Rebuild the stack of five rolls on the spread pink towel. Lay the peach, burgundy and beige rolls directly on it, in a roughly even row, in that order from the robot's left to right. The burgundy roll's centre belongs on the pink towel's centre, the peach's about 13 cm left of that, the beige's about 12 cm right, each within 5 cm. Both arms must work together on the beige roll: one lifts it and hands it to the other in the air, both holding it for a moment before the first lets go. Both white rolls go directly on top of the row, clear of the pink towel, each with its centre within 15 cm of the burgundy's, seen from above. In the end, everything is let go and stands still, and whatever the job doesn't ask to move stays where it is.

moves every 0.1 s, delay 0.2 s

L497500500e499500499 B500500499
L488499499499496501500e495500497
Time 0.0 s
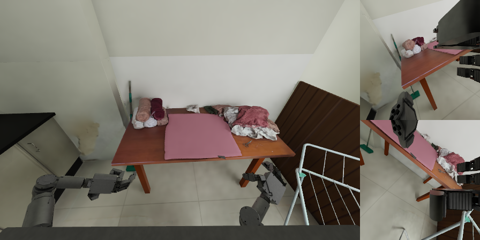C537 R604671337479568570403492479124e601636233 L400677342468547582595509531129e383632253 E500537

L478496500497493502500e491500494
L469494500496490502500e486499493
L462491499496488503500e483499490
L457487498496486503500e480498488
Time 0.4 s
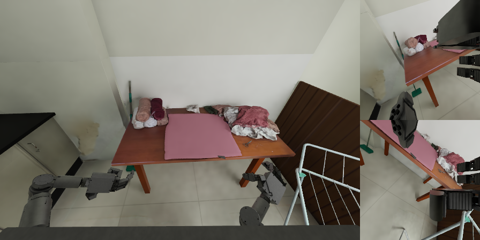C537 R604671337479568570403492479124e601636233 L392676343460550577591512539128e380632252 E500537

L454483497496485502500e478497487
L456479495496485502500e477496487
L458474494497484501500e474494485
L463471493497484500500e473492485
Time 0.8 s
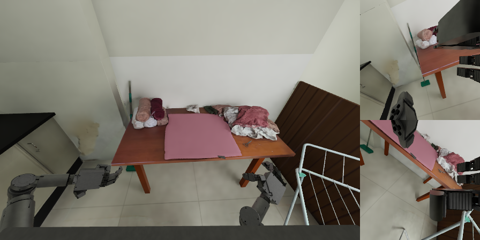C537 R604671337479568570403492479124e601636233 L374669342442553562580518558128e371630247 E500537

L471470492497486499500e474491487
L478468492497488498500e474489488
L485467491497489497500e474487489
L493468491497490497500e475487489
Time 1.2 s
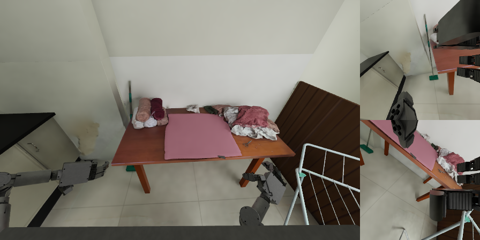C537 R604671337479568570403492479124e601636233 L360654338431558543563520575128e359626241 E500537

L500470490497492496500e477486490
L506473490497495495500e479486492
L510477489497496495500e481487493
L512481489497497495500e484488494
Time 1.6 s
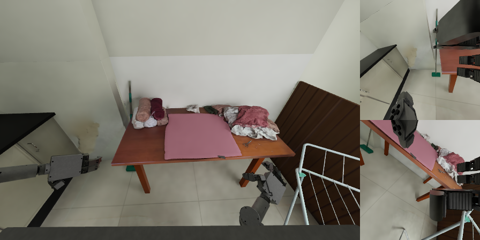C538 R604671337479568570403492479124e601636233 L361642334431565532556520581128e350621238 E500537

L513485490496498496500e487489496
L512489491497499497500e489491498
L510491493498499498500e492493497
L506495495e495495499
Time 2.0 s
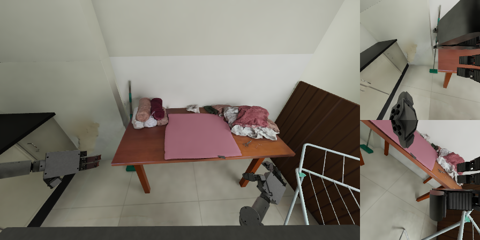C538 R604671337479568570403492479124e601636233 L366637330434570527554520582128e346617236 E500537

L502498498e498498500
hold
hold
hold
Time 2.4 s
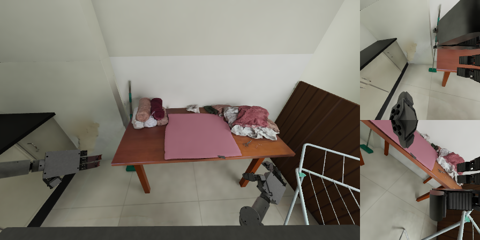C538 R604671338479568570403492479124e601636233 L367635330434571525554520582128e344616237 E500537

hold
B505501497
B510502494
B515503491
B518504490
B519505489
B519505489
B519505489
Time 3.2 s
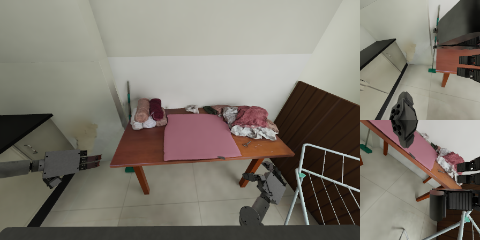C537 R608669345479568570403492478124e605634240 L371633336434571525553520582128e348613242 E500537

B519505489
B519505489
B519505489
B519505489
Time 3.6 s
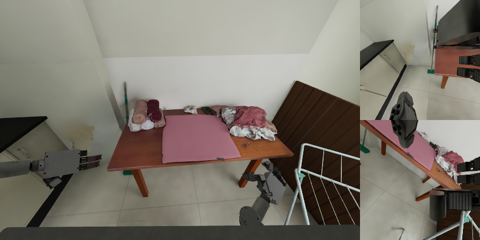C538 R608669342479568570403492479124e605634237 L372633336434571526554520582128e348613242 E500537

B520505489
B520505488
B520505488
B519505488
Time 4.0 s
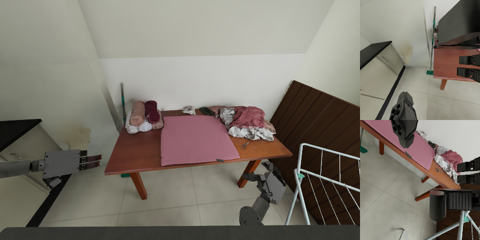C537 R607669342479568570403492478124e604634237 L370633334434571525554520582128e347614240 E500537

B519505489
B519505489
B519505489
B519505489
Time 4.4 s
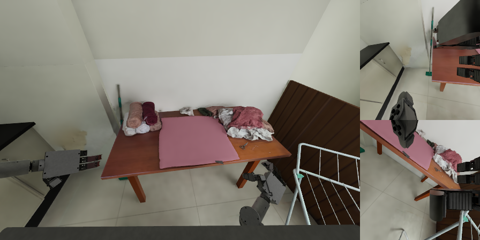C537 R608671343479568570402492480124e604636238 L371635338434571526555520581128e347615244 E500537

B519505488
B519505488
B519505488
B519505489
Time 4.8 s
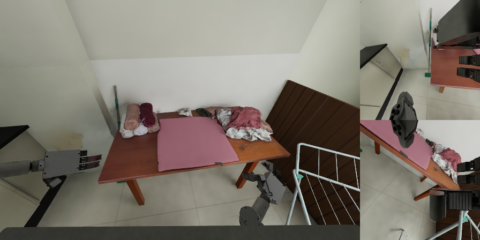C537 R606668339479568570402492479124e603633234 L369632333434571526554520581128e345612239 E500537

B520505489
B520505489
B520505489
B519505489
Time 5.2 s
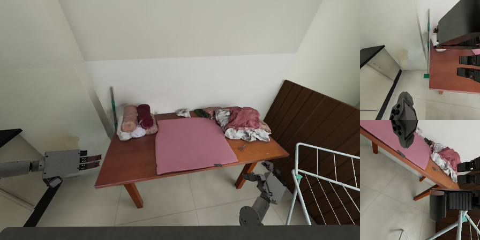C538 R612673340479568570403492479124e609638235 L375637332434571526554521582128e352617238 E500537

B519506488
B519506488
B519505488
B519505488
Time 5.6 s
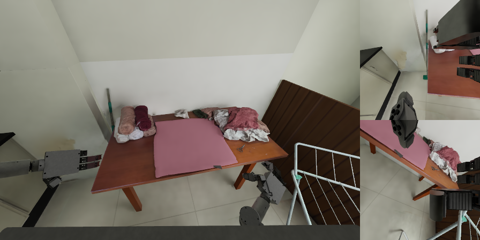C537 R607670342479568570402492480124e603636237 L370634337434571526555520581128e346615243 E500537

B519505489
B519505489
B519505489
B519505489
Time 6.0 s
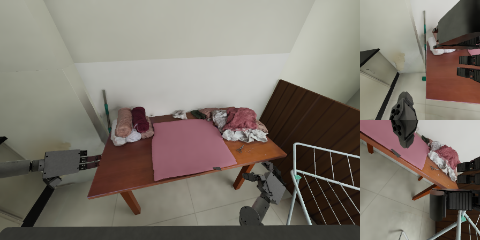C537 R609669345479568570403492479124e606634240 L373633338434571526554520582128e349614244 E500537

B519505489
B519505489
B519505488
B520505488
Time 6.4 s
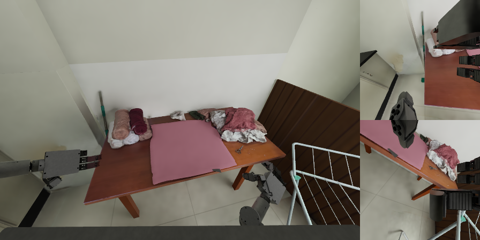C537 R608670344479568570403492479124e606635239 L371634336434571525554521582128e348615242 E500537

B520505488
B520505489
B519506489
B519506489
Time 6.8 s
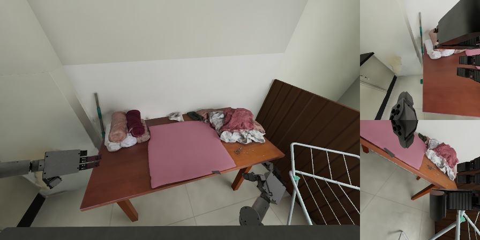C537 R608669343479568570402492479124e604634239 L371633338434571526554521581128e347613244 E500537

B519506489
B519505489
B519505489
B519505488
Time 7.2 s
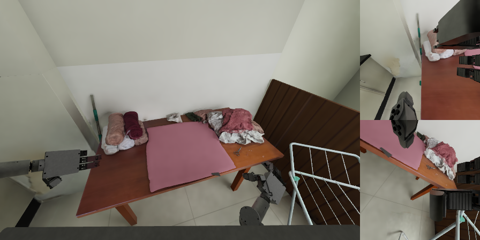C537 R606670348479568570403492479124e602636243 L369634341434571526554521581128e345615248 E500537

B519505489
B519505488
B519505488
B519505489
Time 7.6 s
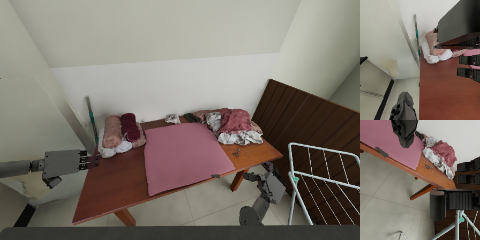C537 R608670346479568570403492478124e606635241 L371634337434571525554521582128e348615243 E500537

B519505489
B519504489
B520504489
B520504488
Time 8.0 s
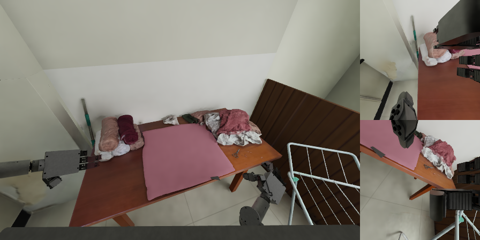C537 R608669348478568570403492478124e606634243 L371633338434571525553521582128e349613244 E500537

B520504488
B520504489
B519504489
B519504489
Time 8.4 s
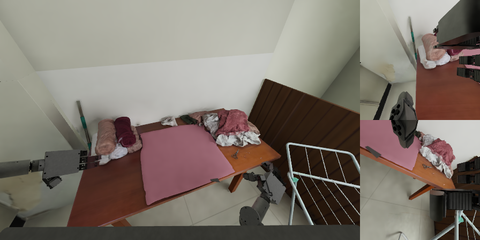C537 R609669344479568570403492479124e606634239 L372633337434571526554521582128e349613243 E500537

B519503489
B520503488
B520503489
B520504489
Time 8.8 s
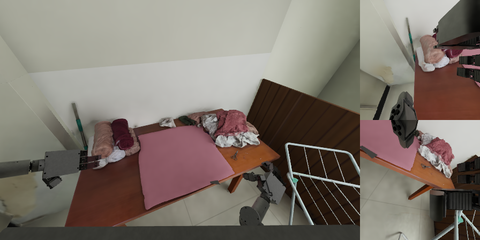C537 R608667345479568570403492479124e605632240 L371631337434571525554521582128e348612243 E500537

B520504488
B519504489
B519503489
B519503489
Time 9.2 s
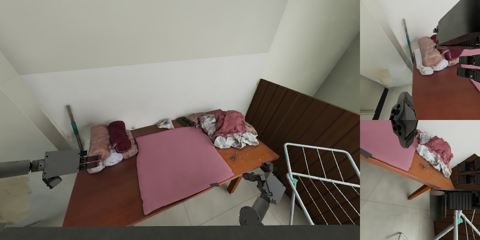C537 R609669344479568570403492479124e606634239 L372633336434571525554521582128e349613242 E500537

B520503489
B520503488
B520504488
B520504488
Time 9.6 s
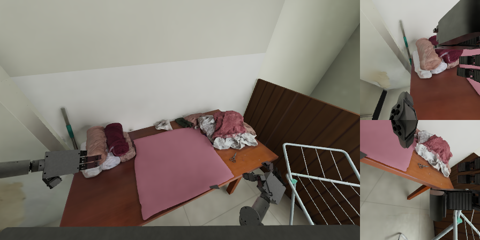C537 R607669342479568570402492480124e603634237 L370633337434571526555521581128e345613243 E500537

B520504489
B519504489
B519503489
B519503489
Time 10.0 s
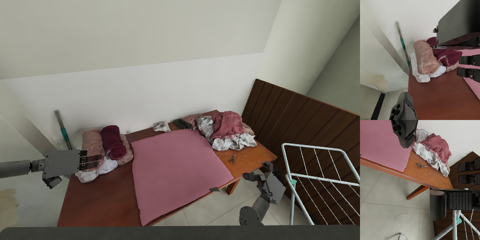C537 R606670345479568570403492479124e603635240 L369634338434571526554521582128e346615244 E500537

B520503489
B520504488
B520504488
B520504488
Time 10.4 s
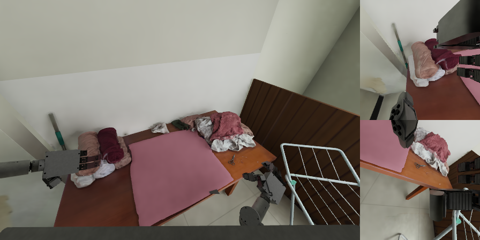C537 R605671343479568570403492479124e603637239 L369635336434571526554521582128e345616242 E500537

B520504489
B520503489
B520503489
B519503489
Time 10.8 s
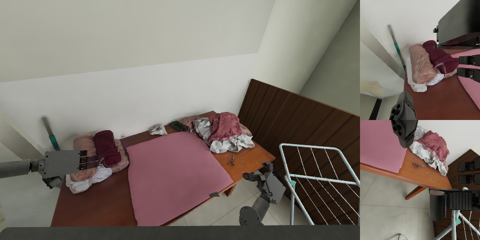C538 R609666340479568570403492478124e607631236 L373630332434571525553521582128e350610238 E500537

B519504488
B519504489
B520504489
B520504489
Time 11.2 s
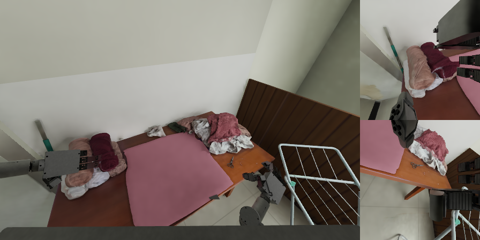C537 R608670342479568570403492478124e606635238 L371634334434571525554521582128e348614240 E500537

B520504489
B520503488
B520503488
B520503488
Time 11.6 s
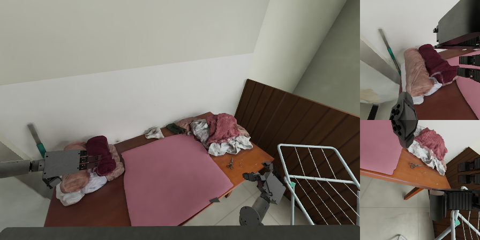C537 R607670344479568570403492479124e604636240 L370634337434571526554521582128e347615243 E500537

B519504489
B519504489
B519504489
B520504489
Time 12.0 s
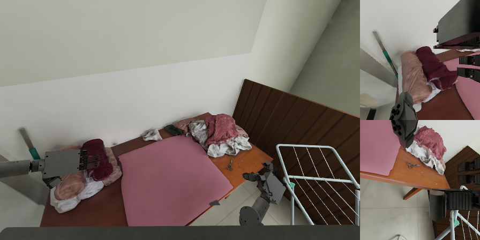C537 R604666341479568570403492479124e601631236 L368630334434571526554521582128e344611240 E500537

B520504488
B520504488
B520504488
B520504489
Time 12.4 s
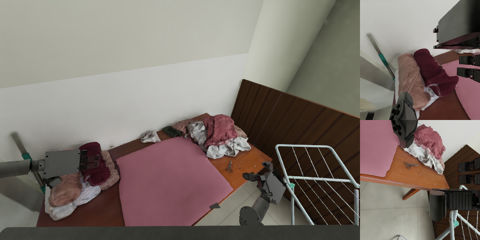C537 R607669343479568570403492478124e604634239 L370633335434571525553521582128e347613241 E500537

B520503489
B520503489
B515502492
B510502495
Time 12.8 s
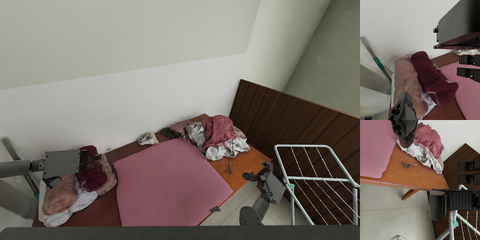C537 R611669344478568570403492477124e610634239 L374633333434571525553521583128e352613238 E500537

B505501497
hold
hold
hold
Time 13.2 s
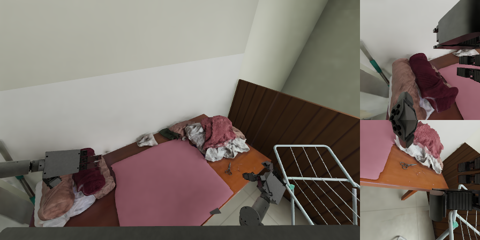C537 R609669344479568570403492478124e606634240 L372633336434571525554521582128e349613242 E500537

hold
L498500503e500500503
L492502511500499499500e501500509
L485505520499498499500e502500516
L481509526e504499523
L479513531498498500500e505497528
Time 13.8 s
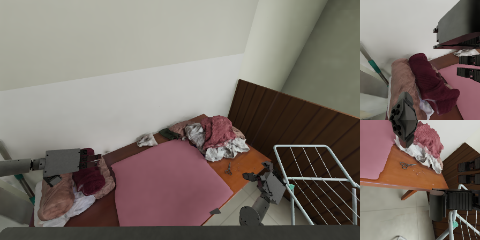C537 R609669344479568570403492478124e606634240 L369634340435572524553521582128e350613246 E500537

L480516532496498500500e505494532
L482518531496500501500e505492534
L485520527495502502500e505489534
L488520522493503503500e505487532
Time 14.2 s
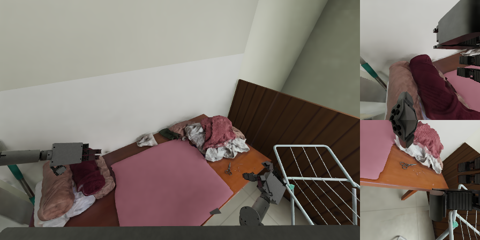C537 R609669344479568570403492478124e606634240 L360641353433572520552525582128e351610259 E500537

L491519517493504503500e504486528
L493514513495504504500e503487523
L495509508496503503500e502490516
L497506504497502502500e501493510
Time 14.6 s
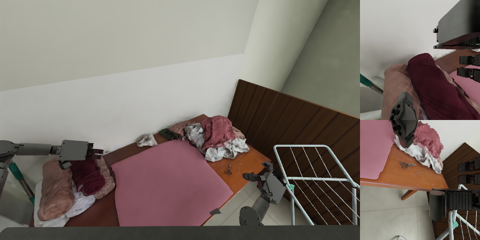C537 R609669344479568570403492478124e606634240 L356649361431570517554535576128e353606270 E500537

L499502502e501497504
hold
hold
hold
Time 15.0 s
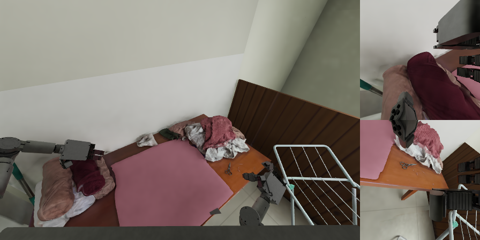C537 R609669344479568570403492478124e606634240 L355651362430569516555539574128e354604273 E500537

hold
L499515500500499499500e504505499
L496545499500498499500e511513496
L497553496e512514495
L499527497e506507497
L501505499
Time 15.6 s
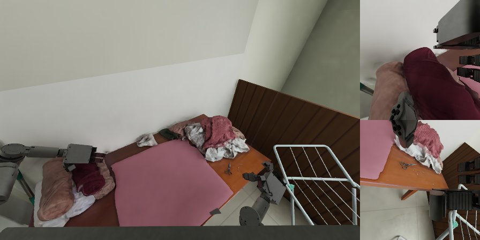C537 R609669344479568570403492478124e606634240 L354666361430570515554539575127e356606273 E500537

hold
hold
hold
hold
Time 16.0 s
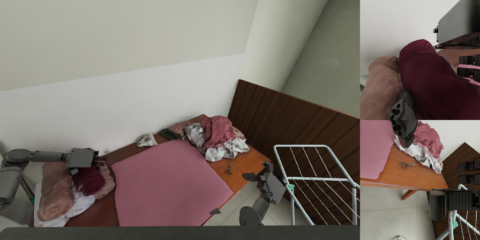C537 R609669344479568570403492478124e606634240 L354667361430570515554538575128e357608272 E500537

L500500500500499501460
L500500500500499501460
L499500500500500500467
L500500500500500500467
L500500500500500500468
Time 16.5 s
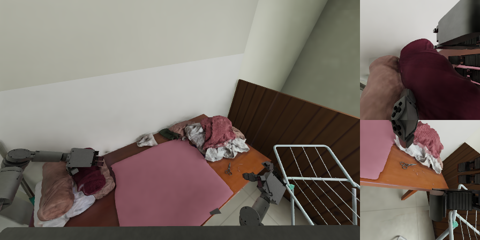C537 R609669344479568570403492478124e606634240 L354666361430570515554538575107e357608272 E500537

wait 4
L502494500
L504488500
L503487500
L503486501
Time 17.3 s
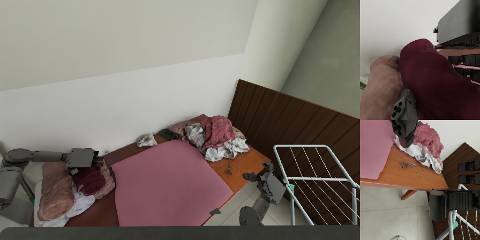C537 R609669344479568570403492478124e606634240 L355665361430570514553539575107e357608272 E500537

L504486501
L503488500
L501494500
hold
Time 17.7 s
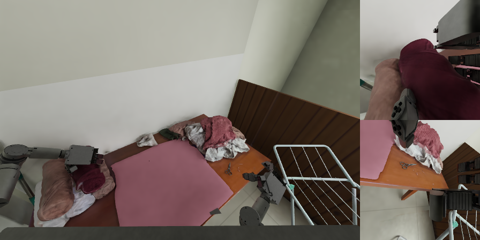C537 R609669344479568570403492478124e606634240 L356659361430570514553539575107e356607272 E500537

hold
hold
L518498504500502499490e506502504
L563491511499507496490e520506515
L613477517498513493490e538508528
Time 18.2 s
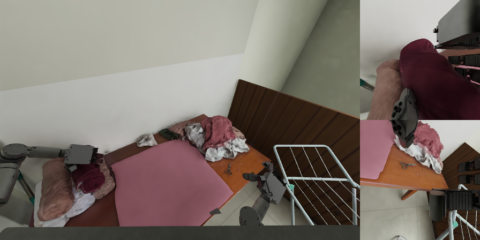C537 R609669345479568570403492478124e606634240 L358658361430570514554539575107e359607274 E500537

L641458517500518493490e550503537
L640445507503519496490e552497537
L620442499505517498490e548492532
L575459496505511500490e532492520
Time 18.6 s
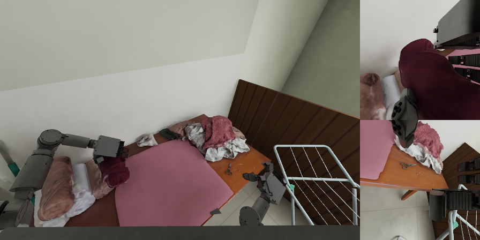C537 R609669344479568570403492479124e606634240 L419640366443576531575533557106e375608286 E500537

L529482498503505500490e513496508
L504496500
hold
hold
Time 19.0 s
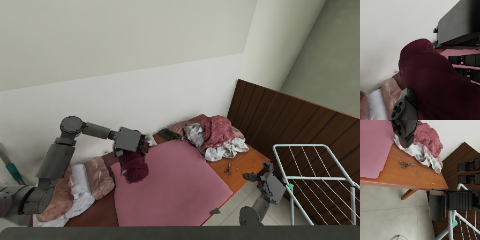C537 R609669344479568570403492478124e606634240 L432632365445575538579531553106e383607291 E500537

hold
L506505503500499499490e504502500
L520520509500498497490e515506498
L537538514500498496490e528511496
L550556513499498496490e538514494
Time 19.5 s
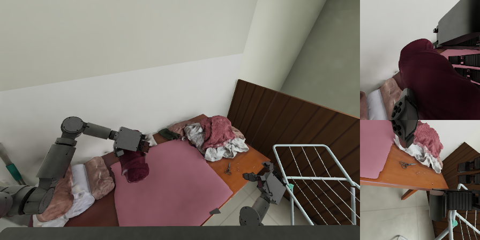C537 R609669344479568570403492478124e606634240 L435635368446575538578529555106e388608290 E500537

L561568507499498497490e546514491
L565572495499500501490e548512488
L564569483500502504490e546509486
L559561476501503504490e541506485
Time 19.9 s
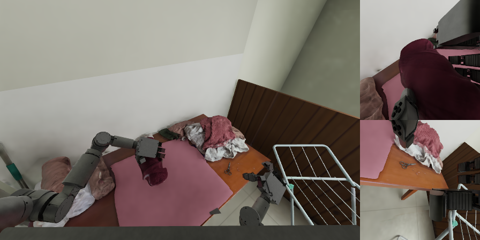C537 R609669344479568570403492478124e606634240 L459663371447577536578528556106e403613287 E500537

L546545476501504504490e532503487
L530526482501503503490e520501492
L511509493e506501497
L502502499
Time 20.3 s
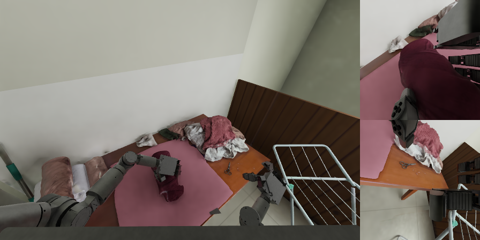C537 R609669344479568570403492478124e606634240 L479683361445573541580531552106e417615282 E500537

hold
hold
hold
L500499500500500500529
L500500500500500500529
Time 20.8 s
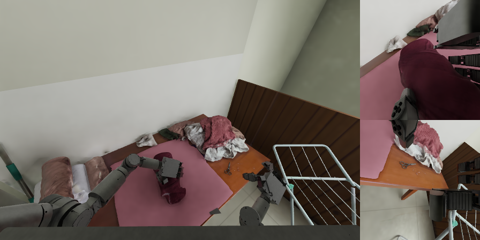C537 R609669344479568570403492478124e606634240 L479683361445573541580531552106e418615282 E500537

L500500500500500500529
hold
hold
hold
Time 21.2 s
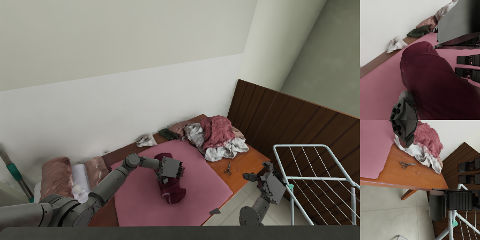C537 R609669344479568570403492478124e606634240 L479683361445573541580531552121e418615282 E500537

hold
L501494499
L501489498
L501487498
L501486498
L502486498
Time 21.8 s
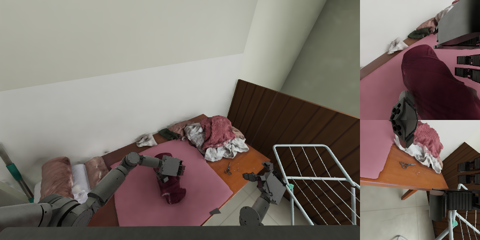C537 R609669344479568570403492478124e606634240 L480678361445573541580530552122e417615281 E500537

L502487498
L501487498
L501489499
L500495499
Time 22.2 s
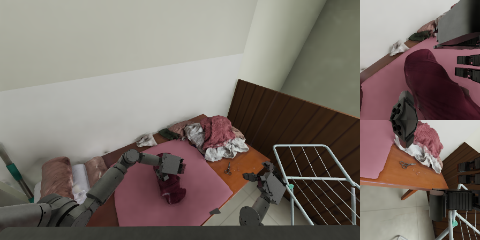C537 R609669344479568570403492478124e606634240 L481672361445573541580530552122e416616281 E500537

hold
hold
hold
hold
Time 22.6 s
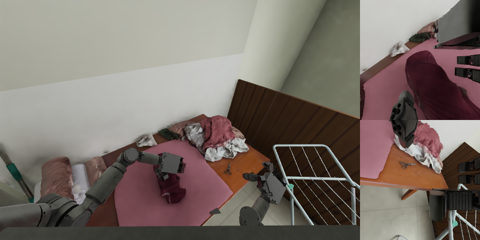C537 R609669344479568570403492478124e606634240 L481671360445573541580530552122e414616282 E500537

L493495504500499499500e496500502
L472479515499496497500e484499506
L446458525499493495500e469498511
L427441526500492495500e457495513
L418428520503494496500e451491513
L418424509504496499500e450488512
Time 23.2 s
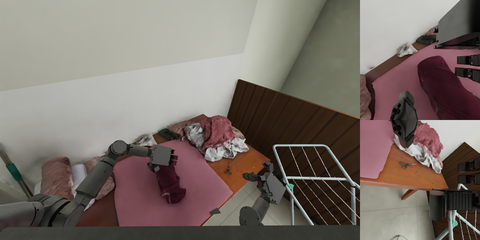C537 R609669344479568570403492478124e606634240 L460655368446577535576526559122e404614285 E500537

L425430499505497502500e453485509
L443446493505499503500e463487505
L465467493504500503500e476491503
L487487496e491496501
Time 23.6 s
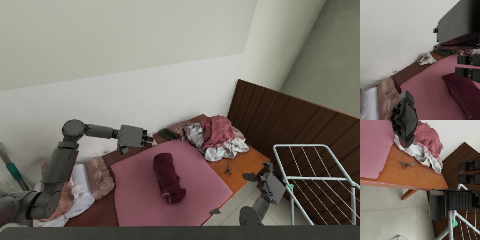C537 R609669344479568570403492478124e606634240 L429626370444574537573523564122e387610289 E500537

L497498499
hold
hold
hold
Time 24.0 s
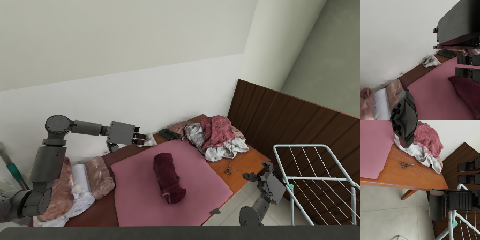C537 R609669344479568570403492478124e606634240 L426623368443573539573523564122e381609288 E500537

L493506499498500501500e496500498
L471522496495499502500e485502492
L443540491492498502500e471504483
L419551483490497502500e460502476
L400552473489496503500e452498470
L389545466491495503500e449491467
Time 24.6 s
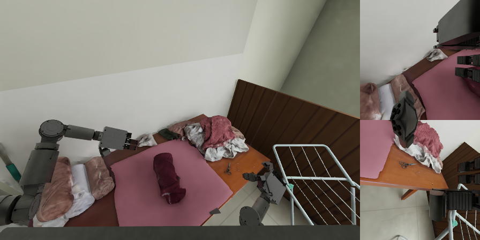C537 R609669344479568570403492478124e606634240 L404638365441575530571531563122e371608282 E500537

L389529463494495502500e451484467
L394515461497495502500e455478469
L405499466500495502500e461475473
L420489472502496503500e469474480
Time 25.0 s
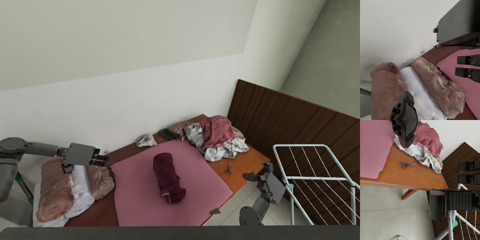C537 R609669344479568570403492478124e606634240 L357651350436575519566539564122e352603270 E500537

L442486481503497503500e479480485
L466489489502498502500e488487492
L488495495e495495496
L498499499
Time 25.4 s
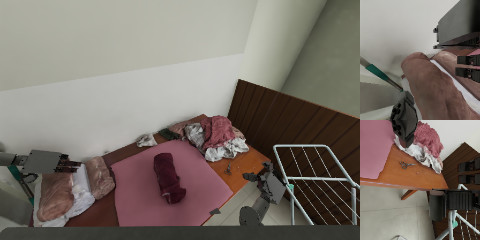C537 R609669345479568570403492478124e606634240 L330647341433572518561539569122e341595263 E500537

hold
hold
hold
hold
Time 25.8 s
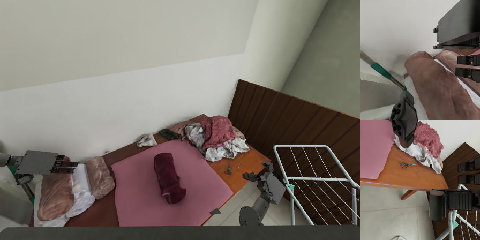C537 R609669344479568570403492478124e606634240 L330647341433572519561539569122e341595262 E500537

L498514499e503504500
L495539497e508511501
L495544495e509512501
L499523496e505506500
L500505499
hold
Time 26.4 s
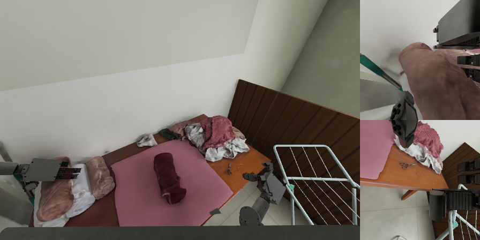C537 R609669344479568570403492478124e606634240 L329660339433572519561539569125e343598263 E500537

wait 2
L501508499496500505500e502501501
L501520499488500515500e505502506
L500518502488500517500e506501509
L499509502495500509500e503501504
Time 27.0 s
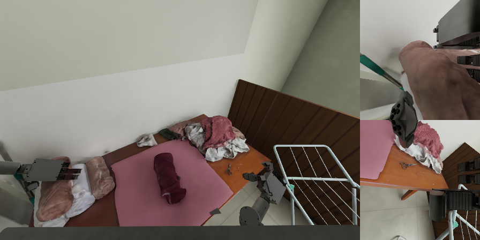C537 R609669344479568570403492478124e606634240 L329662340426566514557550566128e343598264 E500537

L498504499499500503500
L500502498499500500505
L501499499499500500505
L500500499500500500505
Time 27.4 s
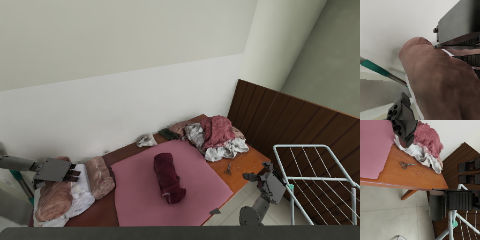C537 R609669344479568570403492478124e606634240 L329664340421560510552558563127e344598265 E500537

hold
hold
hold
hold
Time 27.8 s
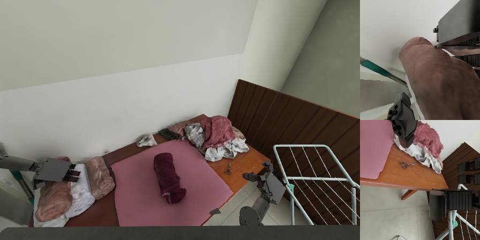C537 R609669344479568570403492478124e606634240 L329664340421560511552557563127e344598265 E500537

L500500500500500500460
L500500500500500500460
L500501499500500500462
L500500500500500500462
L500500500500500500462
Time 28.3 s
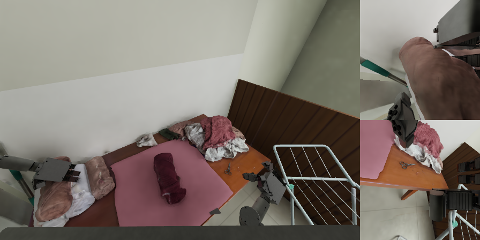C537 R609669344479568570403492478124e606634240 L329664340421560511552557563126e344598265 E500537

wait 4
L502495499
L504489499
L504487499
L503486500
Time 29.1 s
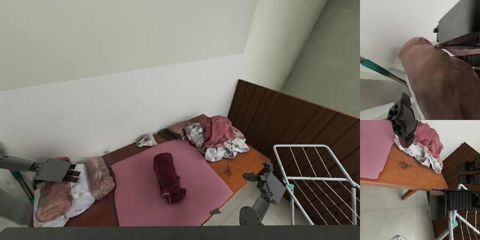C537 R609669344479568570403492478124e606634240 L330664339421560509552558562126e344598264 E500537

L503486500
L503489500
L501494500
L500499500
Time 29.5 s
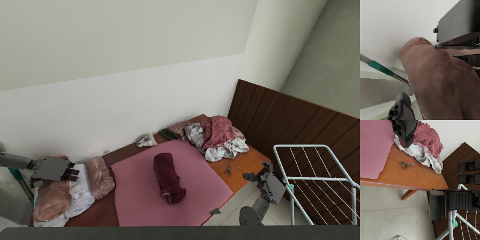C537 R609669344479568570403492478124e606634240 L331658339421560510552558563126e343597263 E500537

hold
hold
L507500502499500500490e502500503
L527501507498501499490e506503507
L553499515497503498490e512506513
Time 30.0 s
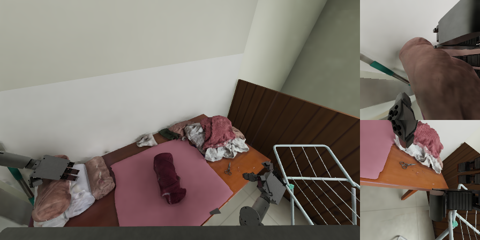C537 R609669344479568570403492478124e606634240 L332658339421560509552559562126e343597264 E500537

L575495520497505497490e517507519
L588489520498506498490e519506522
L596481518500507499490e521504524
L594475513502508499490e521501525
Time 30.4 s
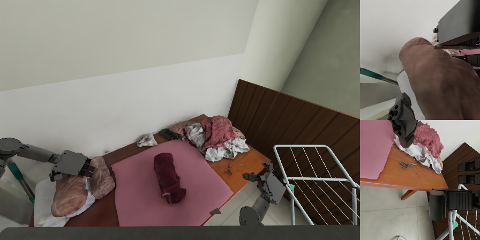C537 R609669344479568570403492478124e606634240 L362656346423563510557560556126e349599271 E500537

L583475506503508499490e519498523
L564478500503507500490e515497518
L539486499502505500490e510498511
L514493501e504499505
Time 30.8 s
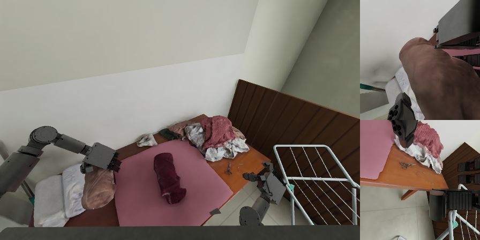C537 R609669344479568570403492479124e606634240 L397646348426564520564558551126e356599279 E500537

L502498500
hold
hold
hold
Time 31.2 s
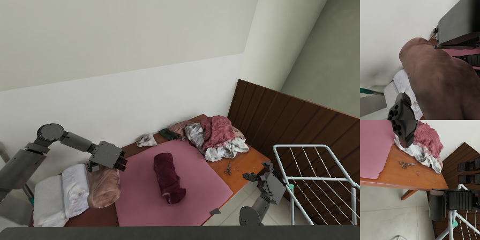C537 R609669344479568570403492478124e606634240 L401644348426564522564557551126e360600281 E500537

L509513501e506506500
L532543499499500500490e521520499
L558573492498501500490e537534496
L571584482499504501490e545537491
L571572477501506502490e544532489
L550544480501504501490e530520491
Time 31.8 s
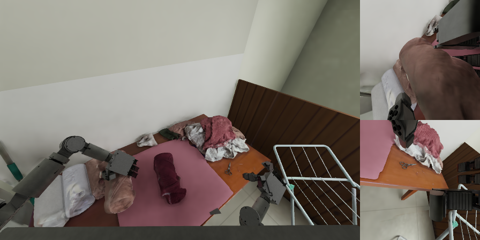C537 R609669344479568570403492479124e606634240 L425674344426562524565559548126e371609279 E500537

L521515493e512507496
L503503499
hold
hold
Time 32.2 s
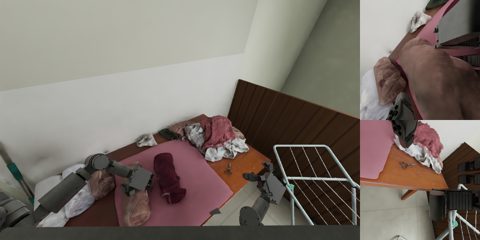C537 R609669344479568570403492478124e606634240 L434681340426562526566559547126e379615277 E500537

hold
L501500501500500500514
L501500500500500500509
L500500500500500500509
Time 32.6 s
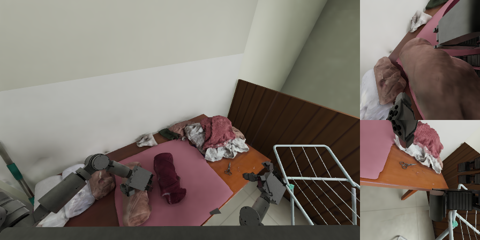C537 R609669344479568570403492478124e606634240 L434681340426562526566559547126e379615277 E500537

L500500500500500500507
L500500500500500500505
L500500500500500500505
L500500500500500500505
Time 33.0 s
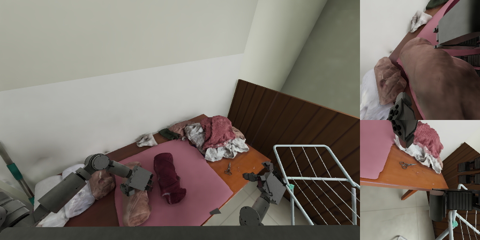C537 R609669344479568570403492478124e606634240 L434681341426562526566559547126e379615277 E500537

L501504500502501498500
L503507500504501496500
L503507500503500496500
L502507499503501496500
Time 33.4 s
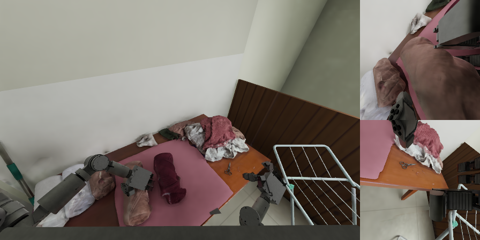C537 R609669344479568570403492478124e606634240 L435683341429564529568554549126e378616275 E500537

L502505500503501496500
L501504499
L504498501503500493505
L507494503506500487505
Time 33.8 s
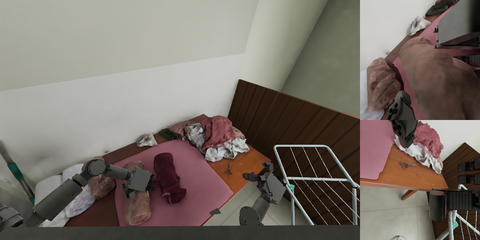C537 R609669345479568570403492478124e606634240 L436683342432566532571549550126e376618271 E500537

L507494502506500485505
L508493501505500485505
L504496500502499492500
L501501498500499498505 B501500494
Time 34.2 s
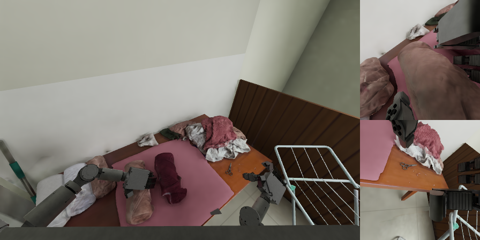C537 R609669345478568570403492478124e606634240 L438679344447575540580528553124e373620266 E500537

L501504494 B501500493
L500500497 B501500494
L500500498
hold
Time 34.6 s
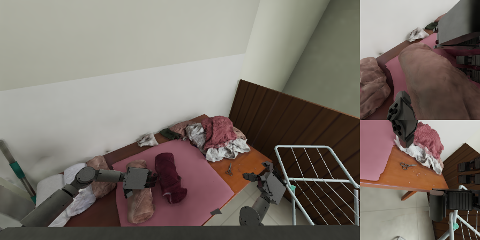C537 R609669344479568570403492479124e606634240 L439679344448575541580526554125e373620264 E500537

hold
hold
hold
hold
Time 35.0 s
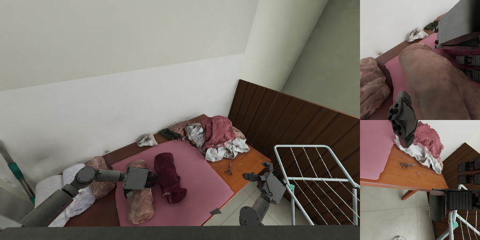C537 R609669344479568570403492479124e606634240 L439679344448576540580526554125e372620263 E500537

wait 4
L502496499502499493500
L504491499505498486500
L505490499505497484500
L504491498505497484500
L508495499504499487500
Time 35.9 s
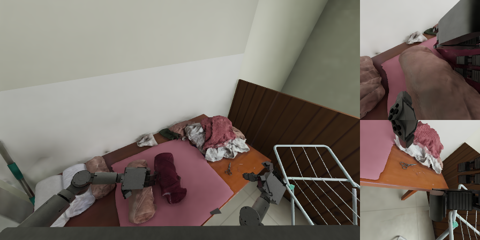C537 R609669344479568570403492478124e606634240 L440676344460580545582510556124e373622258 E500537

L512498501502501491500
L509498501501502495500
L508498501501502495500
L509498502502501494500
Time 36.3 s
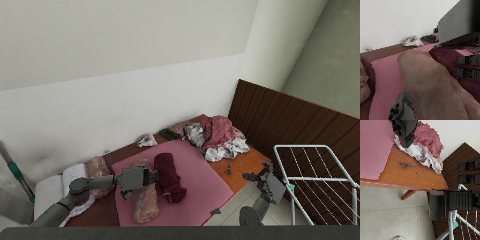C537 R609669344479568570403492478124e606634240 L444674344472583549583495556124e376625254 E500537

L509499501502501494500
L504494498500501499500
L499489496498500503500
L498488496498500505500
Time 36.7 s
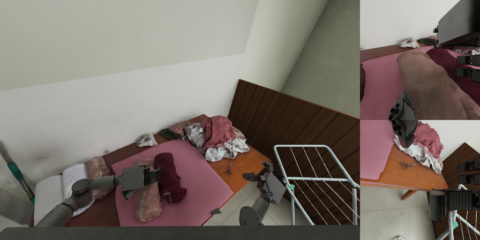C537 R609669344479568570403492478124e606634240 L447673344478584550583489555124e377626255 E500537

L498487496499500505500
L497487497500500504500
L496487497499500504500
L498493498499500503500
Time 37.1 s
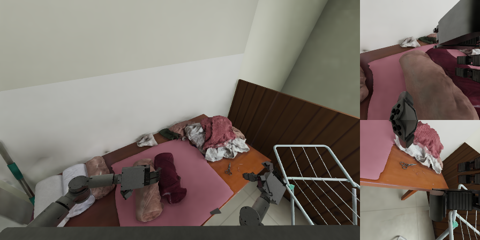C537 R609669344479568570403492478124e606634240 L446668342473583548583496555124e373624254 E500537

hold
hold
hold
hold
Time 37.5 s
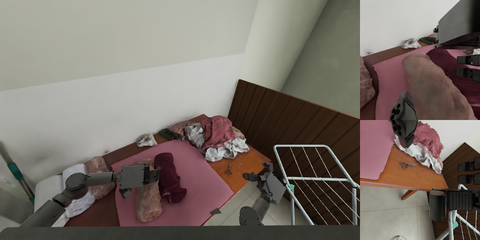C537 R609669344479568570403492478124e606634240 L446666342470583547584498555124e370622257 E500537

L492499506e498498505
L472496521499500501500e492492516
L452488537e487484528
L443477544500499500500e485480531
L447471539501498498500e487480527
L466476525502499498500e491486517
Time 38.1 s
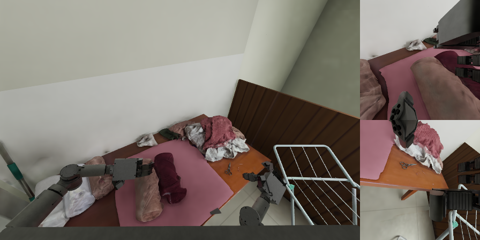C537 R609669344479568570403492478124e606634240 L428661355469583546583500555124e367618263 E500537

L487488511e496494507
L498498502
hold
hold
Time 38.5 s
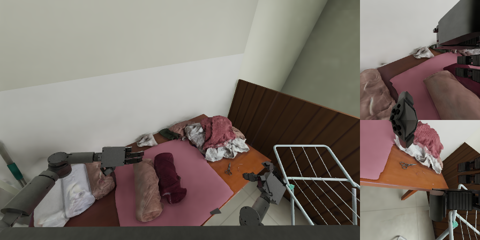C537 R609669344479568570403492478124e606634240 L419655362470583547583498556124e364613270 E500537

hold
L483507504499497503500e498499500
L442523512497491510500e492495501
L400537513495486516500e487490503
L382538504493485518500e485488503
L390531494492486515500e486487504
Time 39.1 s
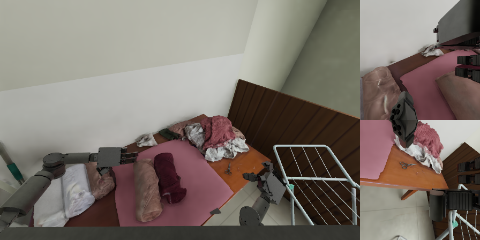C537 R609669344479568570403492479124e606634240 L389666366450579537572514567124e361611270 E500537

L430519490493491509500e491491502
L474506495497496504500e496496501
L496501499
hold
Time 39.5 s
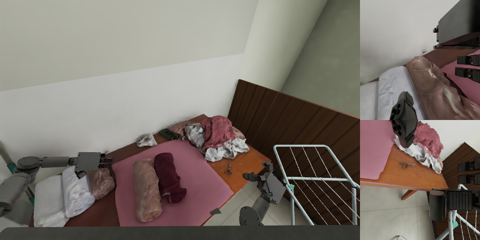C537 R609669344479568570403492478124e606634240 L364673363437574525562527574124e357608271 E500537

hold
hold
L498508502500498500500e504502502
L496523504500495500500e511506505
L498527503500494499500e512507505
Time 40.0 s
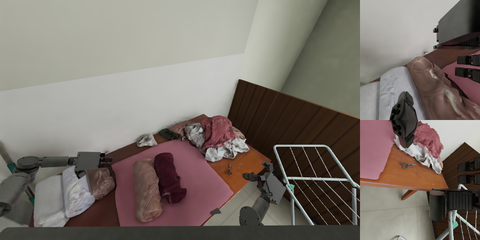C537 R609669344479568570403492478124e606634240 L364673364437574525561527575124e358608271 E500537

L500513501e506503503
L500503500
hold
hold
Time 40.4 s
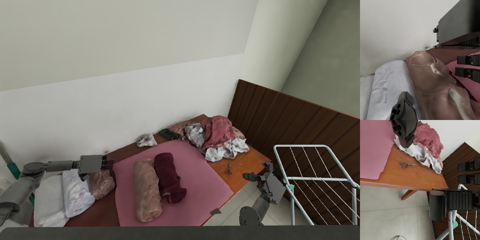C537 R609669344479568570403492478124e606634240 L363681364436574520557527577124e361610272 E500537

hold
L501506501
L502511502
L502510501
L505505503
L508501504
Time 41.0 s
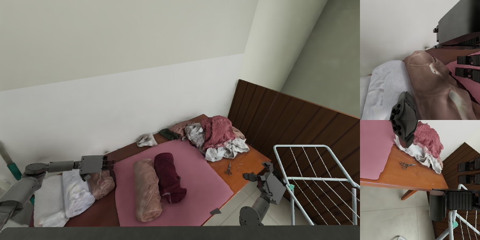C537 R609669344479568570403492478124e606634240 L364684365437574521557527578124e362610274 E500537

L508500504
L507500504
L507500504
L506500503
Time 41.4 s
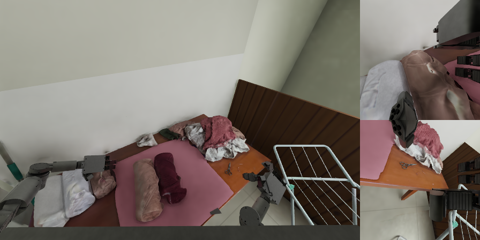C537 R609669344479568570403492478124e606634240 L366684366437574521557527578124e364610275 E500537

L505500503
L505500503
L505500502
L503500501
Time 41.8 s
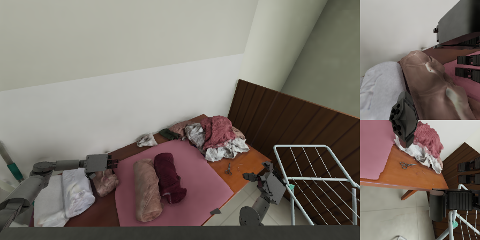C537 R609669344479568570403492478124e606634240 L369684368437574521557527578124e365610275 E500537

L500494499
L497489496
L496489495
L498495497
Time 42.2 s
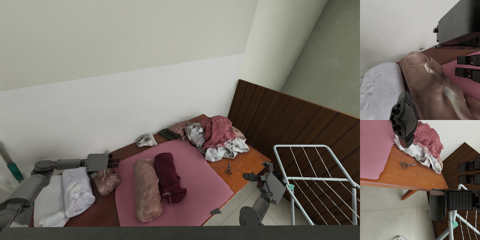C537 R609669344479568570403492478124e606634240 L369682368436574521557527578124e364611275 E500537

hold
hold
hold
L498508498e502501502
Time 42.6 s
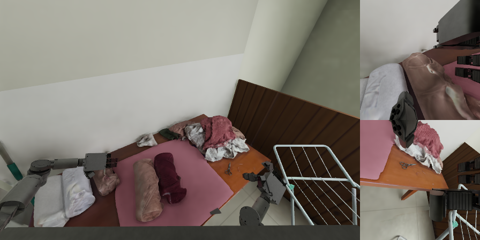C537 R609669344479568570403492478124e606634240 L369680367436574521557527578124e363611273 E500537

L495523494e507502504
L496526492e508503504
L499513495e504501502
L501503499
hold
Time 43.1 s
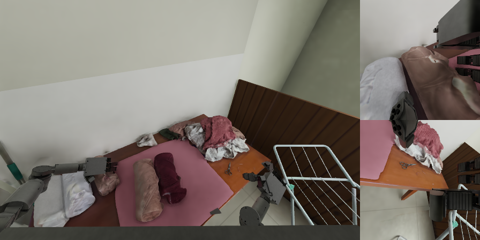C537 R609669344479568570403492478124e606634240 L367689364436574521557527577124e364611274 E500537

hold
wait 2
L500500500500500500460
L500500500500500500460
L500500500500500500474
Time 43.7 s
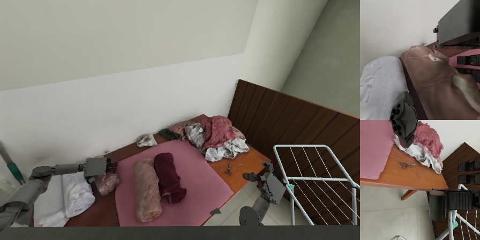C537 R609669344479568570403492478124e606634240 L367688364436574521557527577094e365611274 E500537

L500500500500501500474
L500500500500500500475
hold
hold
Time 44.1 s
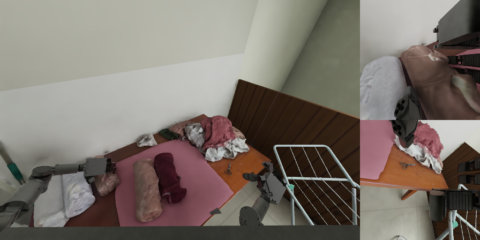C537 R609669344479568570403492478124e606634240 L367688364436574521557527577093e365611274 E500537

hold
hold
L501494500
L503488500
L504486500
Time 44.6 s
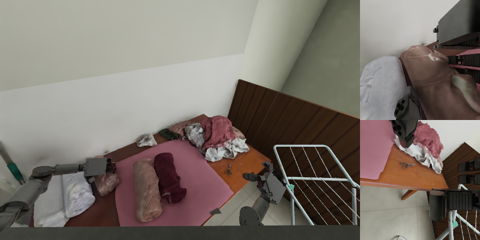C537 R609669344479568570403492478124e606634240 L368687364437575520557527577093e364612273 E500537

L504486500
L503488500
L502489500
L501494500
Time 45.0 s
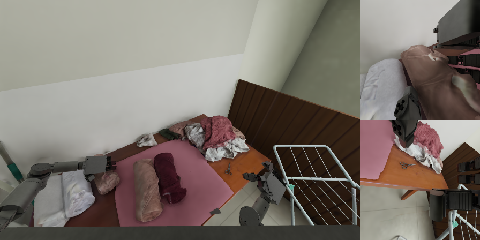C537 R609669344479568570403492478124e606634240 L370682364437575520557527577093e362612270 E500537

hold
hold
hold
R499500500500498501500e504500498
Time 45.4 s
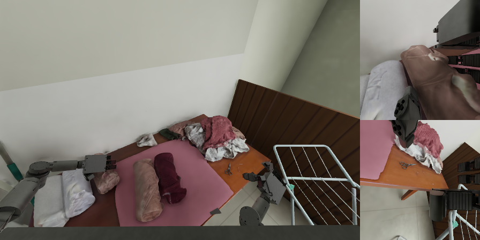C537 R609669344479568570403492478124e608634239 L370681364437575521557527577093e361612270 E500537

R497501501500493503500e513499491
R493502501499487506500e524497484
R486500499499481509500e534494478
R478496495499477510500e540490476
R472492490498476511500e540487477
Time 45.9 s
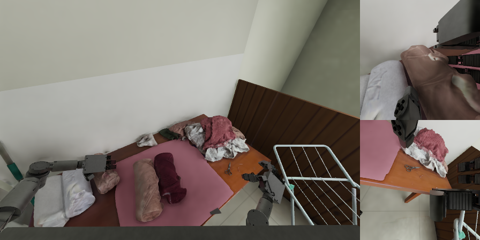C537 R605669345461566564409483462124e615632234 L370681364437575520557527577093e361612270 E500537

R469488488498477511500e536486481
R471488486498481509500e528487485
R481492490499488505500e517491492
R493496496500496502500e507496498
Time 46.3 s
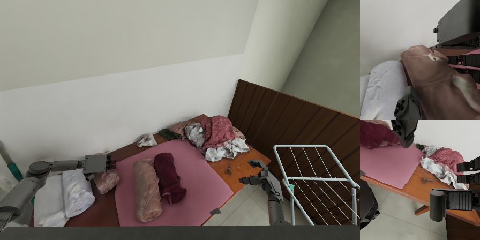C537 R593664340433559546429470436124e628628227 L370681364437575520557527577093e361612270 E500537

R498499498
hold
hold
hold
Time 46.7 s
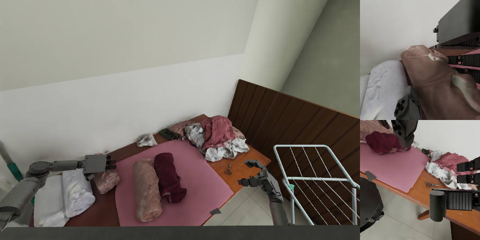C537 R592664339431558543432469434124e631626225 L370681364437575520557527577093e361612270 E500537

R497499501500499500500e501499501
R494499502500497499500e501500502
R489499504500495498500e499501503
R483498506500494496500e497502505
R477497508501492495500e496503508
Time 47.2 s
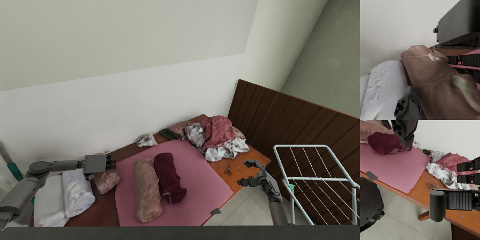C537 R589664340430559540435469431124e631627226 L370681364437575520557527577093e361612270 E500537

R472496510501489494500e496503509
R469495510501487493500e495503510
R465494510503486492500e494504512
R461493510504485490500e493504515
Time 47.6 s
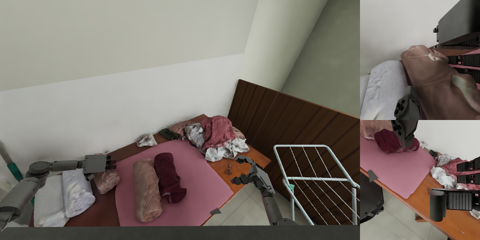C537 R578662344431565530443476421124e630628230 L370681364437575520557527577093e361612270 E500537

R458491510504484488500e492504516
R455490509505482486500e491504518
R454490507507481485500e491503519
R452489506508480484500e490503521
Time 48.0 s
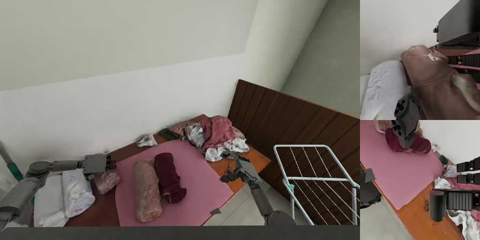C537 R558659348440578517464493407124e626630238 L370681364437575520557527577093e361612270 E500537

R452488504509480483500e490502522
R453486503512479481500e489501523
R453487501514478480500e488501524
R455487499515478480500e488499525
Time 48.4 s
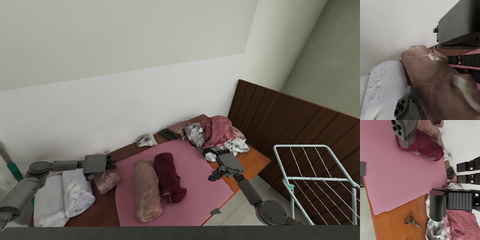C537 R540655350457589514491512401124e622631246 L370681364437575520557527577093e361612270 E500537

R456487498517478478500e488498527
R459487497519478478500e487497527
R462487495519477478500e488495527
R465488495522478477500e486495526
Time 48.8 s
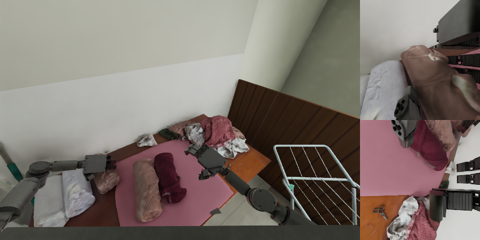C537 R519649349484594531536535414123e616630258 L370681364437575520557527577093e361612270 E500537

R465488492522477479500e487492528
R470489494524477478500e487491529
R474490493524477478500e487490527
R477490494526476478500e486488527
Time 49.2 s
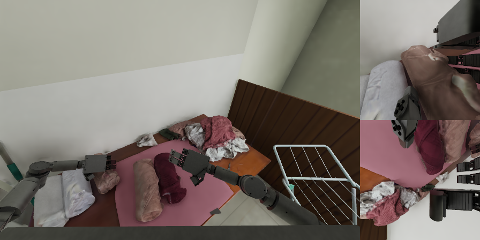C537 R507645347497583556570542442123e611627269 L370681364437575520557527577093e361612270 E500537

R480491494525477479500e486487526
R483491493525477479500e486485526
R487492494526476479500e487484525
R490493495525476480500e487483524
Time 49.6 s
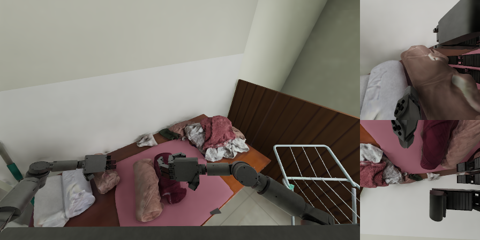C537 R498641344496556583595529486123e605622280 L370681364437575520557527577093e361612270 E500537

R494494496523477481500e487483522
R497494496521478481500e487483520
R501494497521478481500e488482519
R503495497520479482500e489482517
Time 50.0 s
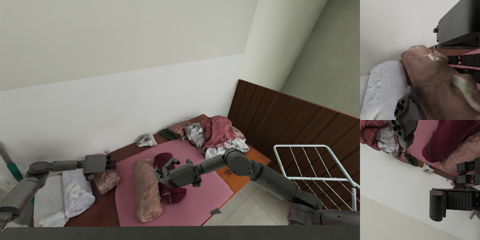C537 R495638342476527593597497526123e600614289 L370681364437575520557527577093e361612270 E500537

R506496498518480482500e489482516
R508494500517480482500e489481515
R510494501515482483500e489482514
R511494501513483484500e491483512
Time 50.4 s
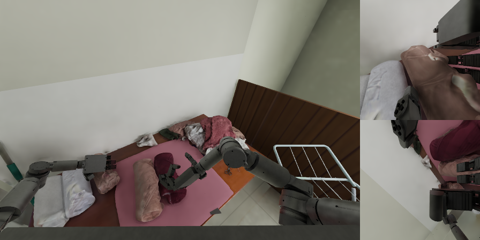C537 R498636342449510585576458550124e595606297 L370681364437575520557527577093e361612270 E500537

R512494501512484485500e491483511
R513494502510486486500e492485509
R513494502509488487500e493486508
R512494502508489488500e494487507
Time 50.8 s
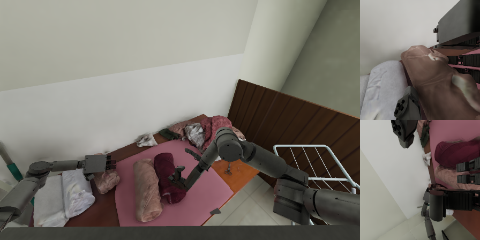C537 R502634342434509575554437556124e591600301 L370681364437575520557527577093e361612270 E500537

R511494502506491489500e494488506
R510495502505493491500e495491504
R508496501504494494500e497494503
R506497501502496495500e498495502
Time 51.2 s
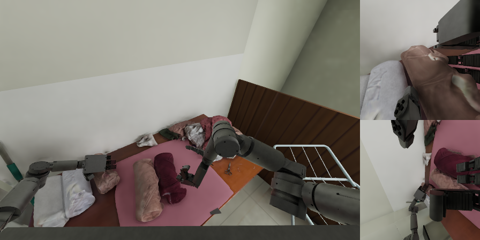C537 R507631343425513565534424555124e589595304 L370681364437575520557527577093e361612270 E500537

R503498500501498497500e498497501
Re500499500
hold
hold
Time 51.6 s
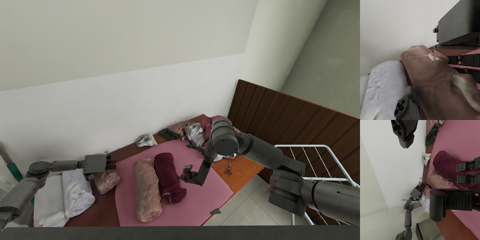C537 R509631344424515563530422555124e588594305 L370681364437575520557527577093e362612270 E500537

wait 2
L509495503501504501490e502500503
L533482510503513502490e508500510
L558466516506523504490e515499518
L573452518509530507490e521497525
L575443516511533511490e526494529
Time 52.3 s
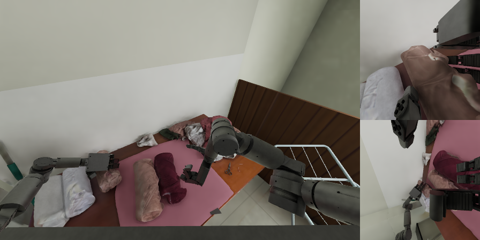C537 R509630343424515563530422555124e588594305 L383673368439571536570526567093e365611274 E500537

L569438512512533514490e529491531
L555438508512528516490e528488530
L541443506511522516490e525487526
L528454504509516514490e521488521
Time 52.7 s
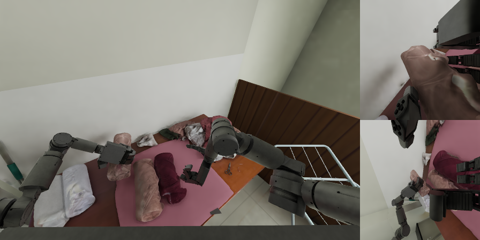C537 R509630343424515563530422555124e588594305 L412647373454551573588534533093e375608285 E500537

L514473501506509509490e513493512
L505489501503503503490e505497504
L501498500
hold
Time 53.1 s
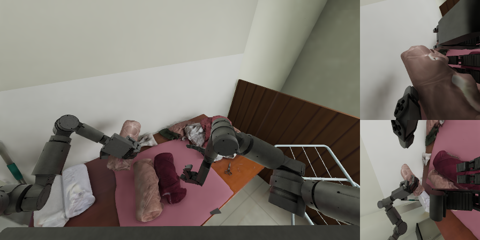C537 R509630343424515563530422555124e588594305 L420634374460538583587543523093e382605292 E500537

hold
hold
L504501501500502501490e503499502
L515505503500506503490e511498505
L530509503501511505490e521497508
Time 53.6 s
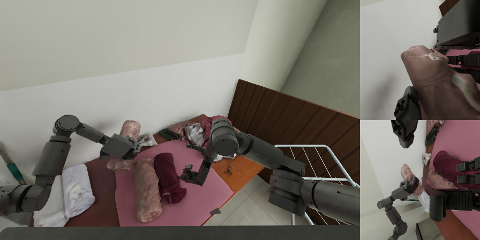C537 R509630343424515563530422555124e588594305 L420634374460537584587544522093e384605293 E500537

L544512502503516508490e529495510
L555513500504522511490e537491512
L566511496504527513490e545486514
L571508490505531516490e549482513
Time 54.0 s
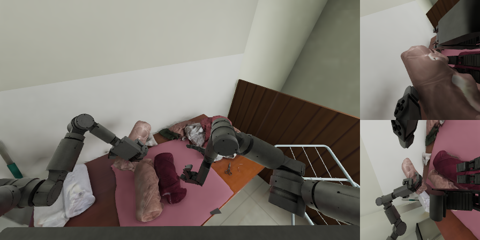C537 R509630343424515563530422555124e588594305 L441639375483528594583556499093e397601297 E500537

L572504485507534518490e550479510
L568501481508536519490e550476506
L561498478508536520490e548475503
L551495478508534520490e544475499
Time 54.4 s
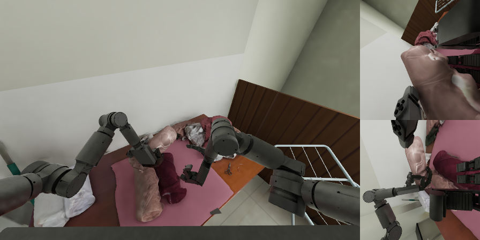C537 R509630343424515563530422555124e588594305 L471642368527519594555577468093e417593300 E500537

L539494480508530519490e537477496
L528494482507524516490e529481495
L520494487506518513490e522485495
L510497493503510508490e513491497
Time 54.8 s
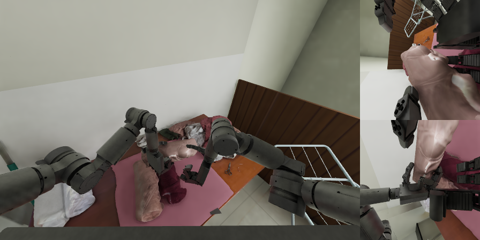C537 R509630343424515563530422555124e588593305 L486639360559522578518591461093e431584300 E500537

L504497498501504503490e505496499
hold
hold
hold
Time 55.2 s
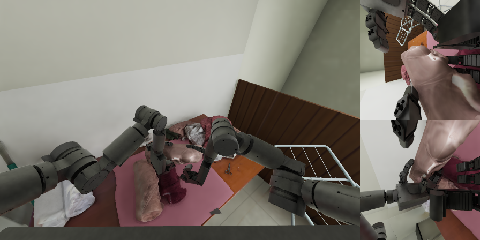C537 R509630343424515563530422555124e588593305 L488639358563523574511592462093e434582299 E500537

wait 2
R499502504e499499500
R495508513e495496501
R493514523499501500500e491493502
R492518529500502501500e488491502
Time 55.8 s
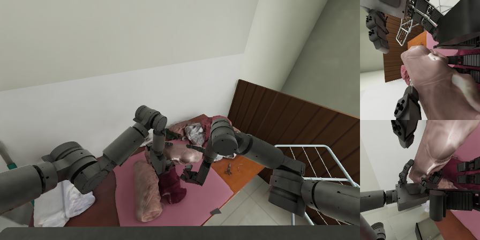C537 R508632346423516562529422555124e587593305 L488639358563524574510592462093e434582299 E500537

R494519529e488491501
R497518524e489491501
R499511515500501499500e492493501
R500503506e496496500
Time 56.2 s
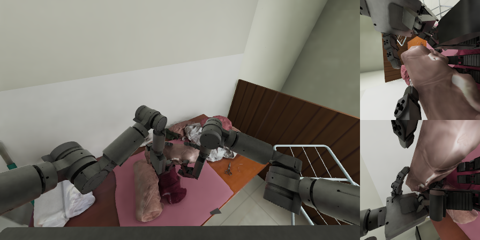C537 R505641358424515564530422554124e583589305 L488639359562524575510592462093e434582299 E500537

hold
hold
hold
hold
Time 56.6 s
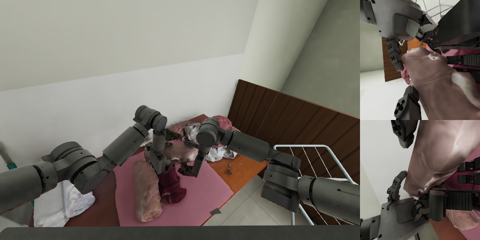C537 R506641359425516564530422554124e581588306 L487639359562524575510592462093e434582299 E500537

R500501500500500500460
R500501500500500500460
R499500500500500500469
R499500500500500500469
R500500500500500500469
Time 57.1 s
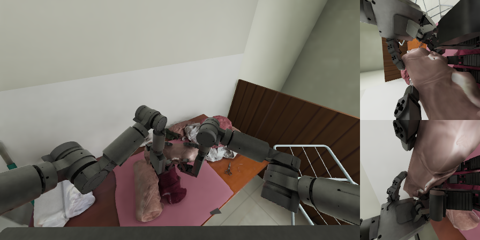C537 R506641359425516564530421554100e581588306 L487639359562524575510592462092e434582299 E500537

hold
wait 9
L500500500500500500540
L500500500500500500540
L500500500500500500533
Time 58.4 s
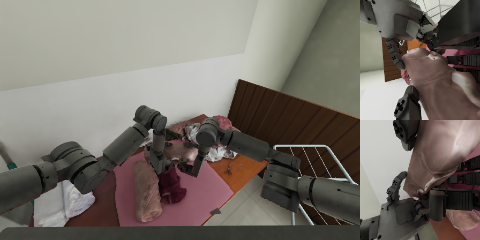C537 R506641359425516564530421554099e581588306 L487639359562524575510592462104e434582299 E500537

L499500500500499500506
L500500500
hold
hold
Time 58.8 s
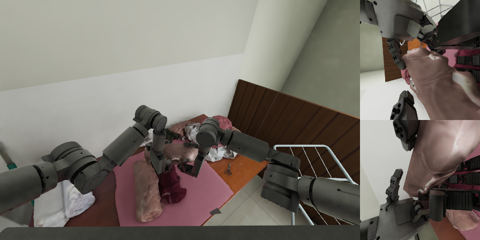C537 R506641359425516564530421554099e581588306 L488638359562523575511592462121e434582299 E500537

hold
L497497496
L495493492
L494493490
L494493490
L495494492
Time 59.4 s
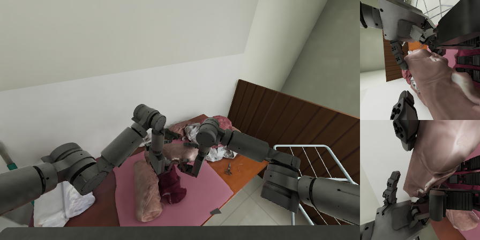C537 R506641359425516564530421554099e581588306 L487636356562523575511592463122e433584299 E500537

L495493492
L495492491
L494492490
L494493490
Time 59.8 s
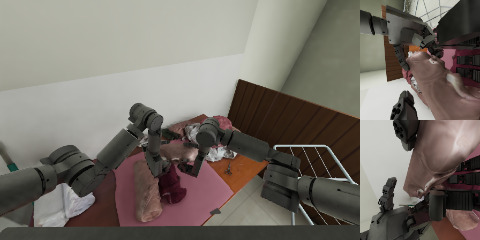C537 R506641359425516564530421554099e581588306 L485632352562523575511592463122e430587299 E500537

L495494492
L498497496
hold
hold
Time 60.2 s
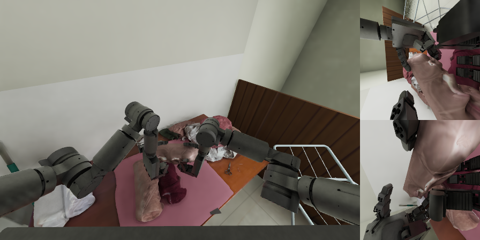C537 R506641359425516564530421554099e581588306 L483630349562523575511592463122e428588299 E500537

hold
B502500506
B503500512
B504500517
B504500519
B505500520
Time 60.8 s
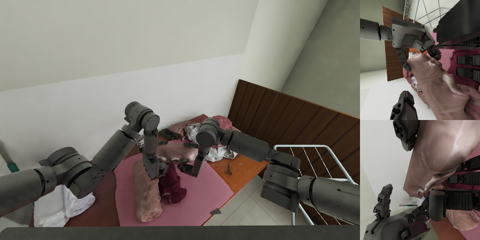C537 R504641359424516563529421555099e580588307 L481630349561523576512592463122e428588298 E500537

B505499521
B505499521
B505499521
B505500521
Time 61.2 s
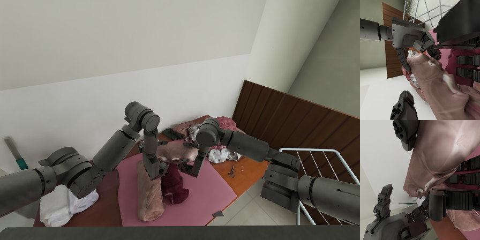C537 R504641359424516563529421555099e580588307 L481630349561523576512592463122e427588298 E500537

B505500521
B505500522
B505500522
B505499522
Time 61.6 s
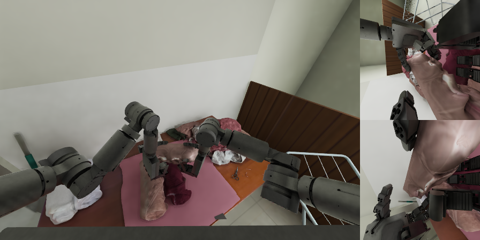C537 R503643357425516564529421555099e579590305 L480632347561523576511592463122e426590296 E500537

B505499522
B505499521
B505500521
B505500521
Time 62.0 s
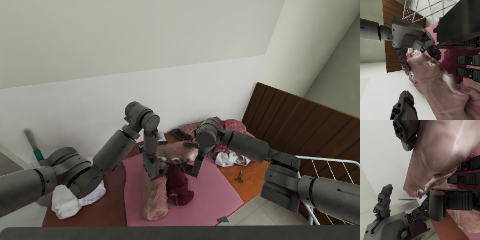C537 R503643357424516563529421555099e579590305 L480632347561523576512592463122e426590296 E500537

B505500521
B504499516
B503499511
B502499506
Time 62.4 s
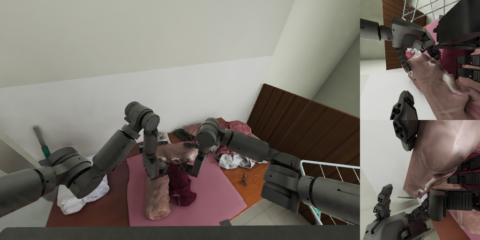C537 R503643358425516564529421555099e579590305 L480632348561523575511592463122e426590297 E500537

hold
hold
hold
hold
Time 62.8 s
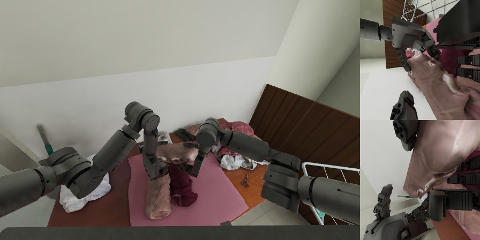C537 R504643357425516564530421554099e580590304 L481632348562523575511592463122e427590297 E500537

R504503501497504502490e504504499
R513511504491513507490e512513497
R526522507484524513490e521522493
R539529510478533516490e528529489
R549534512475538517490e531531485
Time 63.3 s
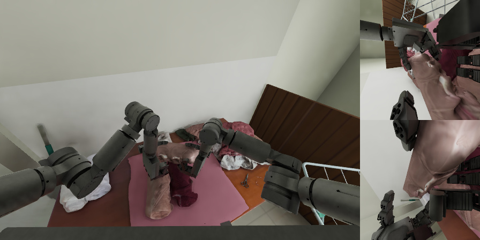C537 R509647359437517576549433556099e584595302 L481632348562523575511592463122e427590297 E500537

R555535511475540517490e531531481
R555531509478537515490e529527480
R547526505483528511490e523520483
R530516502490518507490e514512489
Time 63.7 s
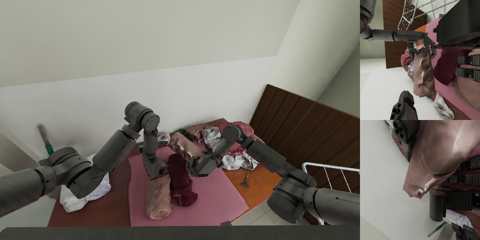C537 R532662364481539590589467533099e595606296 L481632348562523575511592463122e427590297 E500537

R511506500496506502490e505505495
R502501500
hold
hold
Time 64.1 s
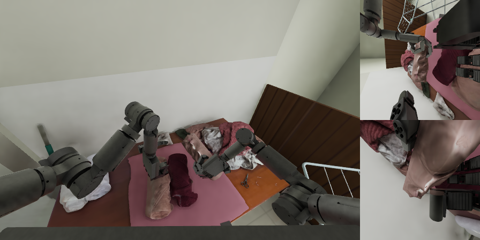C537 R540666364493546588594474522099e600611292 L481632348562523575511592463122e427590297 E500537

hold
R499523488495504506490e499512488
R498566462487511516490e495530467
R499576452484514516490e494532462
R501538475491508507490e497514482
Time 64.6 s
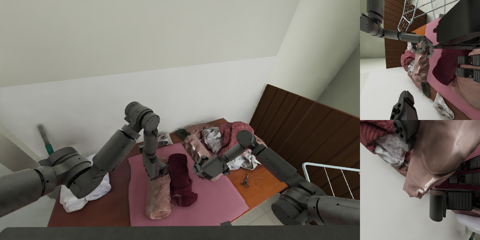C537 R539678358493552585598487516099e600614289 L481632348562523575511592463122e427590297 E500537

R499507495
R495510494498502504490e497503496
R499503498
R494507494498501502490e496501498
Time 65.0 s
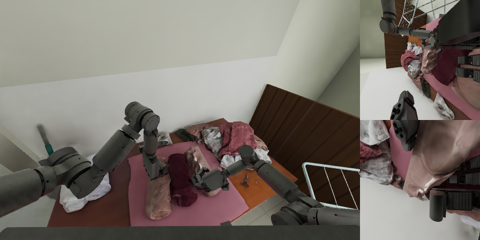C537 R540686352495557582599492511099e599619282 L481632348562523575511592463122e427590297 E500537

R499502498
hold
hold
R500501500500500500529
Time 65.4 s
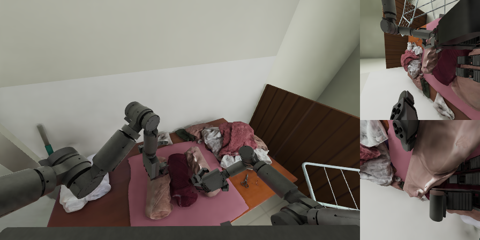C537 R539687352495558582599495510099e599620282 L481632348562523575511592463122e427590297 E500537

R500501500500500500529
R501500500500500500529
R501500499499500500505
hold
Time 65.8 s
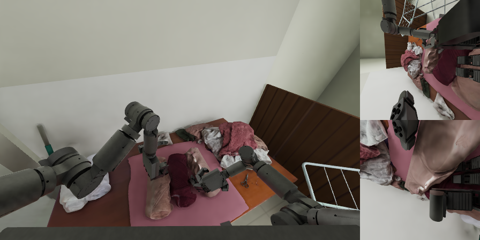C537 R539686352495557582599495510112e599620282 L481632348562523575511592463122e427590297 E500537

hold
hold
R502497502499503506500
R503494504498506512500
R504493504497507513500
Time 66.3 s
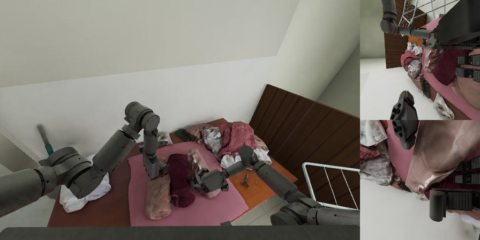C537 R539686352494558581600498509113e599619282 L481632348562523575511592463122e427590297 E500537

R504493504496507513500
R498494502497508511500
R491494500498508507500
R490496499498506505500
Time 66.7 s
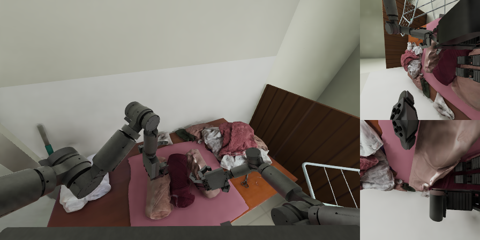C537 R541684353492560579599516498113e600620281 L481632348562523575511592463122e427590297 E500537

R492497499499505504500
R493496499499505504500
R493497499499505504500
R493497499499505504500
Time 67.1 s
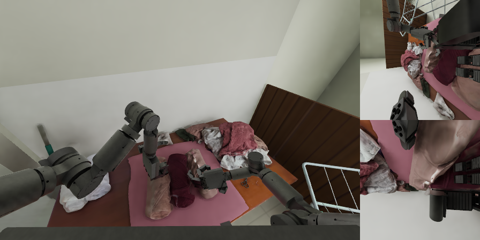C537 R537683352495562579597522489113e598623276 L481632348562523575511592463122e427590297 E500537

R494497499499504504500
R495498500499503503500
R495498500499503502500
R496498500500502502500
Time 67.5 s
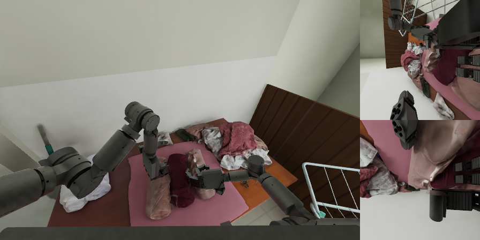C537 R534682352496563578595527483113e596625272 L481632348562523575511592463123e427590297 E500537

R500493499
R503488499
R504488499
R502494500
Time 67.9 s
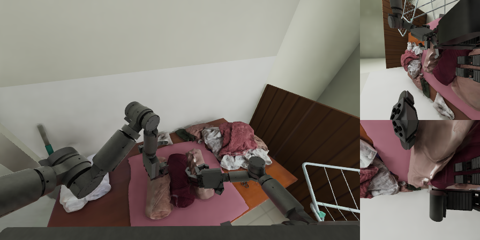C537 R534678352497563578593529480113e595626270 L481632348562523575511592463123e427590297 E500537

hold
hold
hold
R512496499499501501500e505502496
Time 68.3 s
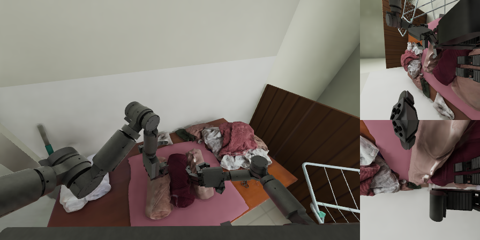C537 R534677352497563578593530480113e597627268 L481632348562523575511592463123e427590297 E500537

R543487496497503503500e521505489
R577474490497504504500e538506481
R594461480500502502500e548504476
R591455471502499499500e549500475
R573459467503497496500e542497478
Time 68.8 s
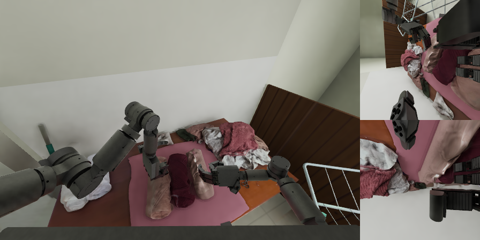C537 R562666347497565576591533476113e608628263 L481632348562523575511592463123e427590297 E500537

R543474477503497496500e525497486
R516490490501498498500e510498495
R503498499
hold
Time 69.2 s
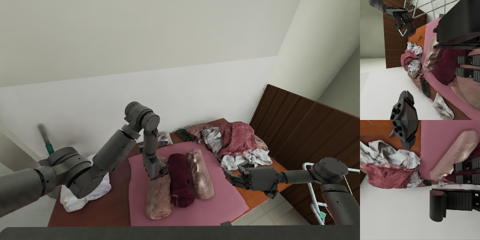C537 R583655337497563577593529480113e621628256 L481632348562523575511592463123e427590297 E500537

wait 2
B500501494
B500502489
B499502483
B498503481
B498504479
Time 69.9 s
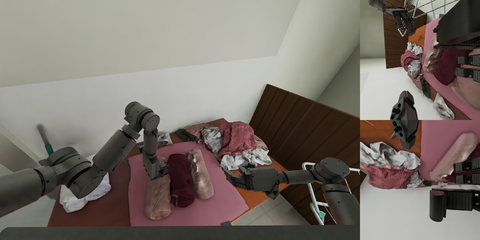C537 R584655336498563577593529479113e621628254 L482632348563523574511592463123e427590298 E500537

B498504479
B497504479
B497504479
B497504479
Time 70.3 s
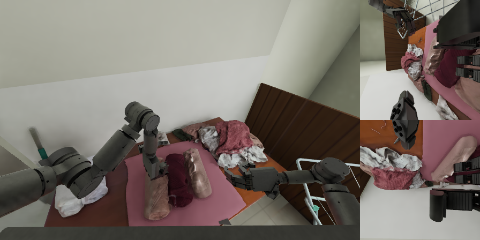C537 R583655337498563577593529479113e621628255 L482632348563523574511592463123e427590297 E500537

B497503478
B496503478
B496503479
B496503479
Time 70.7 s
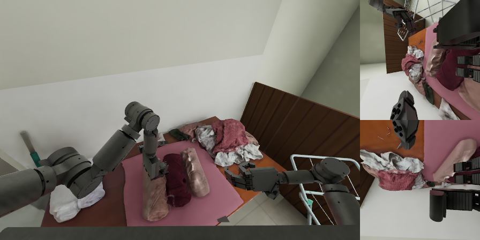C537 R582657332498563577593529479113e620630250 L481633343563523574511592463123e426592293 E500537

B496503479
B496503478
B497503478
B497503478
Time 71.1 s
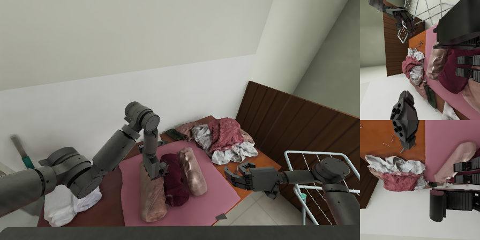C538 R584660339497563577594529480113e623632257 L483636349562523575511592463123e428595298 E500537

B497504478
B496504479
B496504479
B496503479
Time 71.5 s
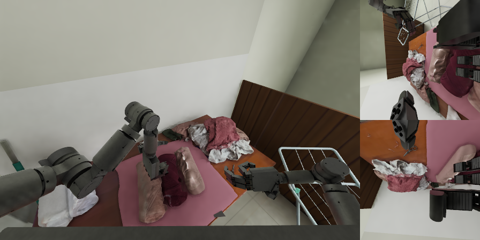C538 R585660338497563577593529479113e622632257 L483636349562523575511592463123e428595299 E500537

B496503478
B496503478
B496503478
B497503479
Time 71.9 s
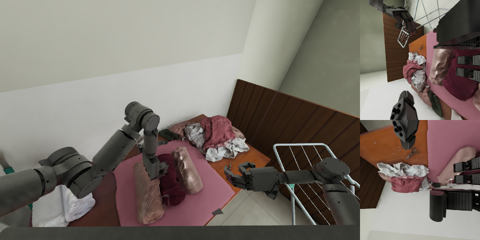C538 R584660339497563577593529480113e623632257 L483636349562523575511592463123e428595298 E500537

B497503479
B497503478
B496503478
B496503478
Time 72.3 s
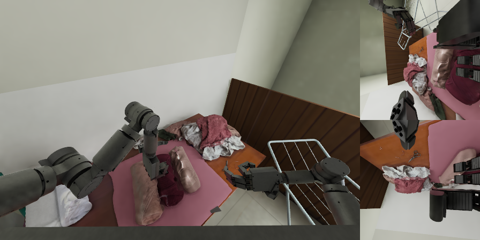C538 R584660339497563577594529480113e623632257 L483636349562523575511592463123e428595298 E500537

B497502484
B498502490
B498501495
hold
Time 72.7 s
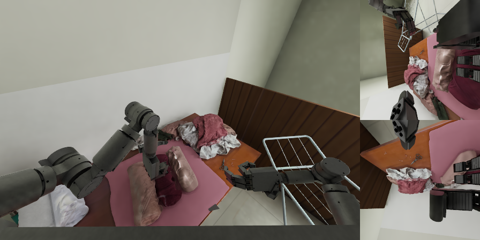C537 R584656340497563577594529480113e622629259 L482633350562523575511592463123e428591299 E500537

hold
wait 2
L499502500499499498500e497503500
L495507502497494494500e491509499
L488514504494487489500e484517498
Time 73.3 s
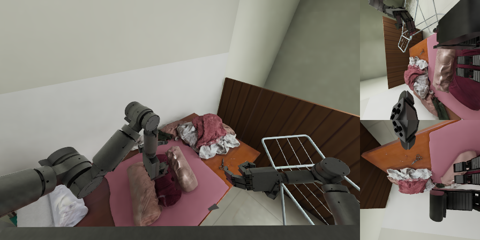C537 R584656341497563577594529480113e622629259 L482633350561523575512592462123e426593299 E500537

L480520505491481484500e475525495
L471524507489475481500e469530492
L461526510488470480500e463533487
L450527510488466480500e458534482
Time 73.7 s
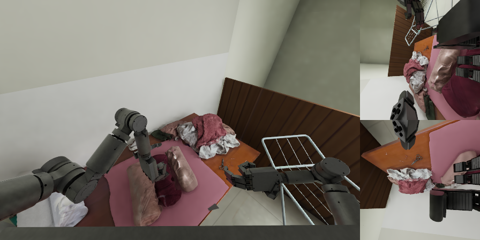C537 R584656341497563577594529480113e622629259 L471642353538521590549578461123e415604295 E500537

L438526508488464481500e455534477
L430522506489464483500e453530473
L426518502491465486500e453525470
L426513497493468488500e454521468
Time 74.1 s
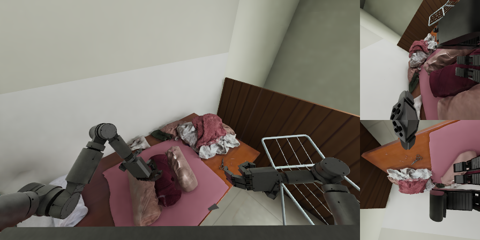C537 R583656341496563577594529480113e622629259 L448651356499531595581557483123e399615287 E500537

L431510492494473491500e457515468
L440504491496477493500e463509472
L453500490497482495500e470506476
L467499490498487497500e478503482
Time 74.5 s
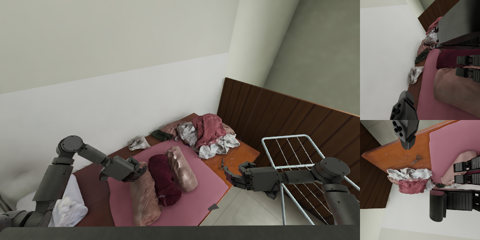C537 R583656341496563577594529480113e622629260 L419654354465541584589543515123e382622276 E500537

L481498495499493498500e487501489
L493500498e495500496
hold
hold
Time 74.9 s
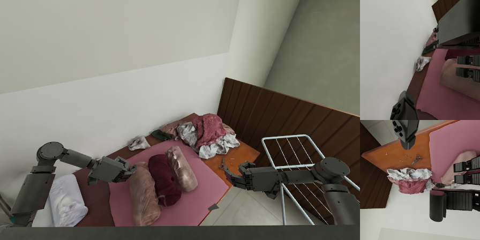C537 R583656341496563577594529480113e622629260 L410654352456544578588541526123e375623270 E500537

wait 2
L493505498499498499500e496501496
L474519491494491496500e487502485
L449534482489482492500e476501473
L426542475487475489500e467498463
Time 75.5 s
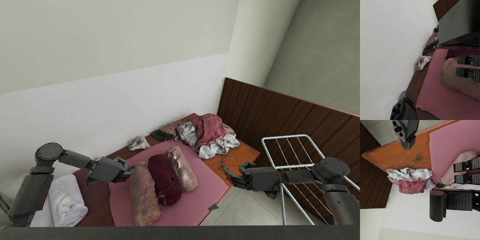C537 R584656341497563577594529480113e622629259 L405657350453548574587539529123e371623266 E500537

L410539471487470489500e463493460
L397530468489466491500e462487460
L399517471493467494500e465483464
L408506475496471496500e470481471
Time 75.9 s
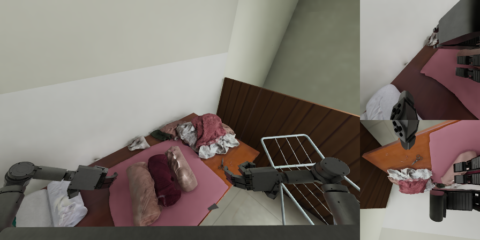C537 R583656341496563577594529480113e622629260 L368673338438568539573534559123e358621252 E500537

L426499481499477498500e478483479
L455496489500486500500e487489488
L483497496500496500500e495496497
L497500499
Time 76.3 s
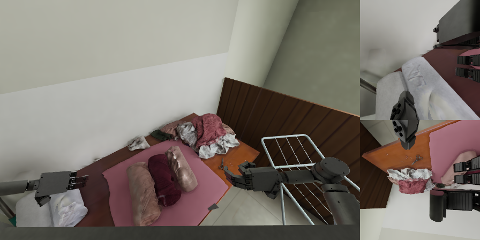C537 R583656341496563577594529481113e622629260 L336674329431571513550533580123e348615242 E500537

hold
hold
hold
hold
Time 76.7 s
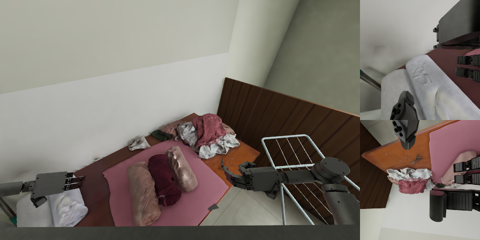C537 R583656341496563577594529481113e622629260 L336674329432572513550533580123e348615241 E500537

L497512498e503502501
L492534494500499500500e507506504
L493538492e508507504
L498518496e504504502
L501503499
L500500500
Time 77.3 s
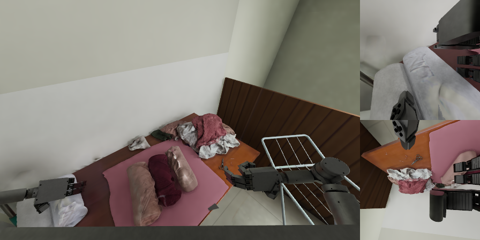C537 R583656341496563577594529481113e622629260 L334686326432572513550533580123e350616242 E500537

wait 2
L499504500e501501501
L498511499e503502504
L498512498e503502503
L500506499e502501501
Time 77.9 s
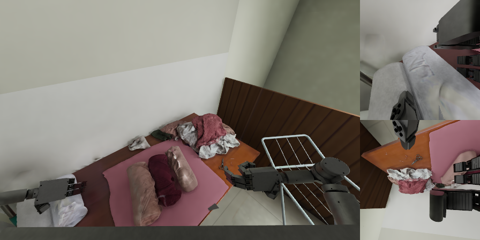C537 R583656341496563577594529481113e622629260 L333688327432572513550533580124e350616243 E500537

hold
hold
hold
hold
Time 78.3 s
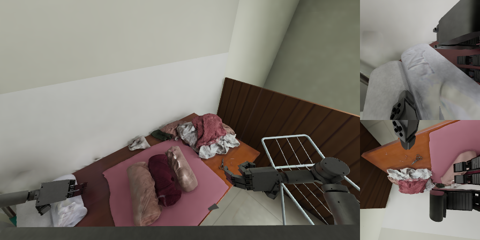C537 R583656341496563577594529481113e622629260 L333689326432572513550533580123e351617244 E500537

L500500500500500500460
L500500500500500500460
L500500500500500500473
L500500501500500500474
L500500500500500500474
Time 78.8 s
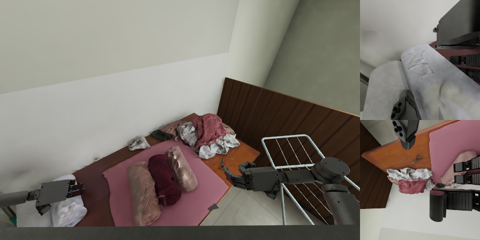C537 R583656341496563577594529481113e622629260 L333689326432572513550533580112e351617244 E500537

hold
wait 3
L502494500
L503489501
L504488500
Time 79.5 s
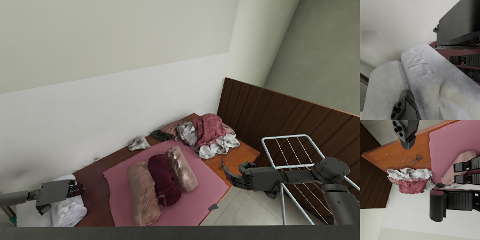C537 R583656341496563577594529480113e622629260 L333689326432572512549534580112e351617243 E500537

L503486500
L503487500
L503489500
L502494500
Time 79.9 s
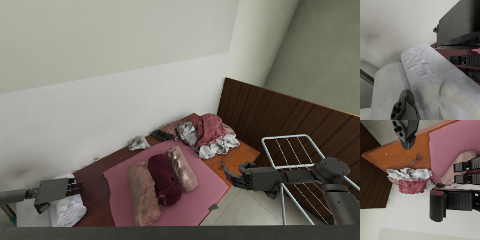C537 R583656341496563577594529481113e622629260 L335683326432572512549534580112e350616241 E500537

hold
hold
hold
hold
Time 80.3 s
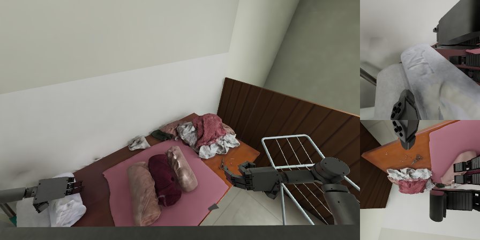C537 R583656341496563577594529481113e622629260 L335682326432572512549534580112e350616240 E500537

hold
L505499502e501501501
L522498507498502498490e505504506
L542495514496505495490e509507515
L560490519496508494490e514509521
L573481524496510495490e518510527
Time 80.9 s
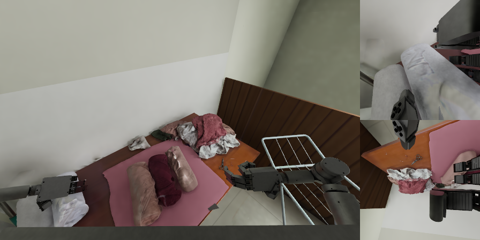C537 R583656341496563577594529481113e622629260 L345681329435575511553535577112e352618244 E500537

L580472526496511497490e521509533
L582464526497512499490e524506538
L580453526499512502490e526502543
L574446523501510505490e527498544
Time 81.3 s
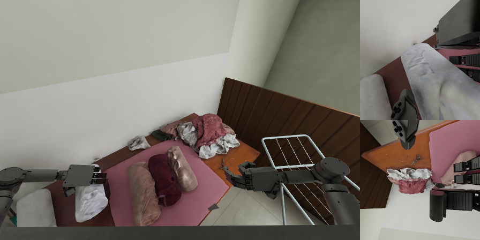C537 R583656341496563577594529480113e622629260 L378670340441579516566536565112e360620257 E500537

L564445518503507507490e526494542
L555443516506506508490e525490540
L544448511506503507490e522487535
L535452508507501506490e519487530
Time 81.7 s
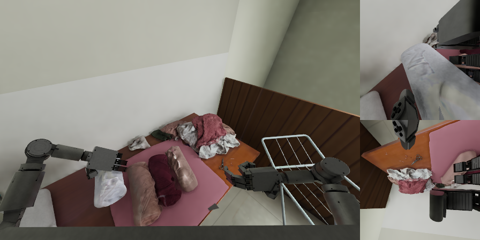C537 R583656341496563577594529480113e622629260 L406646347436573525570541559112e370619273 E500537

L524465504506501505490e514489521
L513480502503501503490e509493513
L504493501e503497505
L501498501
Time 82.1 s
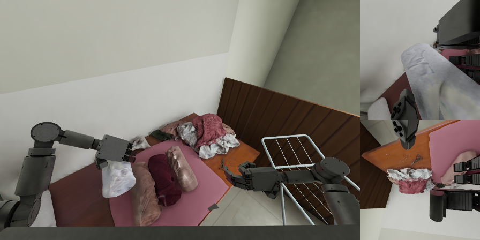C537 R583656341496563577594529480113e622629260 L417631350432566531568541561112e376615283 E500537

hold
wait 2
L505504501499499499490e503501500
L520512504496498498490e511502503
L539523506493498498490e522501507
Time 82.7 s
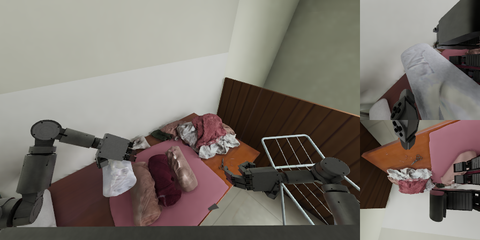C537 R583656341496563577594529480113e622629260 L418631350432566531568541561112e379614285 E500537

L554533505492499500490e530500509
L561540501491500503490e534498509
L562542497493501506490e536496509
L556539495497502509490e534494508
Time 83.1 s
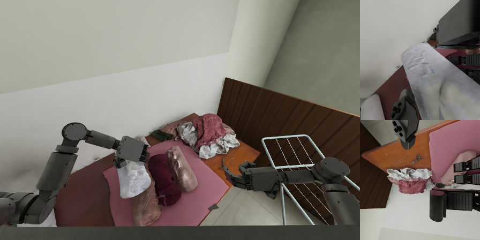C537 R583656341496563577594529480113e622629260 L439645352431569521566549557112e389614288 E500537

L546533494500504510490e529493507
L532526494502504509490e523494505
L518514497502502506490e514496502
L507505499e506498502
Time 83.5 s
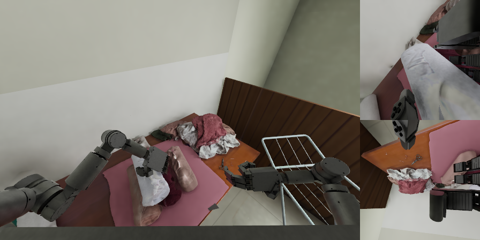C537 R584656341497563577594529480113e622629260 L459660349423560523561558553112e401612291 E500537

L502500500
hold
hold
hold
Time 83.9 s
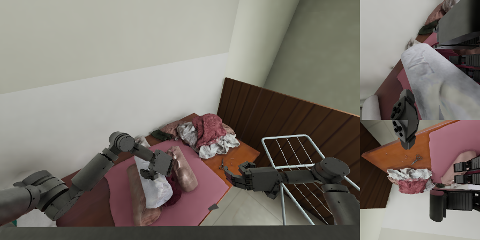C537 R583656341496563577594529480113e622629260 L461661349422558524560560553112e403611291 E500537

L500500500500500500523
L500500500500500500523
L500500500500500500523
hold
hold
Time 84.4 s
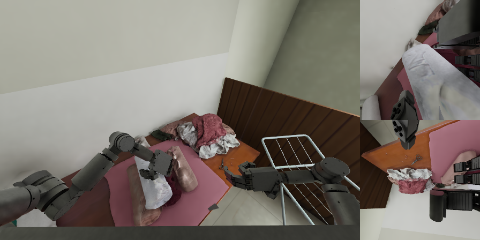C537 R583656341496563577594529480113e622629260 L461661349422558524560560553123e403611291 E500537

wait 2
L503494501
L506489501
L507488501
L506488501
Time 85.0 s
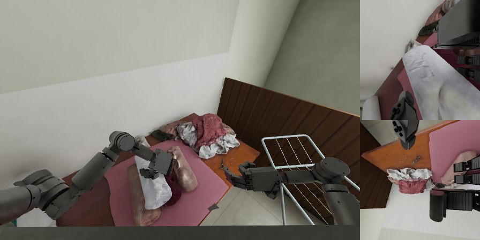C537 R583656341496563577594529480113e622629260 L462658350422558524561559553123e404610292 E500537

L507488500
L507488500
L507488501
L506489501
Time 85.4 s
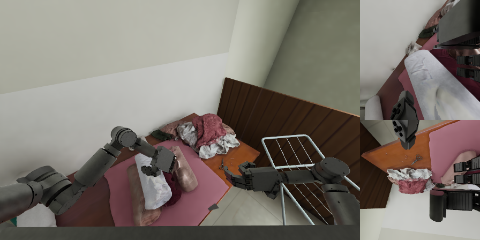C537 R583656341496563577594529480113e622629260 L465653350422558524561559553123e407608294 E500537

L503494500
L501498500
hold
hold
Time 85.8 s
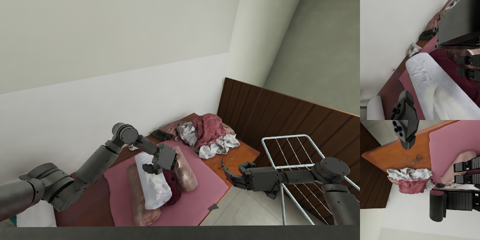C537 R583656341496563577594529480113e622629260 L467650350422558525561559553123e408606295 E500537

L497498501500500498500e496502499
L487491504500498494500e488507497
L473483508500495490500e478511493
L458477510501493487500e468515490
L445472511505493488500e462515487
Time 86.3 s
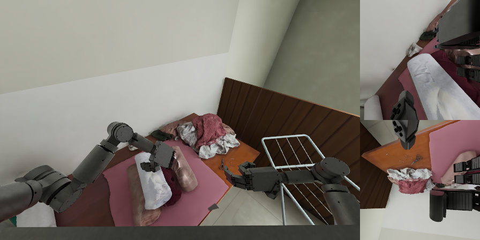C537 R584656341497563577594529480114e622629260 L461646352427564522563553556123e402608293 E500537

L434468511509493491500e459514484
L432470505511494495500e460511483
L438473499511496499500e463508483
L452479497509497502500e472504487
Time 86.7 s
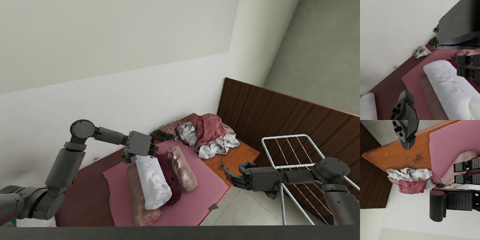C537 R583656341496563577594529480114e622629260 L435632356435572524564536568123e388614288 E500537

L471487496506499502500e482502491
L489496498e493501496
L498500499
hold
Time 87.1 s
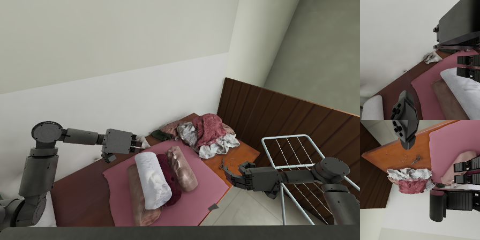C537 R583656341496563577594529480114e622629260 L421626355433568529562531572123e379615284 E500537

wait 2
L497504499e499501498
L489516497497500500500e495505492
L478532493493500499500e490508485
L466546487490501497500e484511476
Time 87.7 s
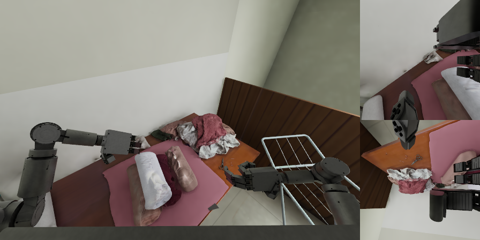C537 R583656341496563577594529480114e622629260 L420629354433568528563532571123e377617281 E500537

L457555480488500496500e480512469
L448560474488498496500e477511463
L439563466489497495500e474509457
L432560459491496494500e473505454
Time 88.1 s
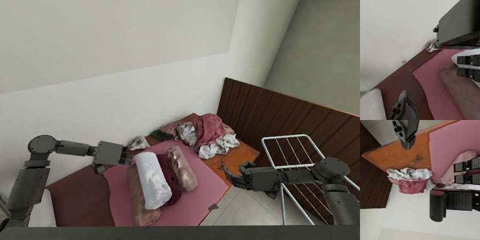C537 R583656341496563577594529480114e622629260 L402652346436575517565540565124e370621269 E500537

L427552456494495495500e472500453
L421545453496493496500e472494453
L419533454500492498500e472489457
L417522455503492500500e474485460
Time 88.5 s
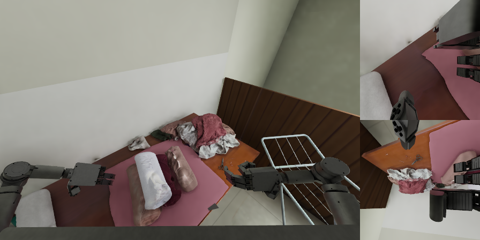C537 R583656341496563577594529480114e622629260 L370675329442581507563540566124e358621250 E500537

L418512458505492503500e476482465
L423501465506492505500e478480471
L430493471507494506500e481479477
L441488478507496506500e484482484
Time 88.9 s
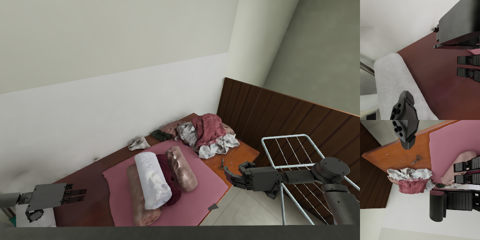C537 R583656341496563577594529481114e622629260 L335680311438578506554537576124e348615235 E500537

L451487483506497506500e488484488
L466489490505498505500e492489492
L481493494503499503500e496494495
L493498498e498498498
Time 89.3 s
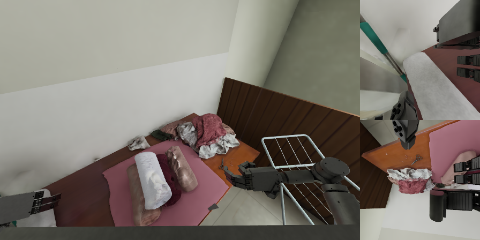C537 R583656341496563577594529481114e622629260 L313675303431571511547533582124e343608228 E500537

hold
hold
hold
hold
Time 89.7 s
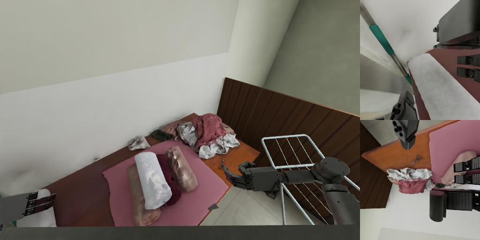C537 R583656341496563577594529481114e622629260 L312674303430571511547533582124e342608229 E500537

L499505500e501501502
L498516500e502504507
L498528500500499499500e504506514
L498533499e505506518
L499530498499500500500e504505517
L501519499e503502510
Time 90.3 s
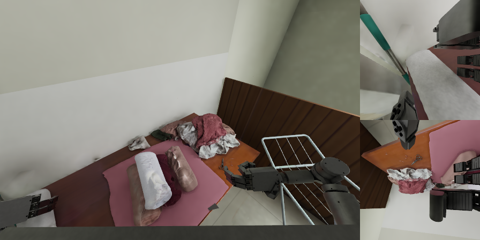C537 R583656341496563577594529481114e622629260 L311685303431571511547532582124e343609232 E500537

L501508500e501501504
hold
hold
hold
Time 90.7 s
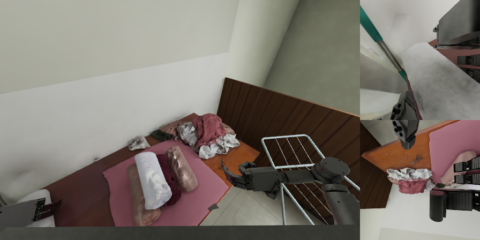C537 R583656341496563577594529481114e622629260 L312690302430571511547533582124e344610236 E500537

hold
L500500500500500500460
L500500500500500500460
L500500500500500500472
L500500500500500500473
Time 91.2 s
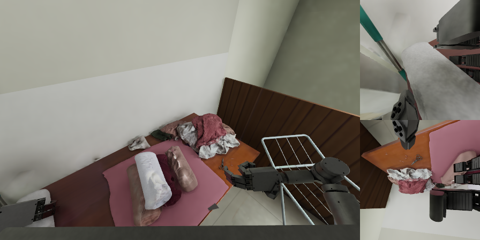C537 R583656341496563577594529481114e622629260 L311690302430571511547534582112e344610236 E500537

L500500500500500500473
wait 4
L502494500
L503489500
L503487500
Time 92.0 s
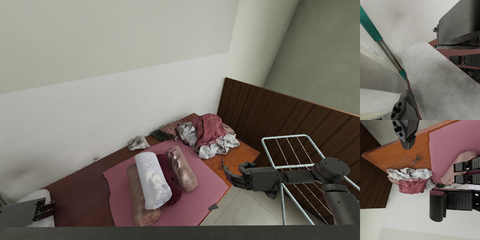C537 R583656341496563577594529481114e622629260 L312689302431571510546534582112e343609235 E500537

L503486500
L504487500
L503489499
L501495499
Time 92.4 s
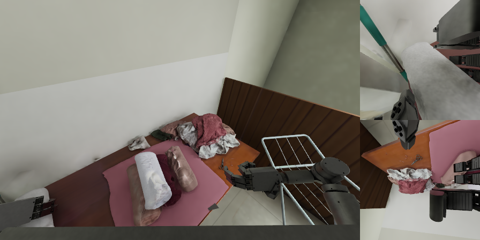C537 R583656341496563577594529481114e622629260 L313683302431571510546534582112e343609230 E500537

hold
hold
hold
L503499502e500501500
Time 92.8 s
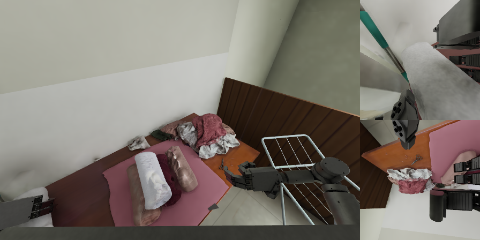C537 R583656341496563577594529481114e622629260 L314682302431571510547534582112e343608229 E500537

L512498508500502498490e502502502
L525496515499503496490e503504507
L536493521499504494490e505506509
L544489527499506494490e506508512
L553485530498507494490e507509515
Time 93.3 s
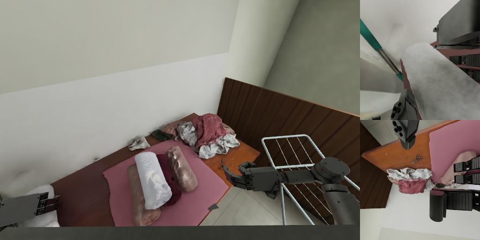C537 R583656341496563577594529481114e622629260 L323680308435575512551532580111e344610231 E500537

L559479532498508494490e508510518
L561474530498508495490e509509521
L563468530499509497490e510509524
L562464528499509499490e511508527
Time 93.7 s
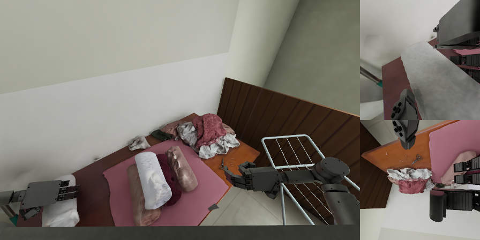C537 R583656341496563577594529481114e622629260 L348672321444581515562530572112e347614239 E500537

L559461524499509501490e511506529
L556458522501508502490e511504530
L550459516501506504490e511503529
L547457514503505505490e512501530
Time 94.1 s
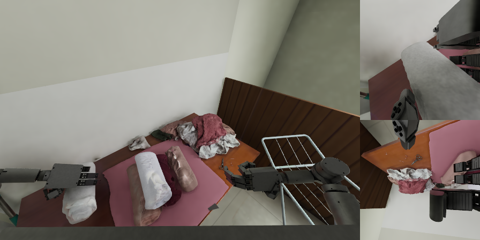C537 R583656341496563577594529480114e622629260 L374655332446581521571531563112e352616250 E500537

L540459510504503506490e511499528
L534463507504501506490e510497526
L529465506505501506490e510496524
L523471504505500505490e508496521
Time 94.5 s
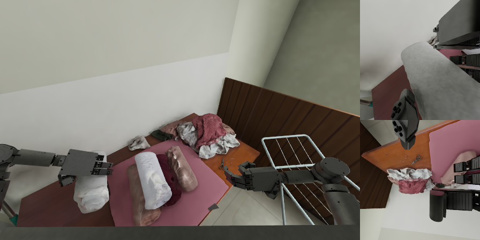C537 R583656341496563577594529480114e622629260 L392638336441576526571535562112e356616262 E500537

L518476502505499504490e507496516
L512483501504499502490e505497512
L507490501e503498507
L502496501e501498504
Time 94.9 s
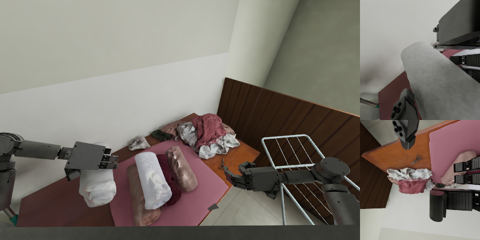C537 R583656341496563577594529480114e622629260 L400628337436571530568534564111e359615269 E500537

hold
hold
hold
hold
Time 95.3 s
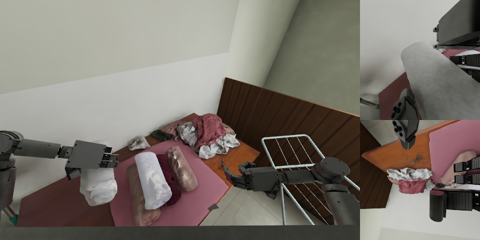C537 R583656341496563577594529480114e622629260 L401627337436571530568534564112e361615271 E500537

L506502501e505502503
L523506504498499498490e518507508
L546509508496498495490e535511516
L568506510496499493490e551512522
L584499508497502493490e561508525
L594488504499504495490e567501526
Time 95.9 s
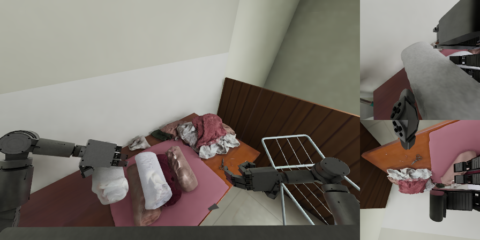C537 R583656341496563577594529480114e622629260 L423630340441576525570533564112e377618278 E500537

L593478500502505497490e566494524
L581474495504505499490e557489518
L565474493505504499490e546488513
L539482494504503499490e528492507
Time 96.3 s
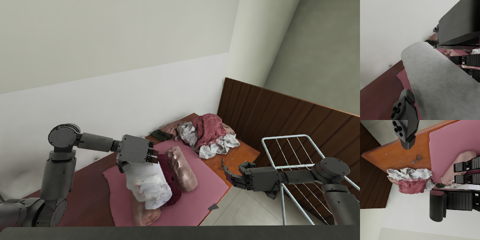C537 R584656341497563577594529480114e622629259 L460621339446578531575529559112e399617286 E500537

L515492498e511497502
L503498500
hold
hold
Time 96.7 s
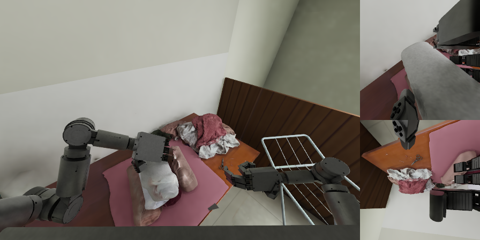C537 R583656341496563577594529480114e622629260 L466618338447577534576527559112e407615288 E500537

hold
L501501502e501499501
L505502505e502498501
L511504510498500499490e504497503
L516507516498500498490e507495504
L518511520497500498490e508495504
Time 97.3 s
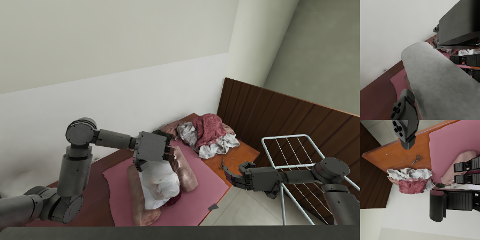C537 R583656341496563577594529480114e622629260 L468619341447578533576527559112e408614289 E500537

L521514522497500499490e509493505
L523519523498500500490e510492505
L524524524498500500490e511492505
L522529523497499501490e512491505
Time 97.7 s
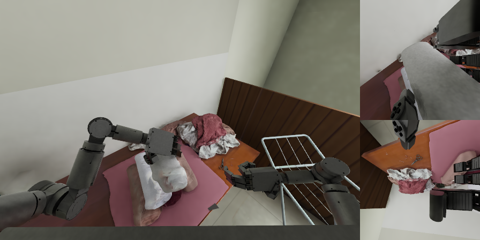C537 R583656341496563577594529480114e622629260 L477625351448580530577528558112e412611291 E500537

L519533521498499503490e512490505
L517535520499499505490e512490505
L514538517499499506490e512489505
L509539513500499507490e511491504
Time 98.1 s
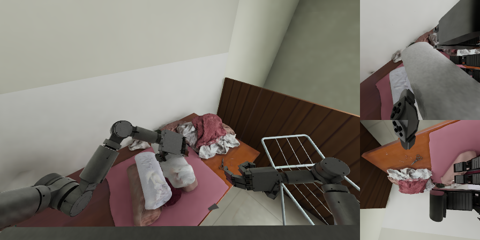C537 R583656341496563577594529480114e622629260 L485640360444578527575533558112e416608293 E500537

L505536511501499507490e510491503
L502533509501500507490e509491503
L499530506501500507490e508492503
L499523505501500506490e507494502
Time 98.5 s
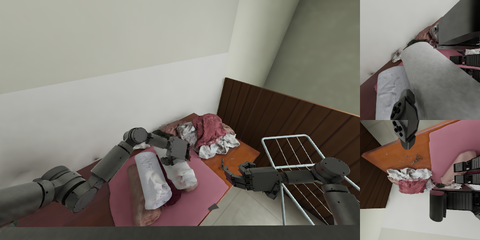C537 R583656341496563577594529480114e622629260 L488656365436572527570541558112e421604294 E500537

L498517503501501505490e505495501
L498509501e502498500
L499503501e500500500
hold
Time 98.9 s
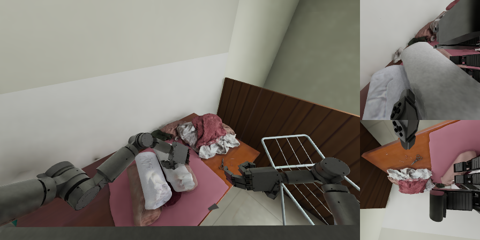C537 R583656341496563577594529480114e622629260 L486664366431566529568545558112e423602295 E500537

hold
hold
hold
L500500500500500500524
L500500500500500500524
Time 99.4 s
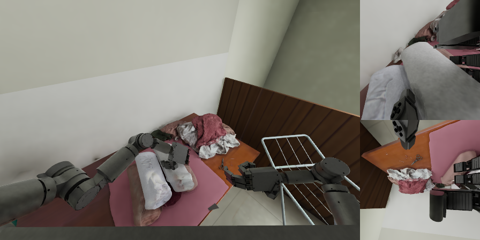C537 R583656341496563577594529480114e622629260 L486664367431566529568545558112e423602295 E500537

L500500500500500500523
hold
hold
hold
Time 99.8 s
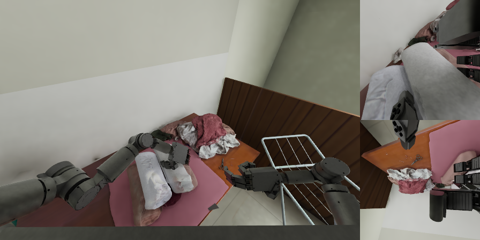C537 R583656341496563577594529480114e622629260 L486664367431566529568545558123e423601295 E500537

hold
L502494500
L504489499
L505487500
L505487500
L505487500
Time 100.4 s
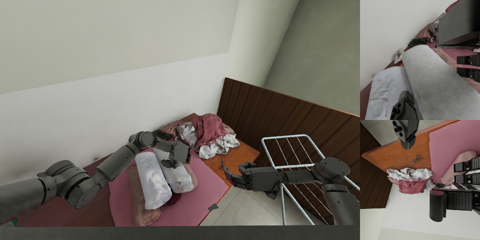C537 R583656341496563577594529480114e622629260 L488660367431567529568544558123e424600296 E500537

L504487500
L504487499
L504489499
L502494500
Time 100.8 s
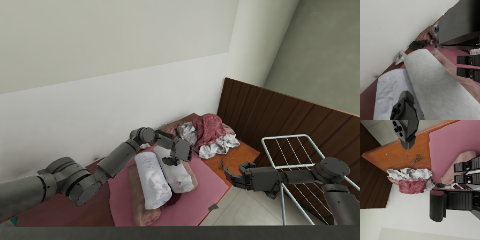C537 R583656341496563577594529480114e622629260 L490654367432567529568544558123e425598297 E500537

L501498501
hold
hold
hold
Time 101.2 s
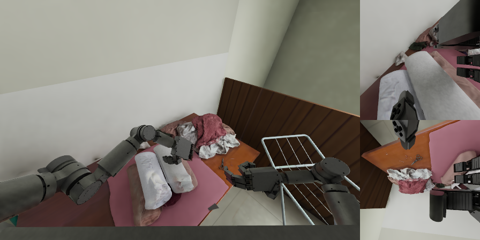C537 R583656341496563577594529480114e622629260 L491653367432567529568544558123e426597297 E500537

hold
L506495493e503502498
L520482478500502500500e512504492
L531468465500503501500e521505487
L529461461e525503484
L522461465501499500500e523503484
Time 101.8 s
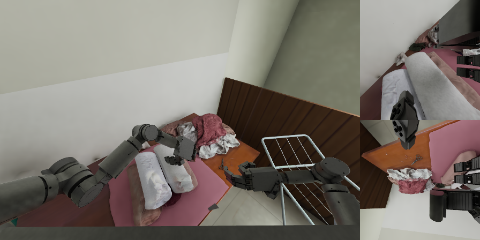C537 R583656341496563577594529480114e622629260 L498645358432566530569545557123e430598294 E500537

L511473478501498499500e514503489
L504490491e506501495
L500499498
hold
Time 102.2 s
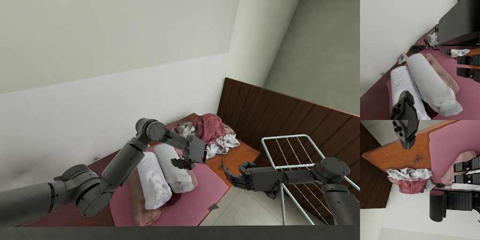C537 R583656341496563577594529480114e622629260 L505633348432567530569543559123e437599290 E500537

hold
hold
hold
hold
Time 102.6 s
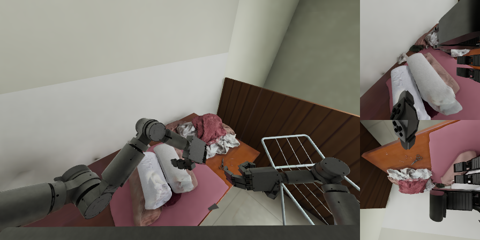C537 R583656341496563577594529480114e622629260 L505633348432567530568544558123e437599290 E500537

hold
hold
hold
hold
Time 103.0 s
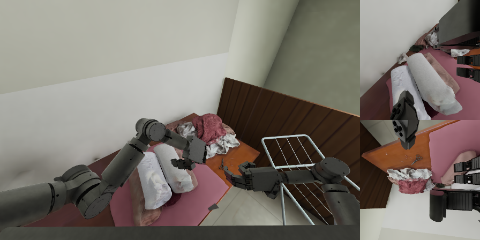C537 R583656341496563577594529480114e622629260 L505633348432567530568544558123e437599290 E500537

hold
hold
hold
hold
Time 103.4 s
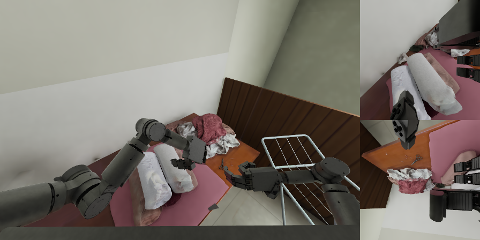C537 R583656341496563577594529480114e622629260 L505633348432567530568544558123e437599290 E500537

done
